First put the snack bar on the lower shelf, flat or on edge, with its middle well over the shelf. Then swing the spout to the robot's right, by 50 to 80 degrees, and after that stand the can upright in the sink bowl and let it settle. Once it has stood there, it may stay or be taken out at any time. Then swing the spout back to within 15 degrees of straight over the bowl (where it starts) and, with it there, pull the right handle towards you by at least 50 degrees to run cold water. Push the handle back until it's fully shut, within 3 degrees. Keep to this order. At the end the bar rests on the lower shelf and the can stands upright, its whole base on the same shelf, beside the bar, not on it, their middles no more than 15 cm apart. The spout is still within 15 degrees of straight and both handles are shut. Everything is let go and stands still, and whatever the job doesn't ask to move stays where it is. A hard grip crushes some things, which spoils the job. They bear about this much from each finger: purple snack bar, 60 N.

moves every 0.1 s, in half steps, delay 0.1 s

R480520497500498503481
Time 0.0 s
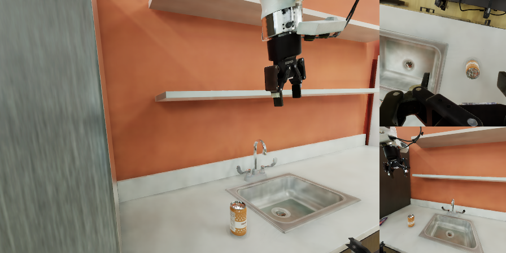C508 R566506375518598513419522446087e620447267

R459542491501494506481
R421580485503490510484
R392610480505486514493
R373632475505486516500
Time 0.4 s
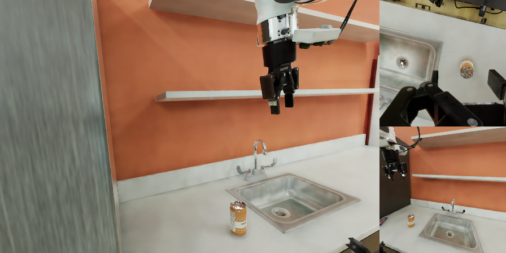C508 R560512374515598513420520443067e620446268

R367640473504484518500
R364642473504484518500
R363642475504484518500
R363642475503486520500
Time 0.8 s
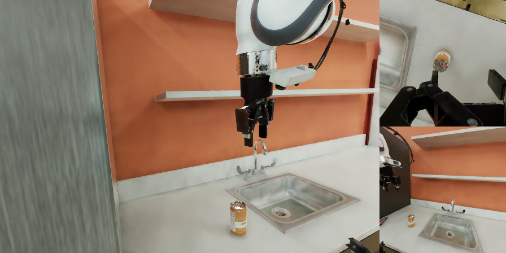C508 R540532370506598517425515436067e617443274

R361642474501486518500
R360644475501486518500
R357644476499484517500
R360642475499484517500
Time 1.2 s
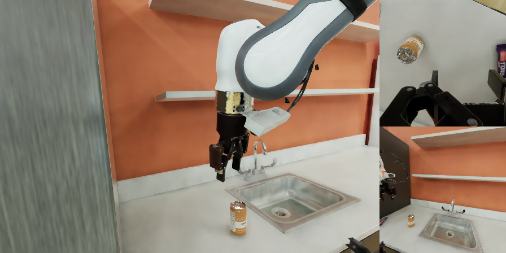C508 R520552366495598520430511429067e607438287

R363638478499484517500
R378620484499488514500
R391602491497490513500
R401586497496492512500
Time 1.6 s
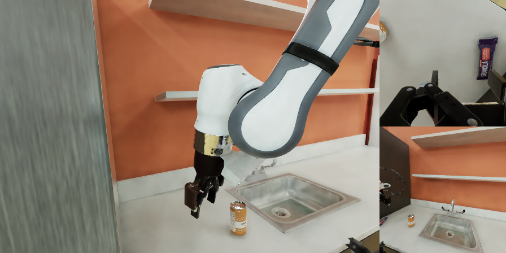C508 R503572361487597521436508423067e591436305

R407576499497494513500
R406576498497494513500
R407578496497492513500
R401592494497492513500
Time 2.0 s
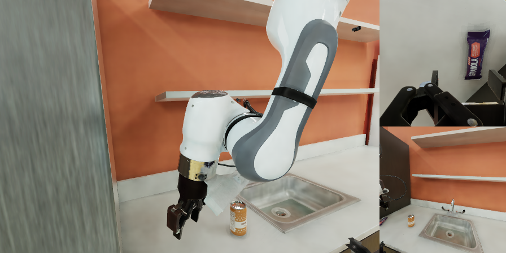C508 R492583359481596520440505420067e579441323

R396606491497492513500
R405618495499492512500
R419624501498494509500
R441606508498496506500
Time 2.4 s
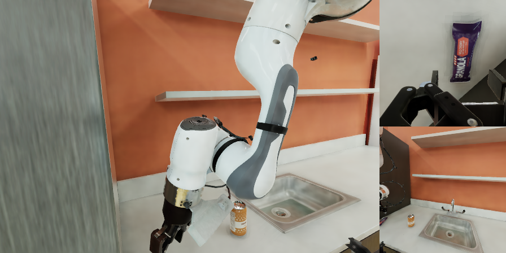C508 R481597357475595519443502418067e565450334

R456586511
R467550513
R476522512
R480502510
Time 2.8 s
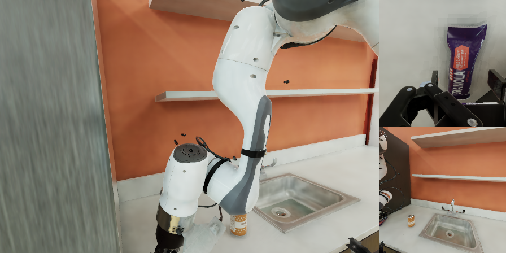C508 R476610357475595518444501417067e554459338

R487494507
R490492507
R492494504
R493494502
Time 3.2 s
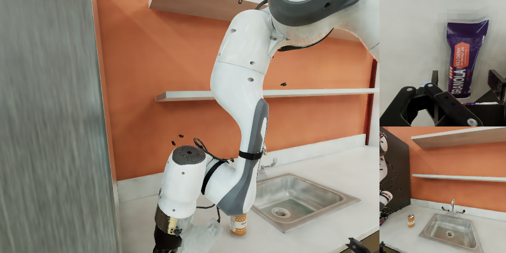C508 R475610358474595518444500417067e553461339

R496496502
hold
hold
hold
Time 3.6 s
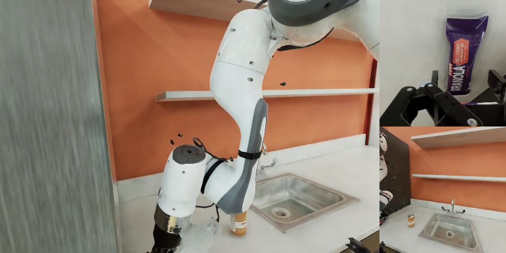C508 R474610358473595518444500417067e552461338

hold
R500510500
R497520500
R496530499
R493538500
R491538498
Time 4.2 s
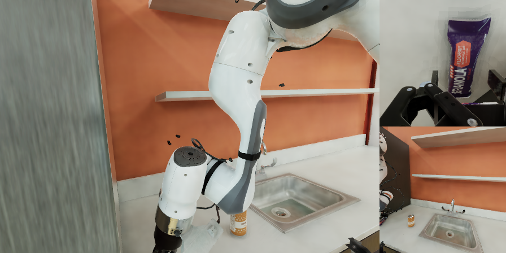C508 R475611358473595518444500417067e551462338

R490536500
R490526500
R492516501
R493510500
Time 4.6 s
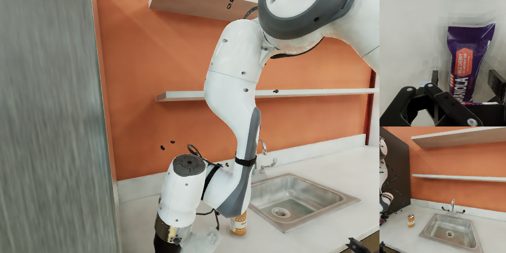C508 R474616358473595518444500417067e549465339

R494506501
R496504499500502500460
R497504500500502500460
R498504499500500500460
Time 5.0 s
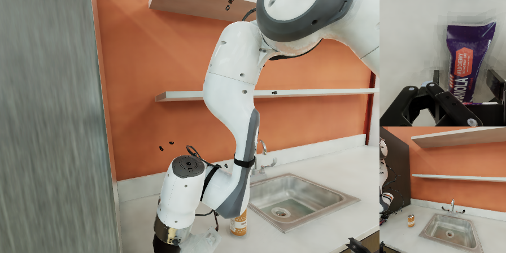C508 R473616358473595518444500417059e548466339

R500504500500500500460
R500502500500500500460
R499500502500500500462
R500502500500500500465
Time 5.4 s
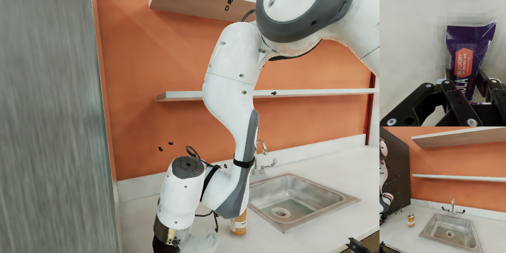C508 R473616358473595518444500417035e548466339

R500502500500500500465
R500500500500500500465
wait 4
R500478500
R500456500
R500440500
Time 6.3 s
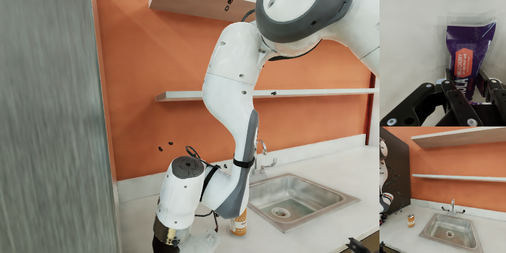C508 R473616358473595518444500417035e548465339

R507424498
R517436498
R526452500
R532470502504500495490
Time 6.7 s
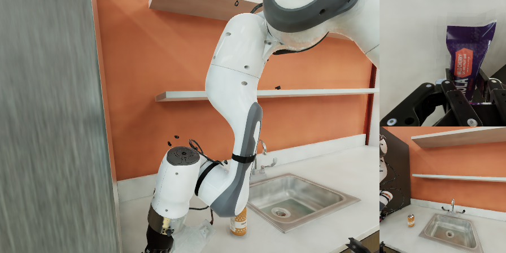C508 R469610358471594517444498417035e551462338

R530480500503500492490
R526484500502500494490
R523484500504500495490
R520484503
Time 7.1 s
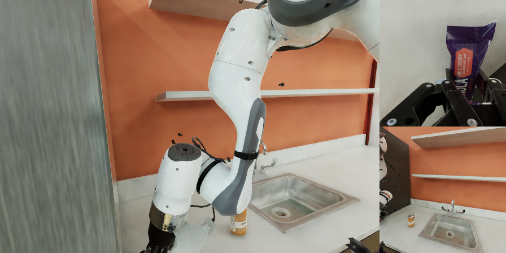C508 R471608358472594517444498417035e552461338

R515486504
R509492502
hold
hold
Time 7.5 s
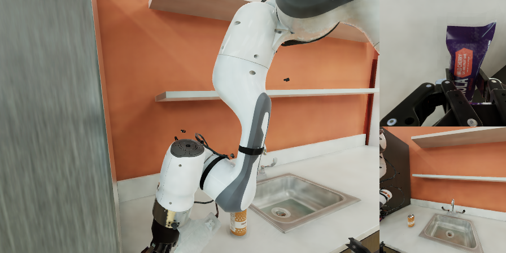C508 R474606358473594519444500417035e555458337

R496504499
R494504501
R494504501
R494504501
R494504501
R494504501
R494504501
R494504501
R505482514500502500490
R516458525500506500490
R536416548500510500490
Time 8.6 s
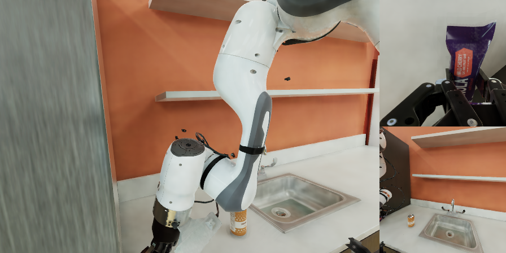C508 R474606359473594519443500418035e556457337

R558380562500514500490
R577360567501516498490
R590354564504514498490
R591366552505514496490
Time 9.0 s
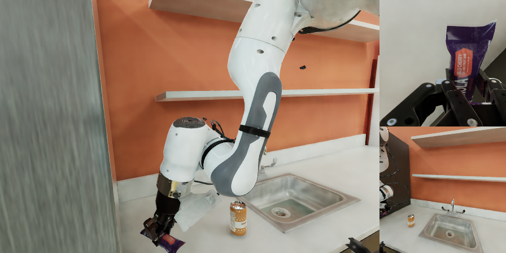C508 R476592369473594519437498422035e566451337

R587380542505512496490
R580392537504512495490
R576398536504510495490
R576390546504512498490
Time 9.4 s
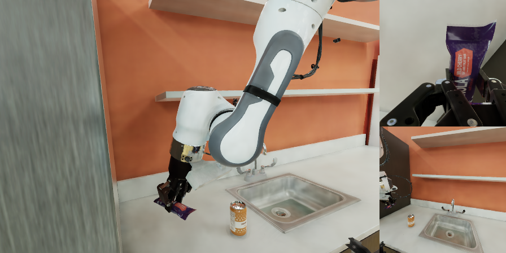C508 R485575377475595521432498426035e580441327

R580378554504514498490
R586358566507516498490
R589344571507518498490
R590332577506520499490
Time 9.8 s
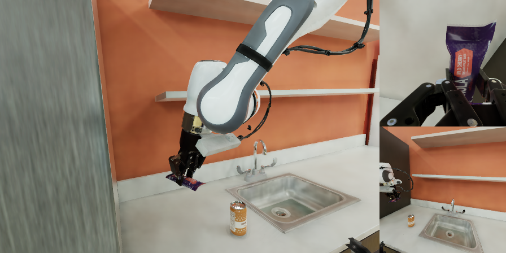C508 R494558386477595522427498431035e588437313

R587326580506520499490
R583326582504520501490
R579330581502520501490
R577334580500520503490
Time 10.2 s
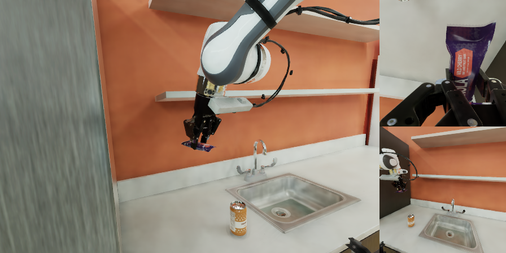C508 R506534398481594527421501439035e595436299

R573336582500520503490
R572336583499520502490
R571336585499520502490
R569338594499520502490
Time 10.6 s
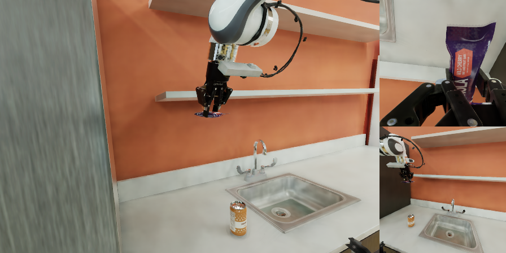C508 R517510410483594529415501448035e599436295

R569342601500520500490
R559362626500518500490
R545380651500516500490
R522420681498512499490
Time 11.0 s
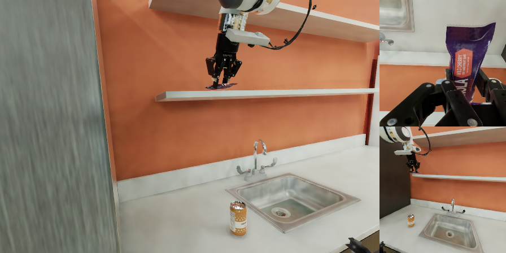C508 R528487422485594532410500456035e598436299

R503452702496510499490
R484486715496506499490
R471506720
R468516705
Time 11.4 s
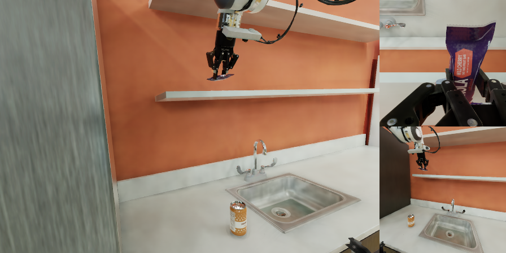C508 R530479447486594532408501460035e594437320

R469518688
R472524645
R474528609
R478528571
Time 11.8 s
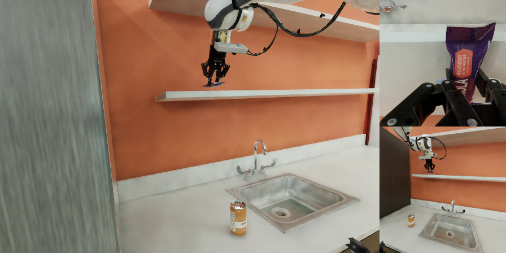C508 R527485471486594530408499461035e588446344

R483522545
R490508525
R495498516
R499494512
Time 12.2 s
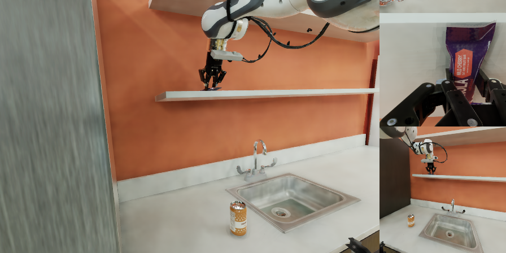C508 R524489477485594530408498460035e586451351

R501496511
R503496510
R503498510
R501498508
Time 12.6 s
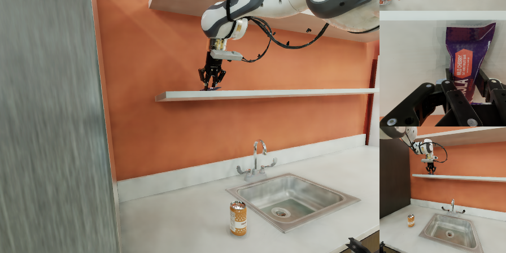C508 R524488477486594530408499460035e585452351

R501500506
hold
hold
hold
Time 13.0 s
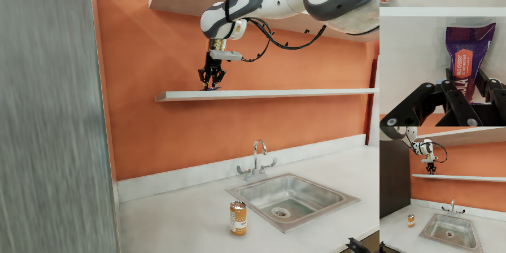C508 R524488478487594531408500460035e585452352

hold
hold
hold
R501500498500502500533
R501500498500502500533
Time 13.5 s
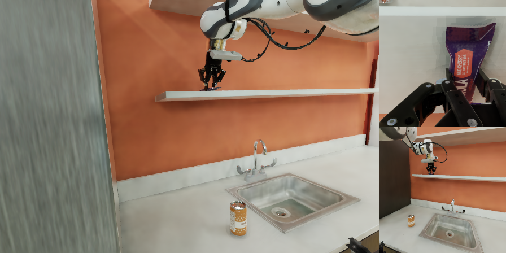C508 R524488478487594531408500461035e585452352

R501500498500502500533
R498500499500500500525
R498500499500500500517
R500500497500500500508
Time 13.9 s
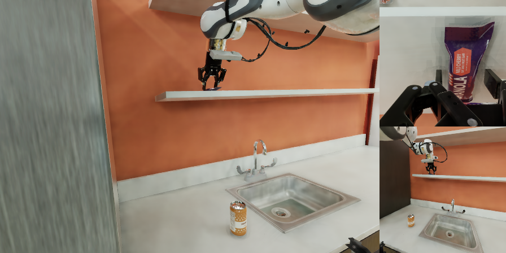C508 R524488478487594531408500461062e585452352

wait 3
R508476486
R515454471
R538444441502502501500
R558442416
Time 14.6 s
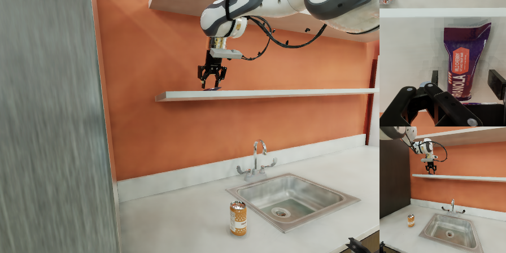C508 R525486477487594532408500461067e585451350

R587464388503504502500
R607486368503506502500
R625524371508506503500
R636554380509506505500
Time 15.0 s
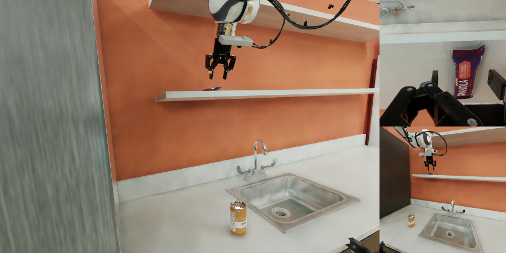C508 R535477466488593534406501465067e591443337

R638602419511506506500
R634634454511506506500
R623660491511506506500
R612668516511504506500
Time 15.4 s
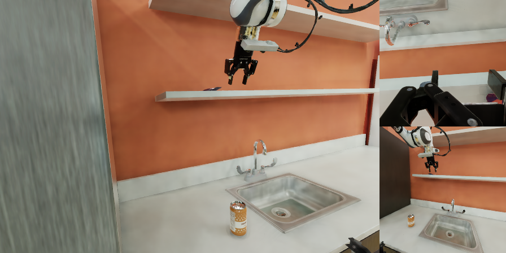C508 R554488457489592538405501470067e597436318

R602668531514504505500
R599660539514504505500
R598656543514504505500
R599654549514504505500
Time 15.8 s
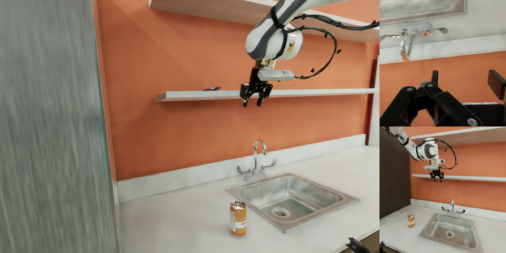C508 R571513461490590542403501474067e599436319

R600654554512504504500
R600654557512504504500
R599652559513506503500
R599652561513506503500
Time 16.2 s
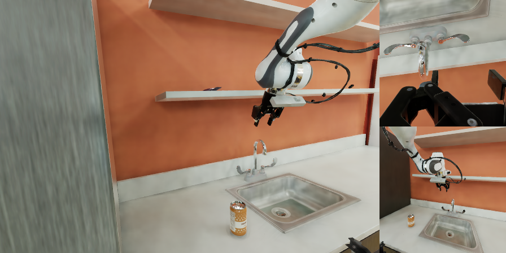C508 R586536468489588546402500478067e600439330

R586644569512506501500
R573638576512504501500
R544618590510502500500
R526604601510500500500
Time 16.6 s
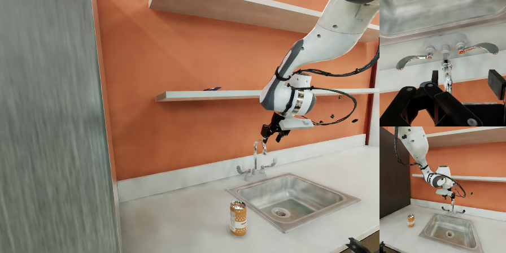C508 R598558475490587549402500482067e602446345

R508588605507500500500
R499578606507500500500
R496560593507500500500
R497546579507500500500
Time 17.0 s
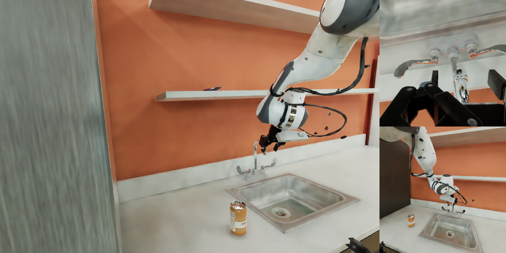C508 R599571486490587549402499482067e603455359

R499528557507500500500
R502514540507500500500
R505504526506500499500
R505500516506500499500
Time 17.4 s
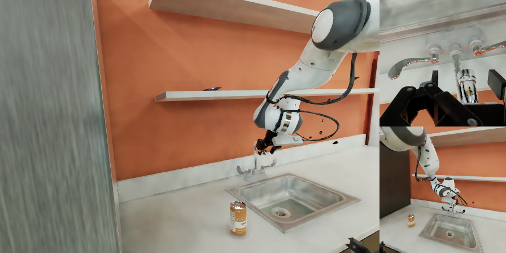C508 R598576492490586550402499482067e603461365

R506498512
R505500509
R504502508
R504504505
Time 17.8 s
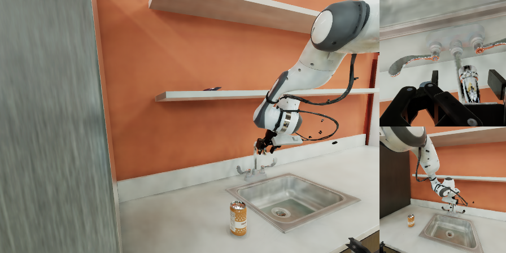C508 R599575494490586551402499482067e603462365

R502502504
hold
hold
hold
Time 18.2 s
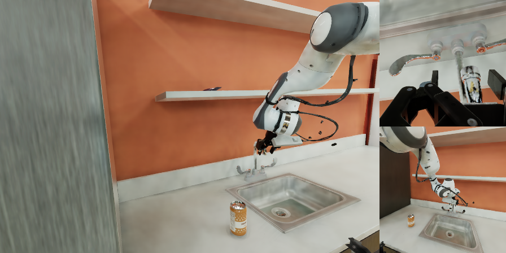C508 R599576494490585552402500482067e603462366

hold
hold
hold
hold
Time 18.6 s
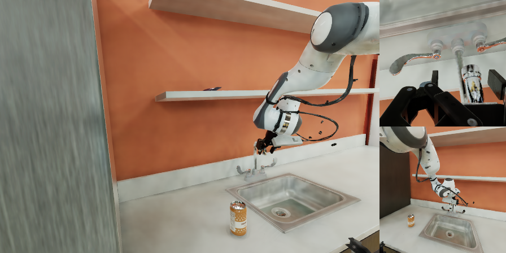C508 R599576495490585552402500482067e604463366

hold
R518500503500494500500
R537500511500488500500
R555500520500480500500
R568502530500474500500
R564504542497466500500
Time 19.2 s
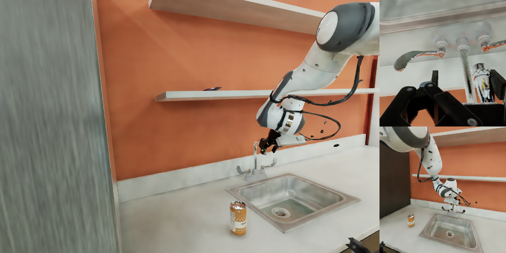C508 R603575496487584552403501476067e608463366

R561504552497462500500
R552504563497460500500
R546504571498458499500
R535506572500462500500
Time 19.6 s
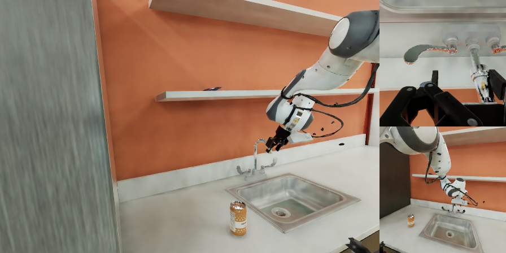C508 R612575501478585548409500458067e618468368

R526506571500466500500
R518508562500472500500
R510508553500478497500
R506508538500486497500
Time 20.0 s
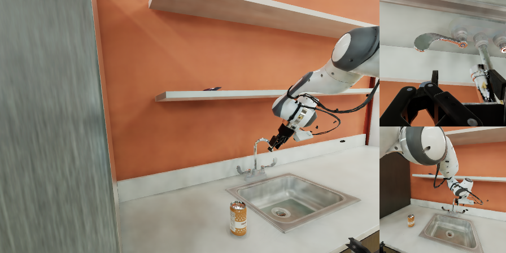C508 R616575509469584544417499444067e623476372

R502508524498490499500
R500508513497494498500
R501508506497496498500
R500508503495496496500
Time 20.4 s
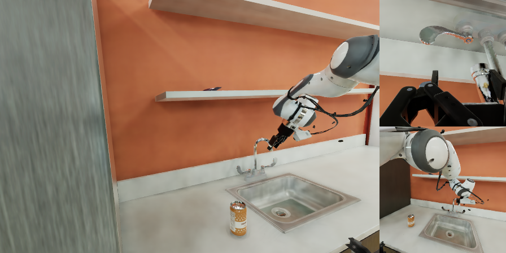C508 R616575513467584544419500441067e624481375

R502508501495496496500
R502508501
R503508500
R503508500
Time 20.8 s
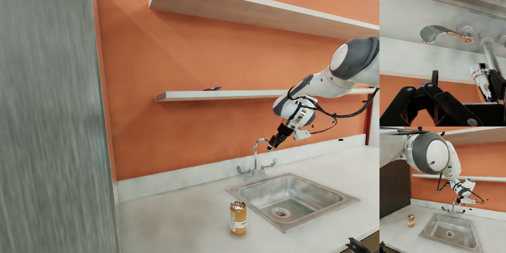C508 R616575513467584543421500439067e624482375

R501508498
R502506497
hold
hold
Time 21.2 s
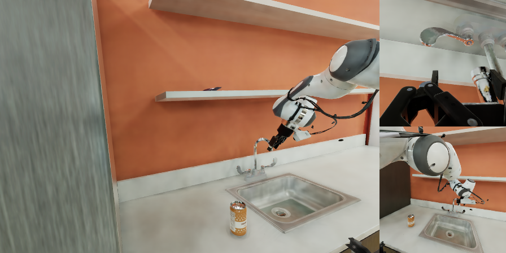C508 R616576513467585542421499439067e624483376

R501496498
R500496497
R500496497
R500496497
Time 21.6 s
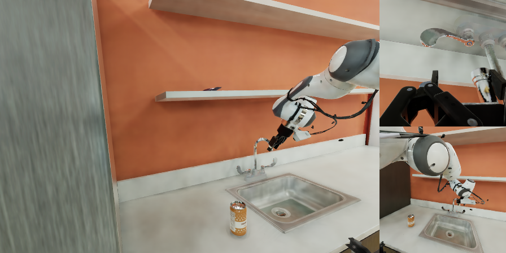C508 R616576513468585542420499440067e624482375

R500496497
R500496497
R500496497
R502492471
R506488444498502499500
R499484393495502496520
R491482351494504495520
R456486322491502495516
R422492303489502494508
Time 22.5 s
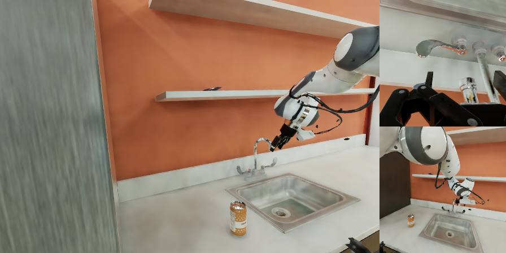C508 R617575504470587541419500441083e624474370

R394500300490500493500
R377504302490502493500
R374508307492502491500
R375508312490504490500
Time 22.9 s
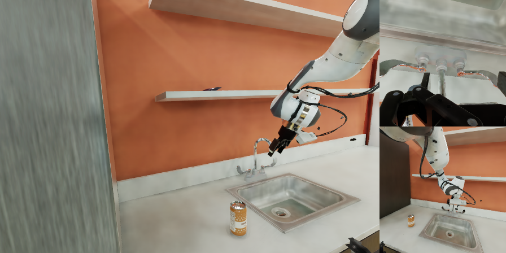C508 R603576480472589536419498442087e618458359

R378506318490504490500
R382504323492504491500
R384504327495504491500
R385504328495504491500
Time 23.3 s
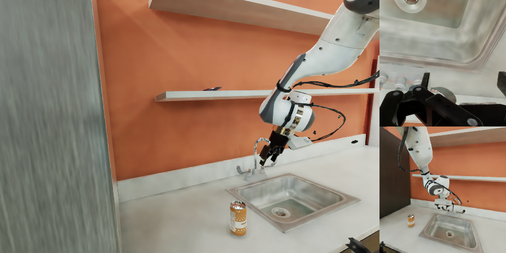C508 R584578457476592531418498443087e608448348

R385504331493504490500
R386504334493504490500
R388504338495502491500
R393504341495502491500
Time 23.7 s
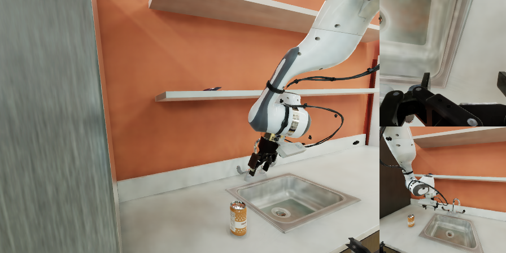C508 R565580433480595526417498445087e599442338

R399504349495502491500
R406504357497502490500
R418508376499502492500
R429514395499502494500
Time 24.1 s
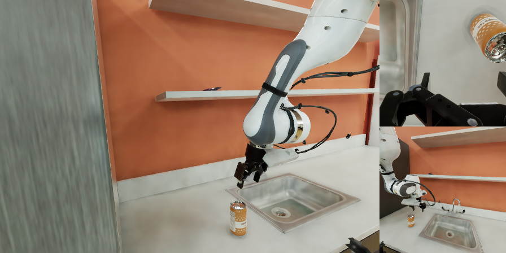C508 R548582412485596521416499446087e593439329

R448528427
R461540455
R475546480500500500500
R479552491
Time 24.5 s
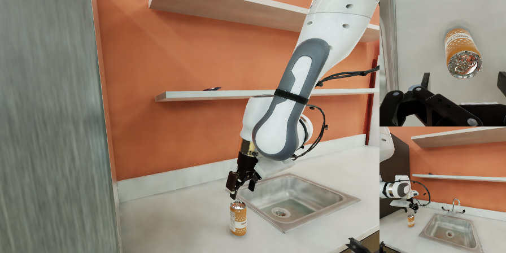C508 R541585401488597522415502447087e591439327

R478542499
R478530503
R476518504
R478510503
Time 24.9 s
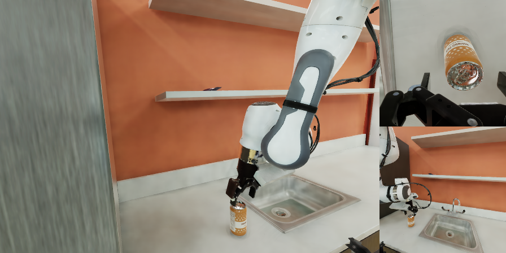C508 R541590400489597521414502448087e590440332

R480506503
R482506501
R486506499
R488506499
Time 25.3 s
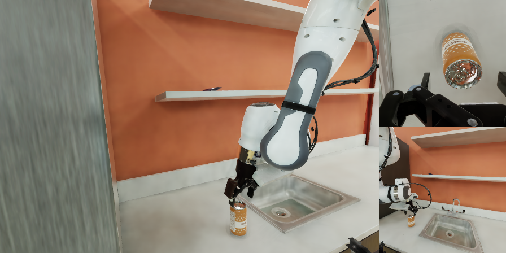C508 R539590400488597521415501447087e590441333

R493504500
R496502499
hold
hold
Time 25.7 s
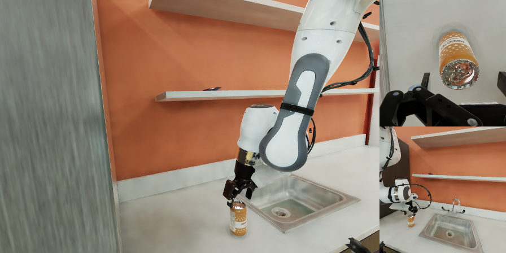C508 R538591400487597521415500447087e589442334

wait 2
R502510501
R502524504
R502536507
R501548508
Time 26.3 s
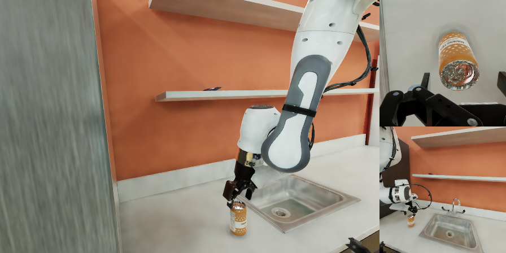C508 R538592400487597521416501446087e589442336

R497552510
R494554511
R494550511
R496544512
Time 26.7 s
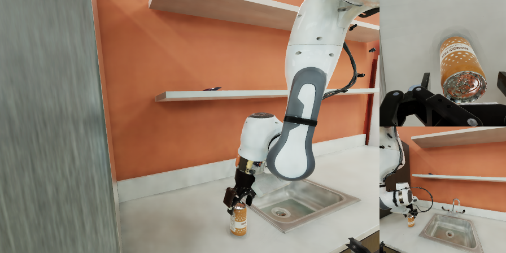C508 R538599401487597521415500447087e585445341

R497530510
R500518510
R501508508
R502502507
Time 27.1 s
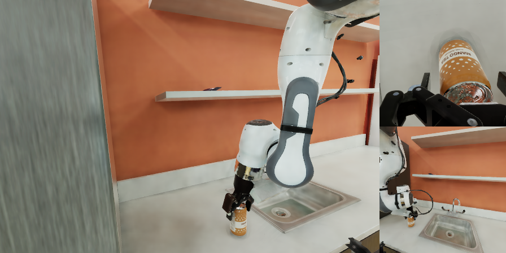C508 R538603401487597520415500447087e580448344

R502500507501500498460
R502500504500500500460
R500500503500500500460
R502500501500500500460
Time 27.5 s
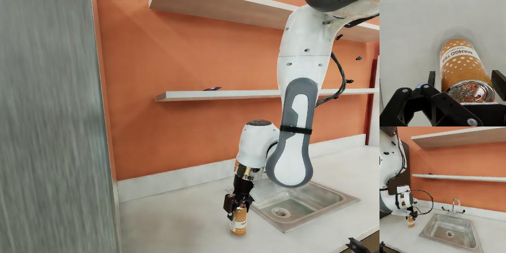C508 R538603402487597521415500447070e580449345

R502502501500500500460
R502502501500500500460
R502502501500500500460
R502502501500500500460
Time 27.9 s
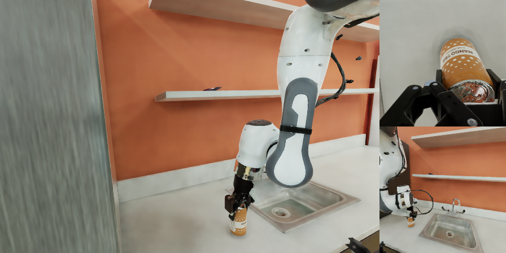C508 R537603402487597521415500447058e580449345

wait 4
R501480498
R501458498
R501440498
R506422502
R512428504
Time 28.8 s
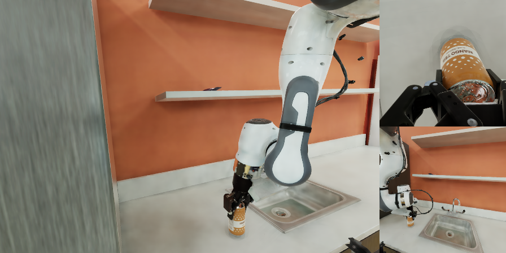C508 R536601402485597519415498447058e583448345

R517444498504498495490
R521462489502498494490
R519474485500498493490
R517480485499498494490
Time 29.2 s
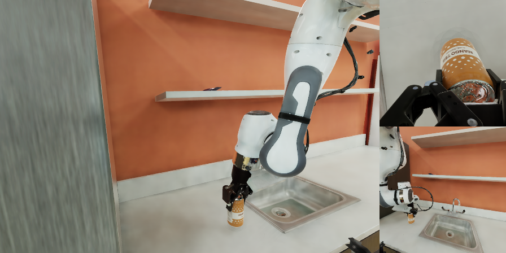C508 R536596403485597521415498447058e587445341

R516478489
R513478493
R510480497
R506488499
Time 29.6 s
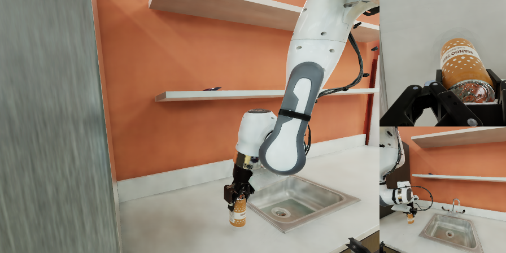C508 R537594402487597520415499447058e588444339

R503494500
hold
R496504502
R496506502
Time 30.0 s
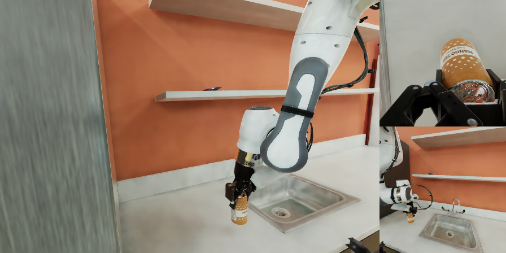C508 R538593402487597521416500446058e589443337

R495506504
R495506504
R495506504
R495506504
R495506504
R496504505
R496502505
R496500505
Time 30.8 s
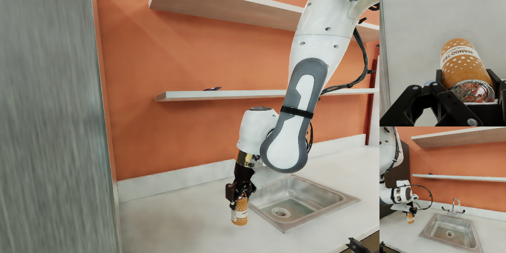C508 R538593401488597520416500447058e589443337

R498500503
hold
hold
hold
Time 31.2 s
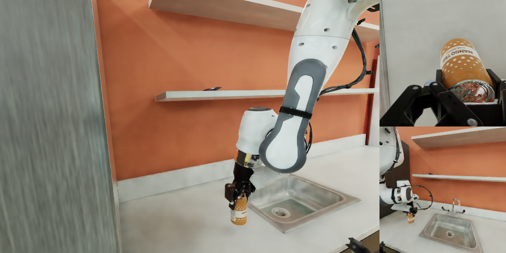C508 R538593402487597520415500447058e589443338

hold
R518498519
R537496541
R571492578
R599490607
R619492627500502500490
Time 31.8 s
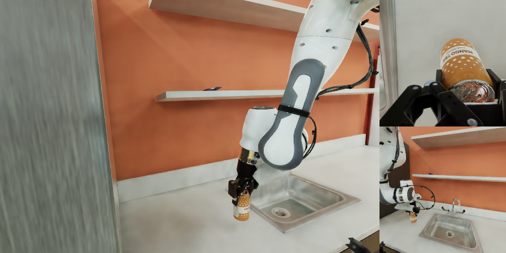C508 R543592408487597521415500447058e592443339

R626492635
R622494637
R615494636
R610498635497500500490
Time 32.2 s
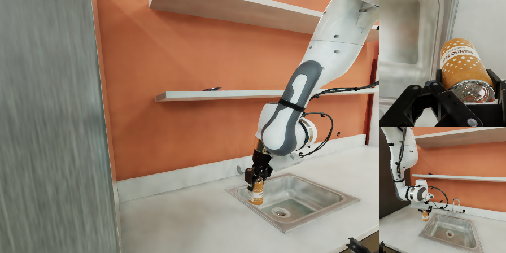C508 R564590429488597523414501449058e602446345

R607502636
R594530623
R582556614
R556602584495500504490
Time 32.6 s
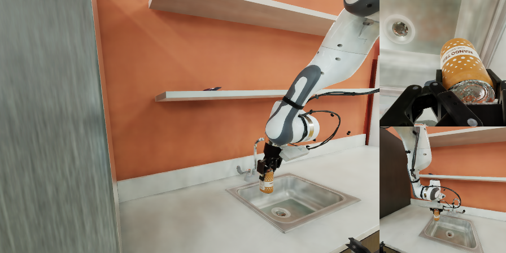C508 R582590448489597523414503450058e611451353

R536636561495498504490
R515658537
R498664526
R490644520
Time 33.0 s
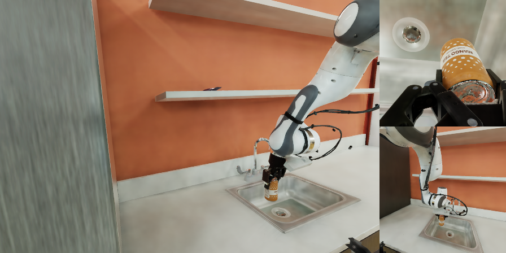C508 R590607455488597520413500450058e616464365

R487620517
R489584517
R494558518
R495538516
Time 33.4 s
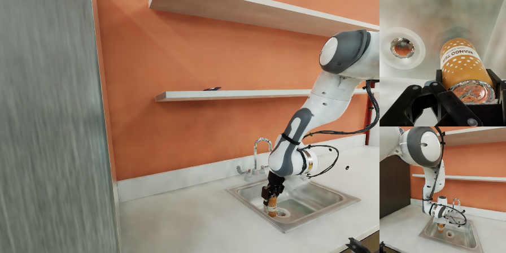C508 R589626456487597519414498449058e616477375

R496528515
R497518510
R497510508
R495504506
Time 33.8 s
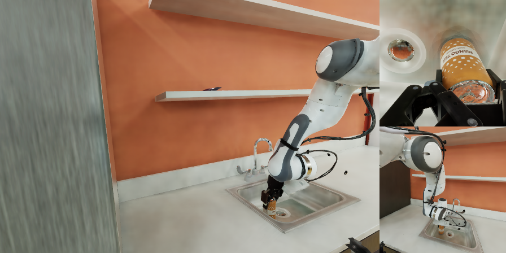C508 R589630457487597520414499449058e615481377

R496500505
R495500504
R496500502
hold
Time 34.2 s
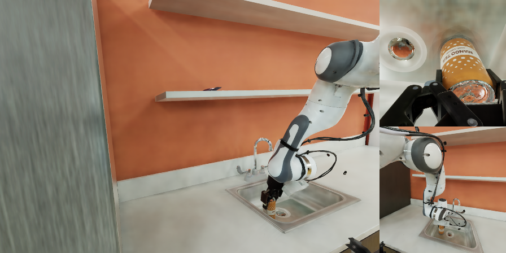C508 R589630457487597521414500448058e615481377

hold
hold
hold
hold
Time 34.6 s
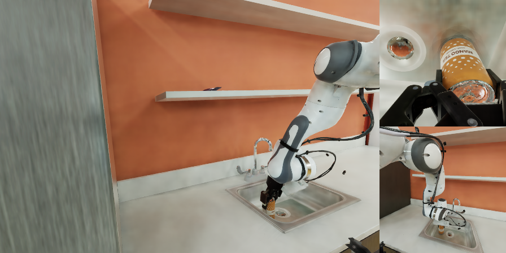C508 R589630458488597521414500449058e614481377

R500500500500502500529
R500500500500500500529
R498500499500500500529
R500500497500500500522
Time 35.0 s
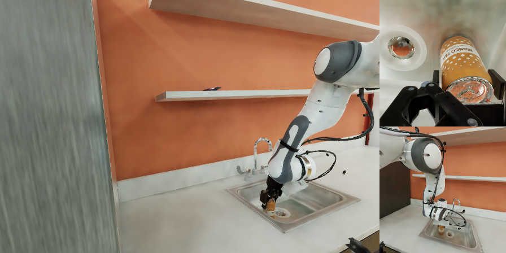C508 R589630458488597521414500449069e614481377

R501502496498500499513
R501502496498500499505
R501502496
R501502496
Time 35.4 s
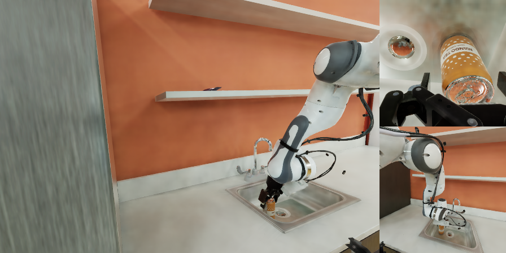C508 R589630458488597522414500449087e614481377

R501500496
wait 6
R505474491
R507446485
R516398482500500500500
R526356480500500503500
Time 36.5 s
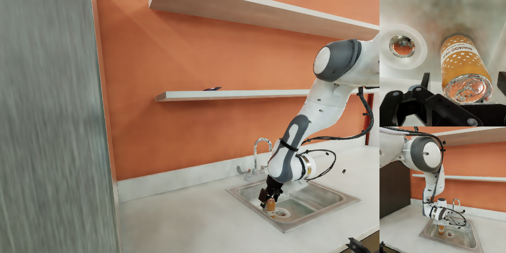C508 R589628458488597522414501449087e614479376

R545336510505498506500
R564334534511494509500
R578346565514492511500
R584362585517490513500
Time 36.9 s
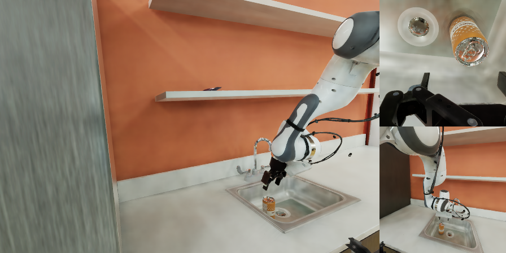C508 R594607463486595526414501450087e621468367

R580372602519488515500
R576376617522488517500
R570378625522488517500
R565384631523488520500
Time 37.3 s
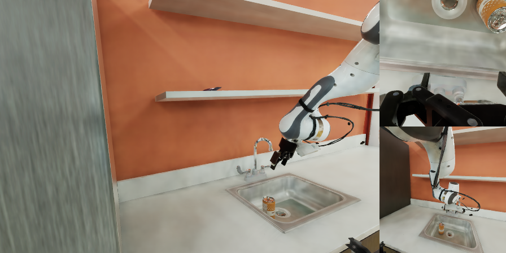C508 R607587476480592534415502447087e632464360

R543412637521490519500
R521436643517490518500
R490476634513492515500
R466504626510494513500
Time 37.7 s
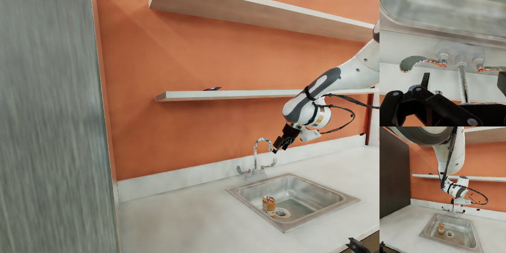C508 R614573492475588541417502444087e637469360

R461520603507494510500
R467524586505496506500
R488516561505496504500
R505506542
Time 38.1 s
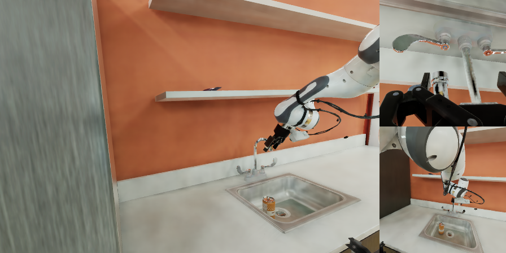C508 R607575504470586542418500443087e636478368

R516498528
R521494519
R521494516
R517494513
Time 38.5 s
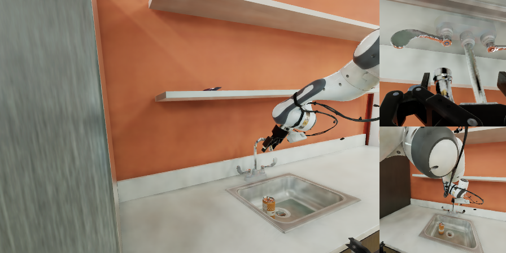C508 R606576507470585543418499443087e635481370

R513498513
R508500509
R502500504
hold
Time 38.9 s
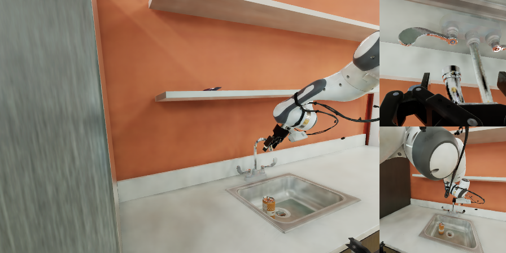C508 R609576508470585543419501442087e635482371

hold
R497498498
R497496498
R497498498
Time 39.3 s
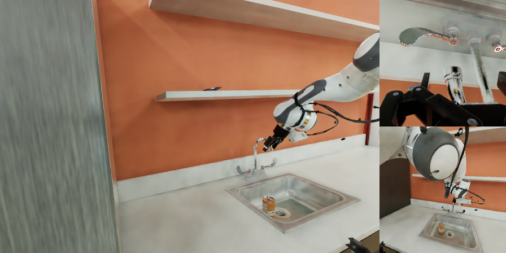C508 R609576509469585543419500442087e635482371

R497498498
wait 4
R489500481498504499500
R477498464
R466498446498512499500
R460494434500518500500
R459492425501522498500
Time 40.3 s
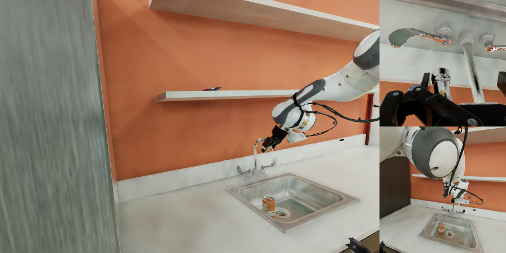C508 R605576506469585543418499443087e635480370

R451492417500524497500
R437490418498524499500
R425490424498524499500
R422490437498520499500
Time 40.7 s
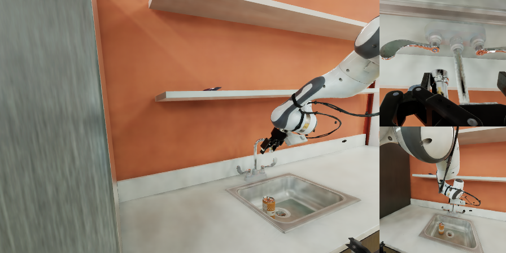C508 R602577498474585546412499452087e632472366

R425490453500518497500
R440488466501516498500
R457488477504514498500
R477488484504510498500
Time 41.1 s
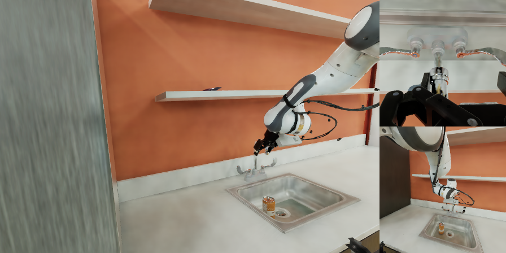C508 R592577492477586546409499458087e624466365

R489488489504508498500
R496488492503506500500
R498488493503506500500
R498490493503506500500
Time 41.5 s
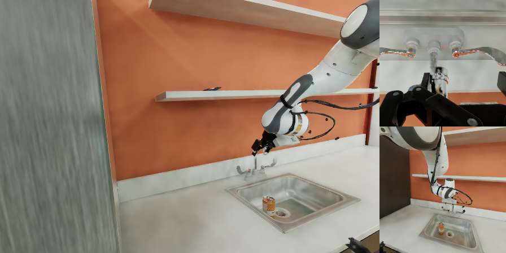C508 R590577491478586547409499459087e621465365

R498490493503506500500
R498492493
R498494493
R499496494
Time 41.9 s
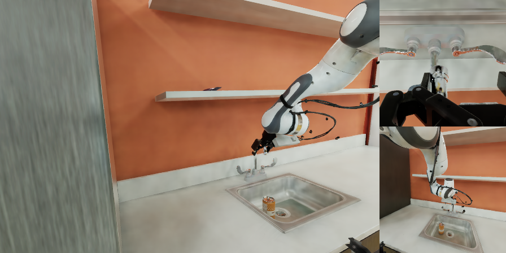C508 R590576491479585548408500461087e620464364

hold
hold
hold
hold
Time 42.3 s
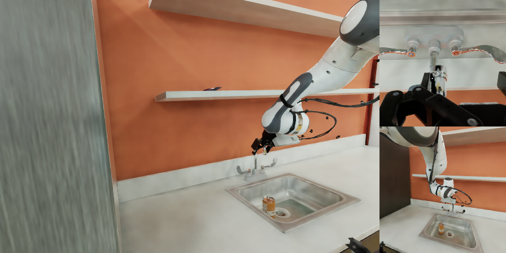C508 R590575490480585549408500462087e620463364

R500502503
R500502503
R500502503
R500502503
R500502503
R500502503
R518500483502488491500
R537496465502476481500
R570490458504458468500
R598484455506446456500
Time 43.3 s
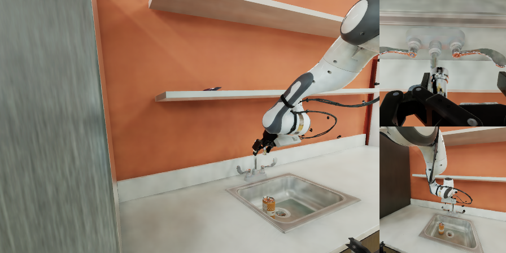C508 R591575489481585548410504457087e621462363

R618480485503436450500
R627484512502432446500
R623488544502430446500
R617492570503430444500
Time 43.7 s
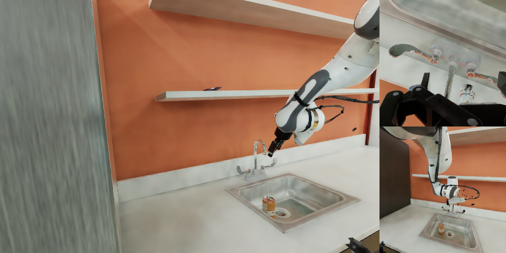C508 R609574487488588546430526434087e626461360

R596514595503430447460
R580538609503430447460
R553568622503430447461
R531590633503430447470
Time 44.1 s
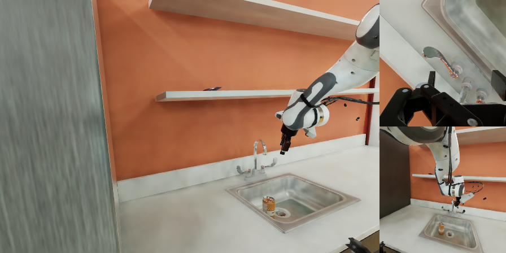C508 R623573496498589546466543416070e630467363

R514604629501442456478
R509610626502452464487
R514602607501470476500
R522594590502482484500
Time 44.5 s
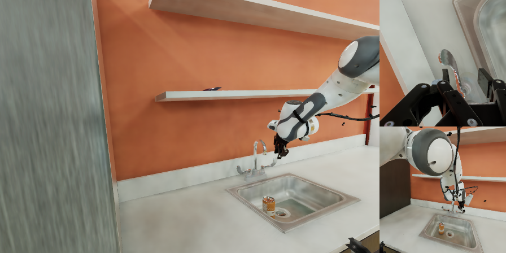C508 R623586511502588547500547412043e629484374

R526576571501492488500
R527560556500496493500
R525540540499498494500
R524524528
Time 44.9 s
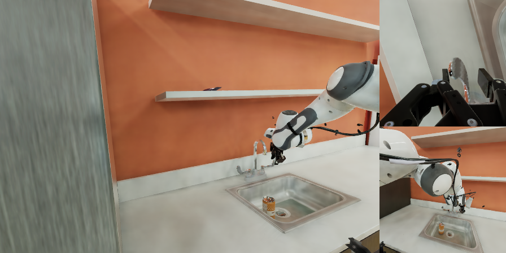C508 R623597519503587548506548413043e626498380

R521512519
R517506513
R515504509
R514506508
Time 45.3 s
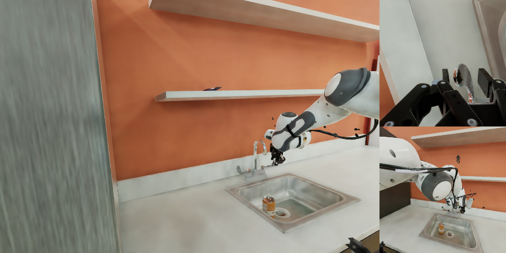C508 R625598521504587549507549413043e626502381

R511508506
R506508505
R502506501
hold
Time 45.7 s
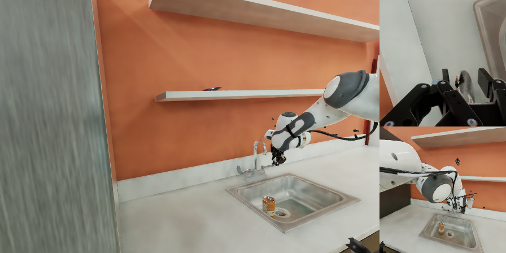C508 R626599522505588548508548412043e626504382

hold
hold
R501496498
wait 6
R502498474501512506500
R502496451501522511500
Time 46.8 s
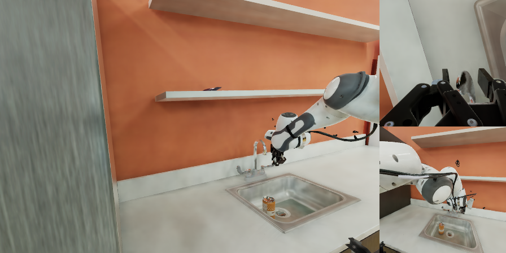C508 R626599522504588548507548412043e626504382

R496494426503538520500
R492492408503548525500
R483490398502558530500
R471490390502562534500
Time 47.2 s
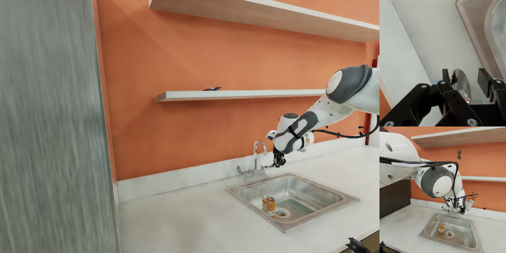C508 R626600517504587549488549414043e626498380

R458490394502562534500
R450490401502560534500
R451488417500550530500
R457488431500540526500
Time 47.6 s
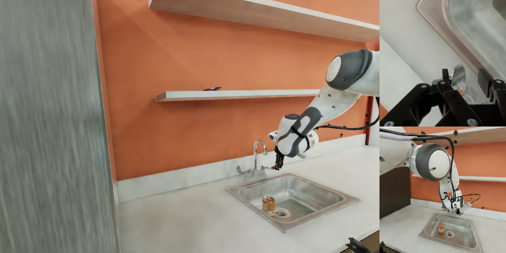C508 R621600506505587548458546422043e624487378

R474488452502528517500
R487490467503518510500
R497490478502512507500
R501492483502508504500
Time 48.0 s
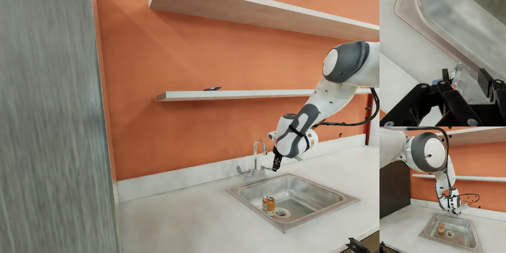C508 R616599500504588547446542427043e620482376

R502492484502508504500
R503492487502506504500
R501492488502506504500
R499494492
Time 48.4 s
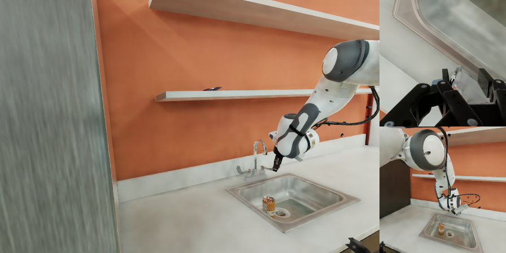C508 R617599499504588548444541428043e620480376

R498496496
R496498499
R496500502
R498500503
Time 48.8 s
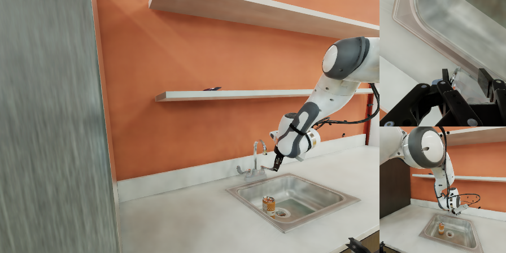C508 R617598498504588548442541429043e619479375

R498500503
R498500503
R499500504
R499502504
R499502504
R499502504
R499502504
R514494518501492496500
R526488532500484490500
R541484549499476484500
R553486559497470480500
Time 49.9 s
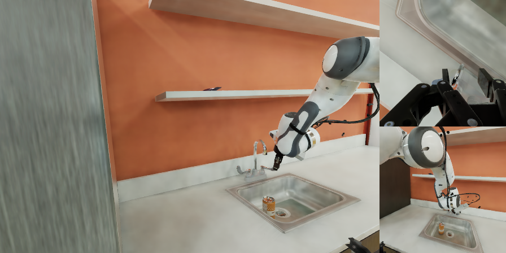C508 R617596500504587549446543428043e620479375

R555494570496462476500
R553504579495454474500
R543508589496448469500
R537510597497444468500
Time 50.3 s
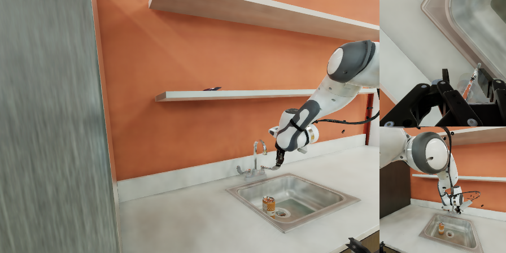C508 R623594507505588548465546418043e623483376

R526512594498448470500
R520512589498452473500
R515512575500460477500
R517512563499468482500
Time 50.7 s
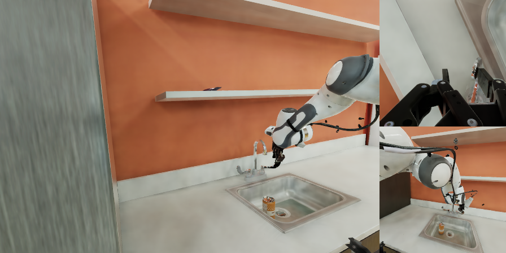C508 R623594517504588548494548412043e625493379

R518512552499476484500
R517512543500480487500
R518512532500486490500
R520512523500492493500
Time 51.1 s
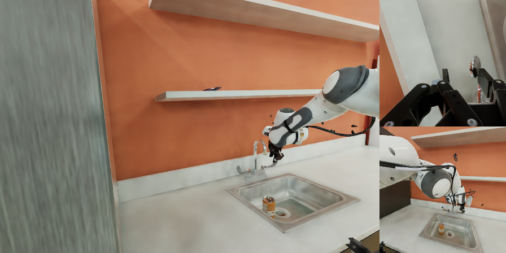C508 R622594523503587548509548413043e624500382

R521510516499496494500
R523510513
R523510513
R523510513
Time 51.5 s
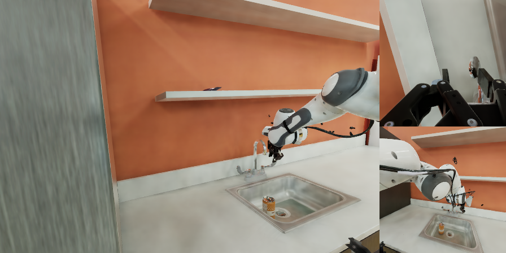C508 R622594524503588548512547413043e624502382

R521508511
R519506512
R517504511
R500500500500500500500
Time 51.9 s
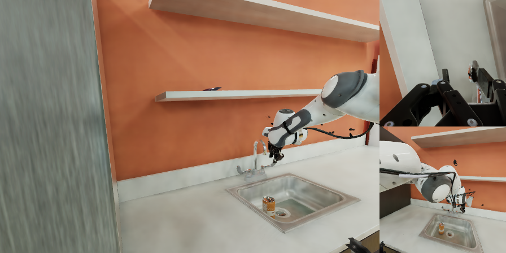C508 R623595524504588547512547412043e624504382

R500500500
R497498498
R498496499
R500492500
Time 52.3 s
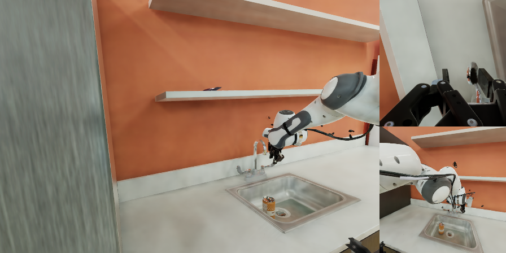C508 R623597524504588547512546412043e624505382

R500492500
R500490500
R499468484
R499446469
R495422438500504503540
R491402410498508506540
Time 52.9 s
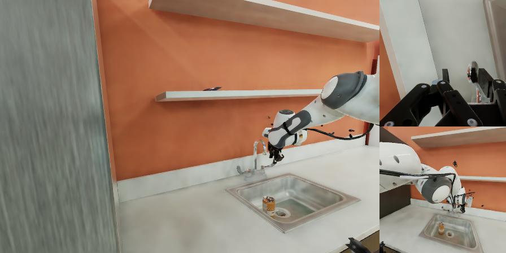C508 R623595524503588548513547413045e624502382

R477434369489522517540
R465472336484534528532
R449520307479546540523
R437550290476554547515
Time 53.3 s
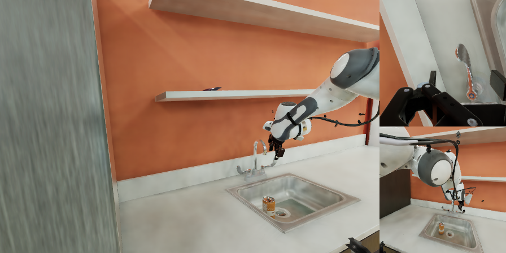C508 R619586514501589546501546411076e627488377

R433562282475558552506
R432562281475560552500
R433556282475562552500
R436552284475564552500
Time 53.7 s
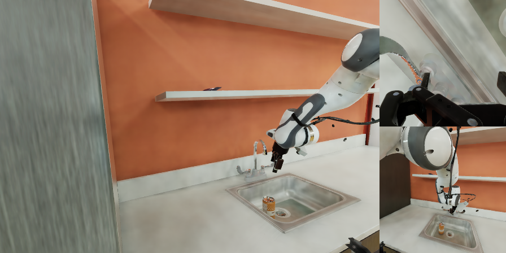C508 R608598490488592538467533411087e630478371

R438548293477562550500
R441548301477560546500
R449552340482550537500
R456558377485542529500
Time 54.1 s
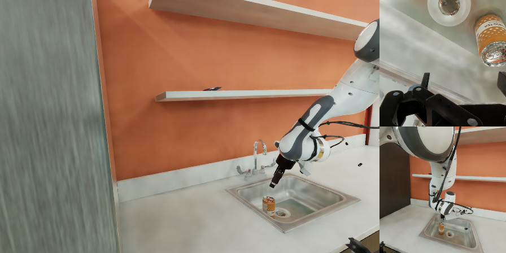C508 R598608466475591533438511422087e633474367

R467550424489528517500
R478544460494520511500
R493530480496514505500
R500516487498510503500
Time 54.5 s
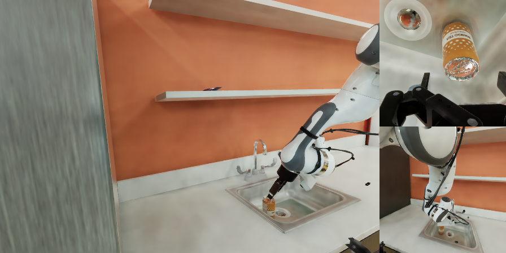C508 R592616455470590532429501430087e635476367

R505504491497508500500
R508498493497508500500
R509498492497508500500
R506498489497506500500
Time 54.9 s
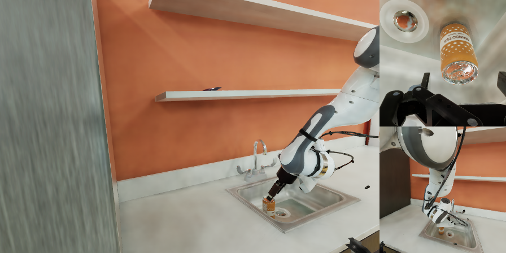C508 R591618455469590532428501431087e635477368

R506498489
R504498488
R503498490
R503496490
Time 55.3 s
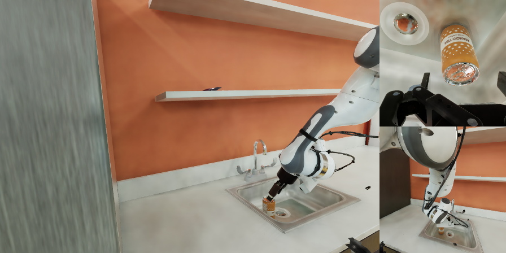C508 R592618455470590532427500432087e635477368

R500494493
R501494496
R502494497
R501496498
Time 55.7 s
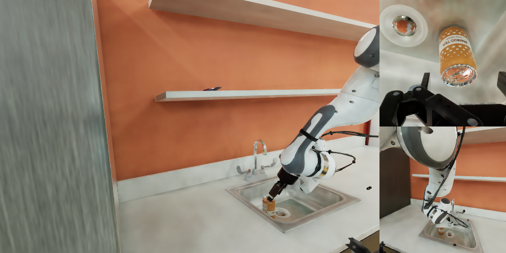C508 R592618454470590532426499432087e635477368

hold
hold
hold
hold
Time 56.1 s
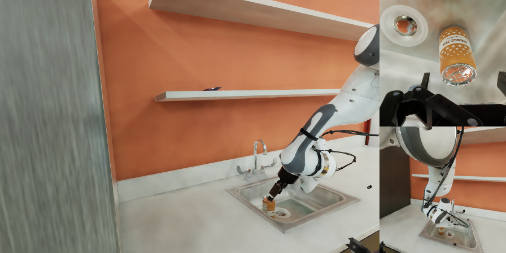C508 R592617453470590532427500432087e634476368

hold
R495516506
R491530511
R487544517
R480554525
R480562533
R479568537
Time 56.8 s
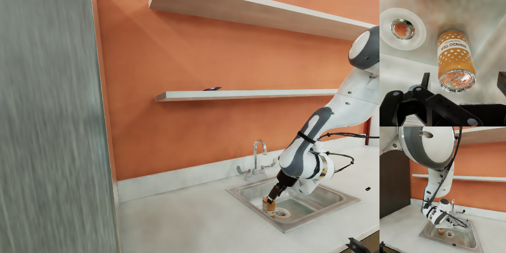C508 R591621453471591531427500432087e632478370

R482566537
R483562535
R488548529
R492534524
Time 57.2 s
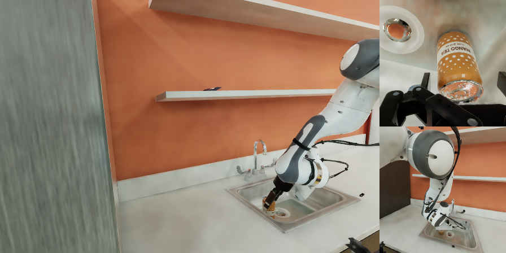C508 R589628456471591531427500432087e631484374

R495524519
R498518516
R497514513502502501460
R497510508502500501460
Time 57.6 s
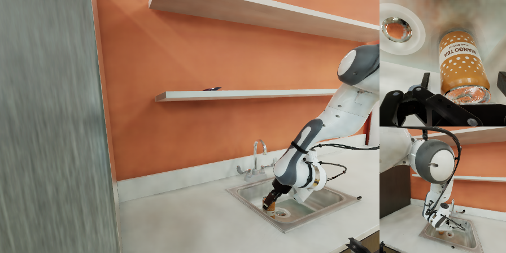C508 R588630458471590532426500432085e630487375

R498506503502500501460
R499502502502500501460
R500498500501500498460
R501498498501498498460
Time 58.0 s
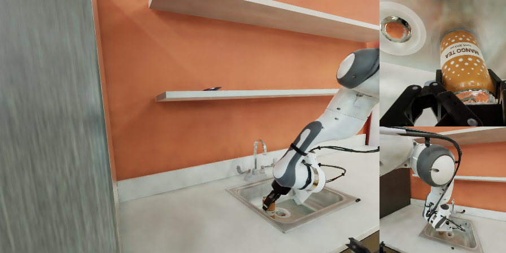C508 R588632459470590533426500433058e630489376

R501498498500498500460
R502498497500498500460
R502498497
R502498497
R502498497
R502498497
R502476497
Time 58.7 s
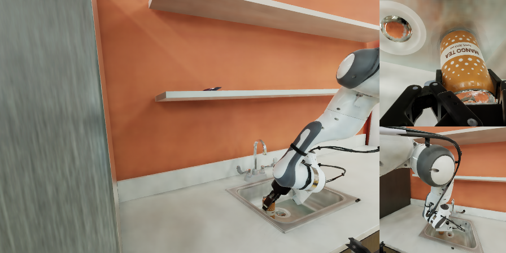C508 R588632459470590533426500433058e630489376

R502454497
R501436496
R499422494
R500434487
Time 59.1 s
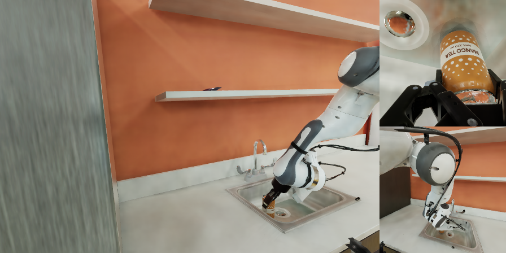C508 R588629460470589534426501433058e631487375

R499452482
R499470479
R497480480493502500490
R496484482494502501490
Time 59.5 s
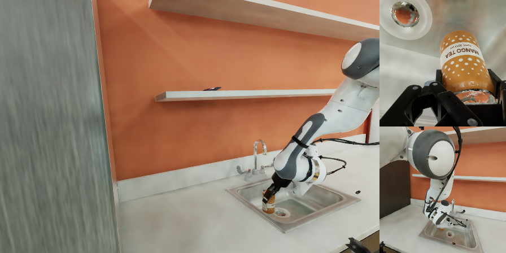C508 R588623461470589535427502432058e631483373

R498484486
R499484489
R500486493
R501490496
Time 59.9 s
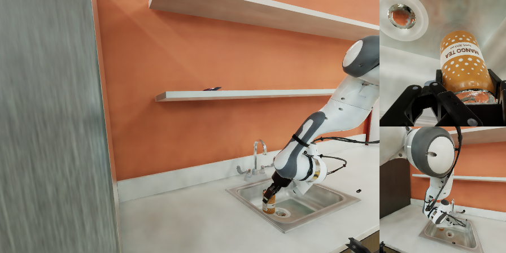C508 R588622459470590533427501432058e631482372

R500496497
hold
R499504502
R499504504
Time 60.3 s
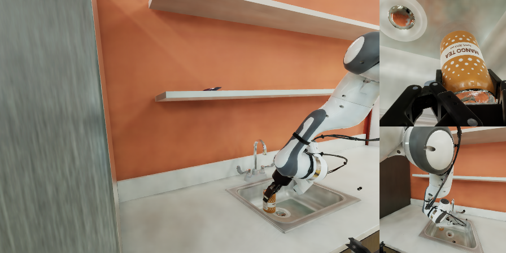C508 R588621458470590532426500433058e631480371

R499504504
R499504504
R499504504
R499504504
R499504504
R499504504
R499476504
R499448504
R499396504
R504352498
R503316487498502496490
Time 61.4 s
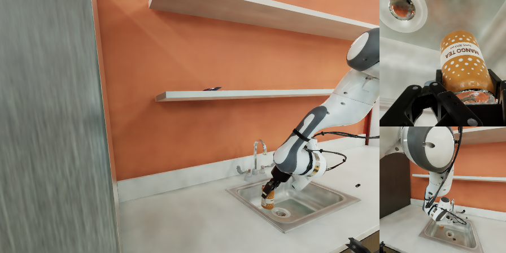C508 R587614461469589534426499433058e632477369

R503300477496504495490
R498298466495508494490
R492304461495510491490
R489310459495514491490
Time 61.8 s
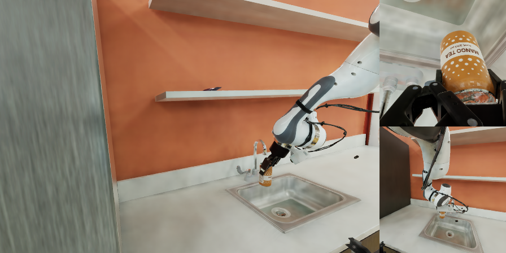C508 R585586463468588535425499434058e632461356

R485316461495516491490
R488330463495516491490
R493344467496516489490
R501376473497514488490
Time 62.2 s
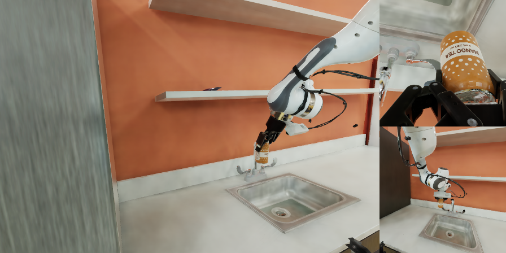C508 R579558460469588535420497440058e623446340

R506404476499510489490
R509432485499508489490
R513448493500504490490
R514448498501504488490
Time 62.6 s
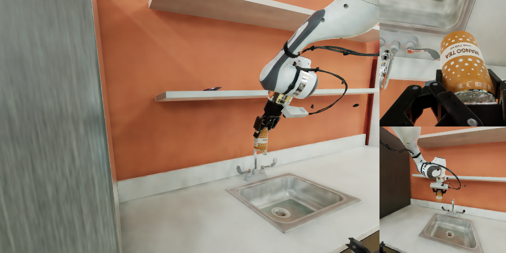C508 R577543457472589535417496445058e608439328

R509438505503504490490
R500394507504506488490
R490356510506508489490
R477314510507510490490
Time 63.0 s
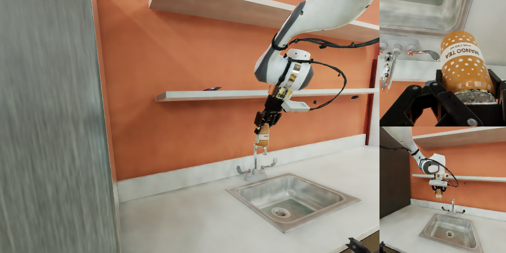C508 R577538455474591534415495448058e591438322

R470290507509514492490
R466280502508516493490
R467280497505518496490
R466284494504518498490
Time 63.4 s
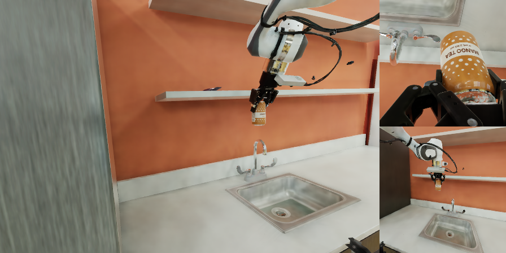C508 R573512455479591537412499453058e577439314

R471288495503518500490
R467300510501518498490
R462310526501516498490
R458348551502514501490
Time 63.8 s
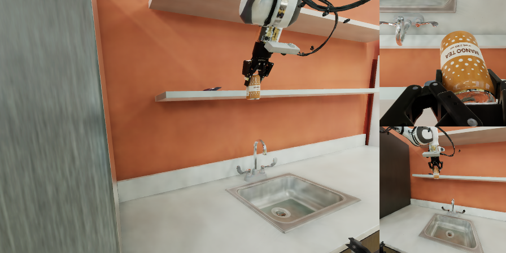C508 R567484455485591539408501461058e572441311

R457382573502510504490
R465418579501504506490
R480434565501502508490
R484436563503500510490
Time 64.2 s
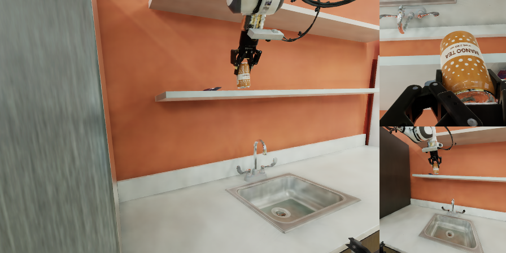C508 R558474463489592538406503466058e576441321

R478442571505500506490
R463454588506500505490
R453474600506502499490
R450492613505500494490
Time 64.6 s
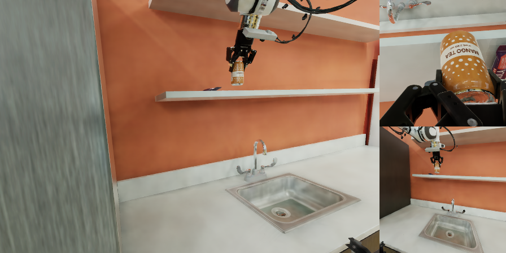C508 R554470472483591538406496467058e577444333

R460508598506498489490
R472514579507498490490
R482508552509496492490
R487490530509494495490
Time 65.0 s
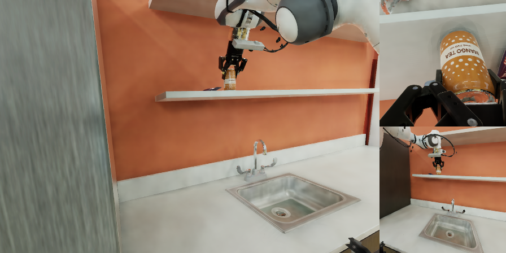C508 R548476485486592538405498469058e571453346

R496488515505494496490
R499488512504496498490
R500488510504496498490
R500488510504496498490
R500488510504496498490
R500488510504496498490
R500488510504496498490
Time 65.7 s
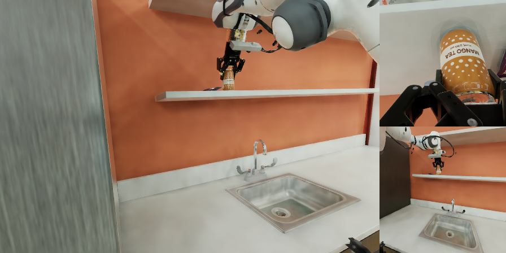C508 R547476486487591539405500468058e569455348

R501488508
R502488504
R502488501
R501488498
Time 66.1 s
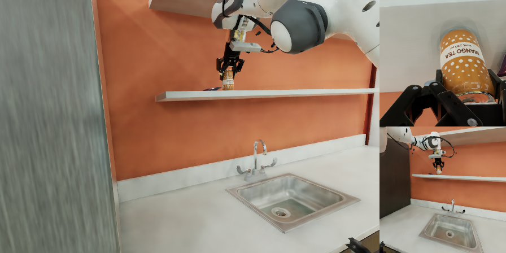C508 R547477488487591539406501467058e569456349

R502488497
R502488497
R501488496
R498490496
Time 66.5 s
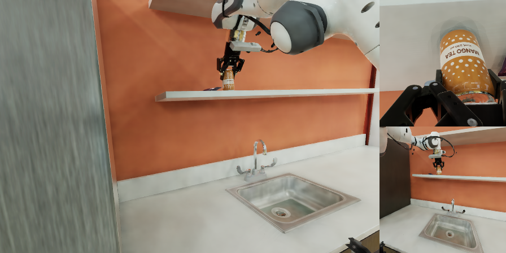C508 R548476488487591540406501467058e569456349

R498494496
R498496496
R498498496
R498498496
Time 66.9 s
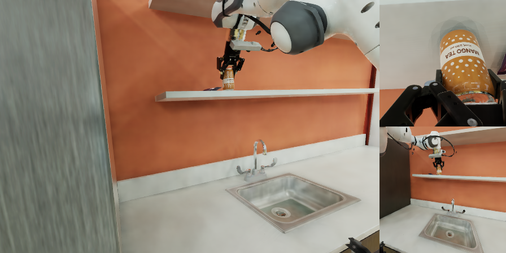C508 R548475488487591540406502467058e569456349

R498500496
R498500496
hold
hold
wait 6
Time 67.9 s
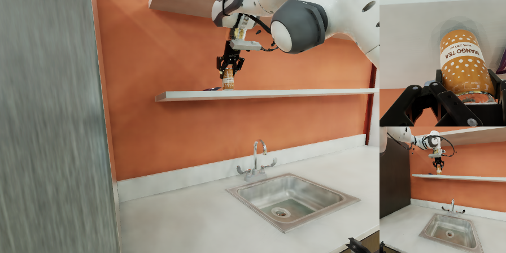C508 R547475487487591540406501466058e569456349

hold
hold
hold
hold
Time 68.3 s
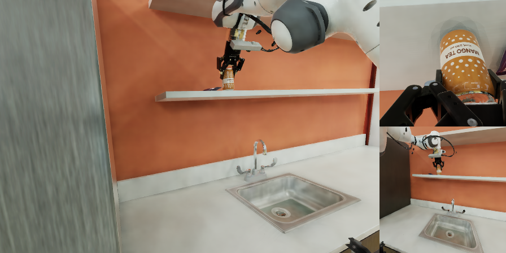C508 R547475487487591540406501466058e569456349

hold
R500498503502500501529
R500498503502500501529
R500498503502500501529
R500500503500500500521
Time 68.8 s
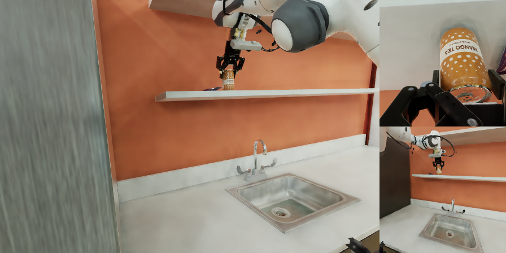C508 R547475487486591540406500466069e570455348

R508494483500500500513
R514486463
R526466427
R535452396
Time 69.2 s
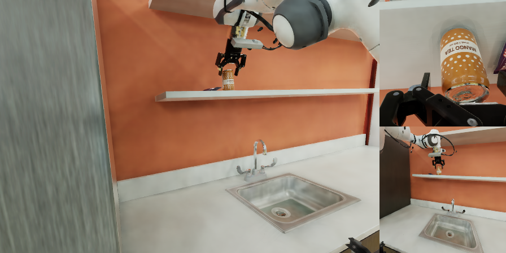C508 R548473485486590540406501467086e570453345

R537450387
R533458389
R524478413496498505500
R516492437
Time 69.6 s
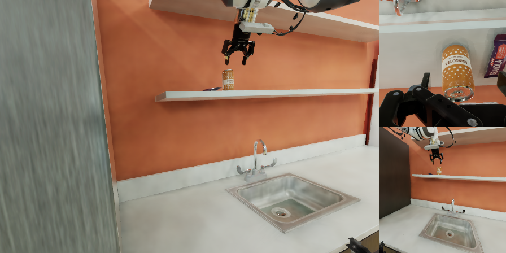C508 R554463470488590541406502467086e574445331

R507502465
R502504484
R502502497
hold
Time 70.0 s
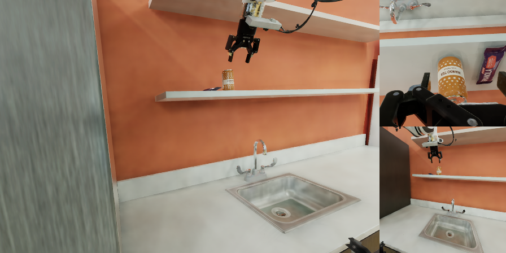C508 R555463463484591539406499465086e580440324

R505496504502504497500
R505494504504504495500
R503494502e486504499
R502496501e487504500
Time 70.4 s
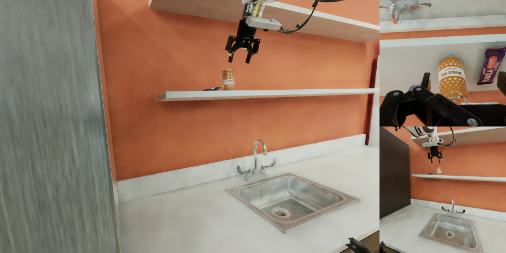C508 R555463463485591540406499465086e580440324

hold
hold
hold
hold
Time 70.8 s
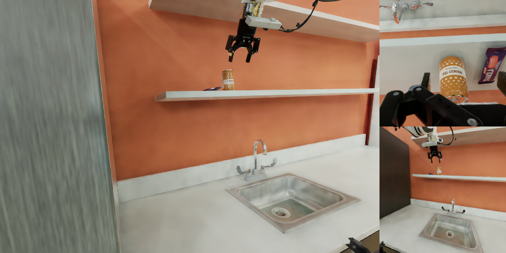C508 R556462463486590540406501466086e579440324

hold
hold
hold
hold
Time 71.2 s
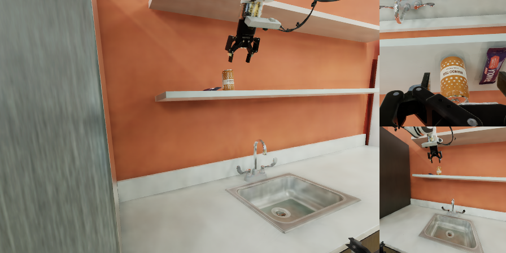C508 R556462463487590541406501467086e578441324

hold
hold
hold
hold
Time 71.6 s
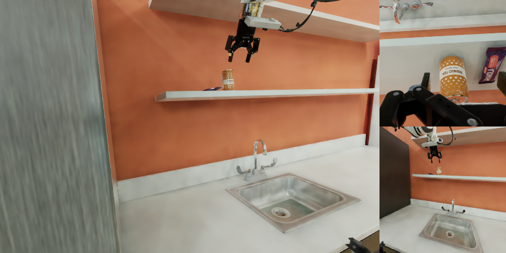C508 R555462463486590541406501467086e578441324

hold
hold
hold
hold
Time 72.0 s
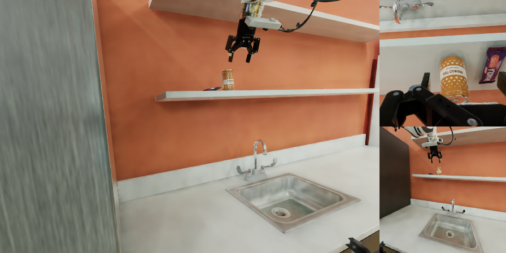C508 R556462464486590541406501467086e578441324

hold
hold
hold
hold
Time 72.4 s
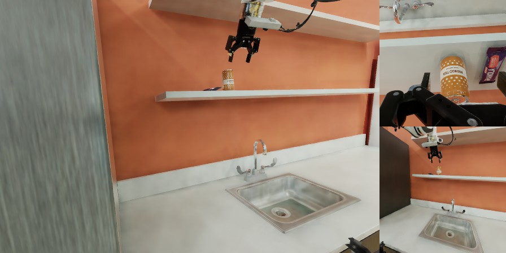C508 R556462464486590541406501467086e578441324

hold
hold
hold
hold
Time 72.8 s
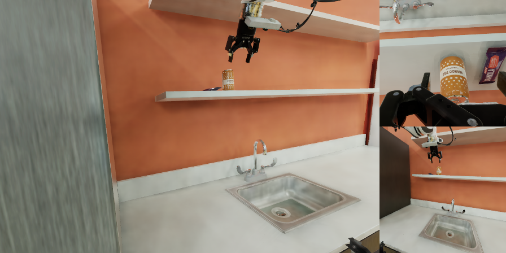C508 R556462464486590540406501466086e578441324

done
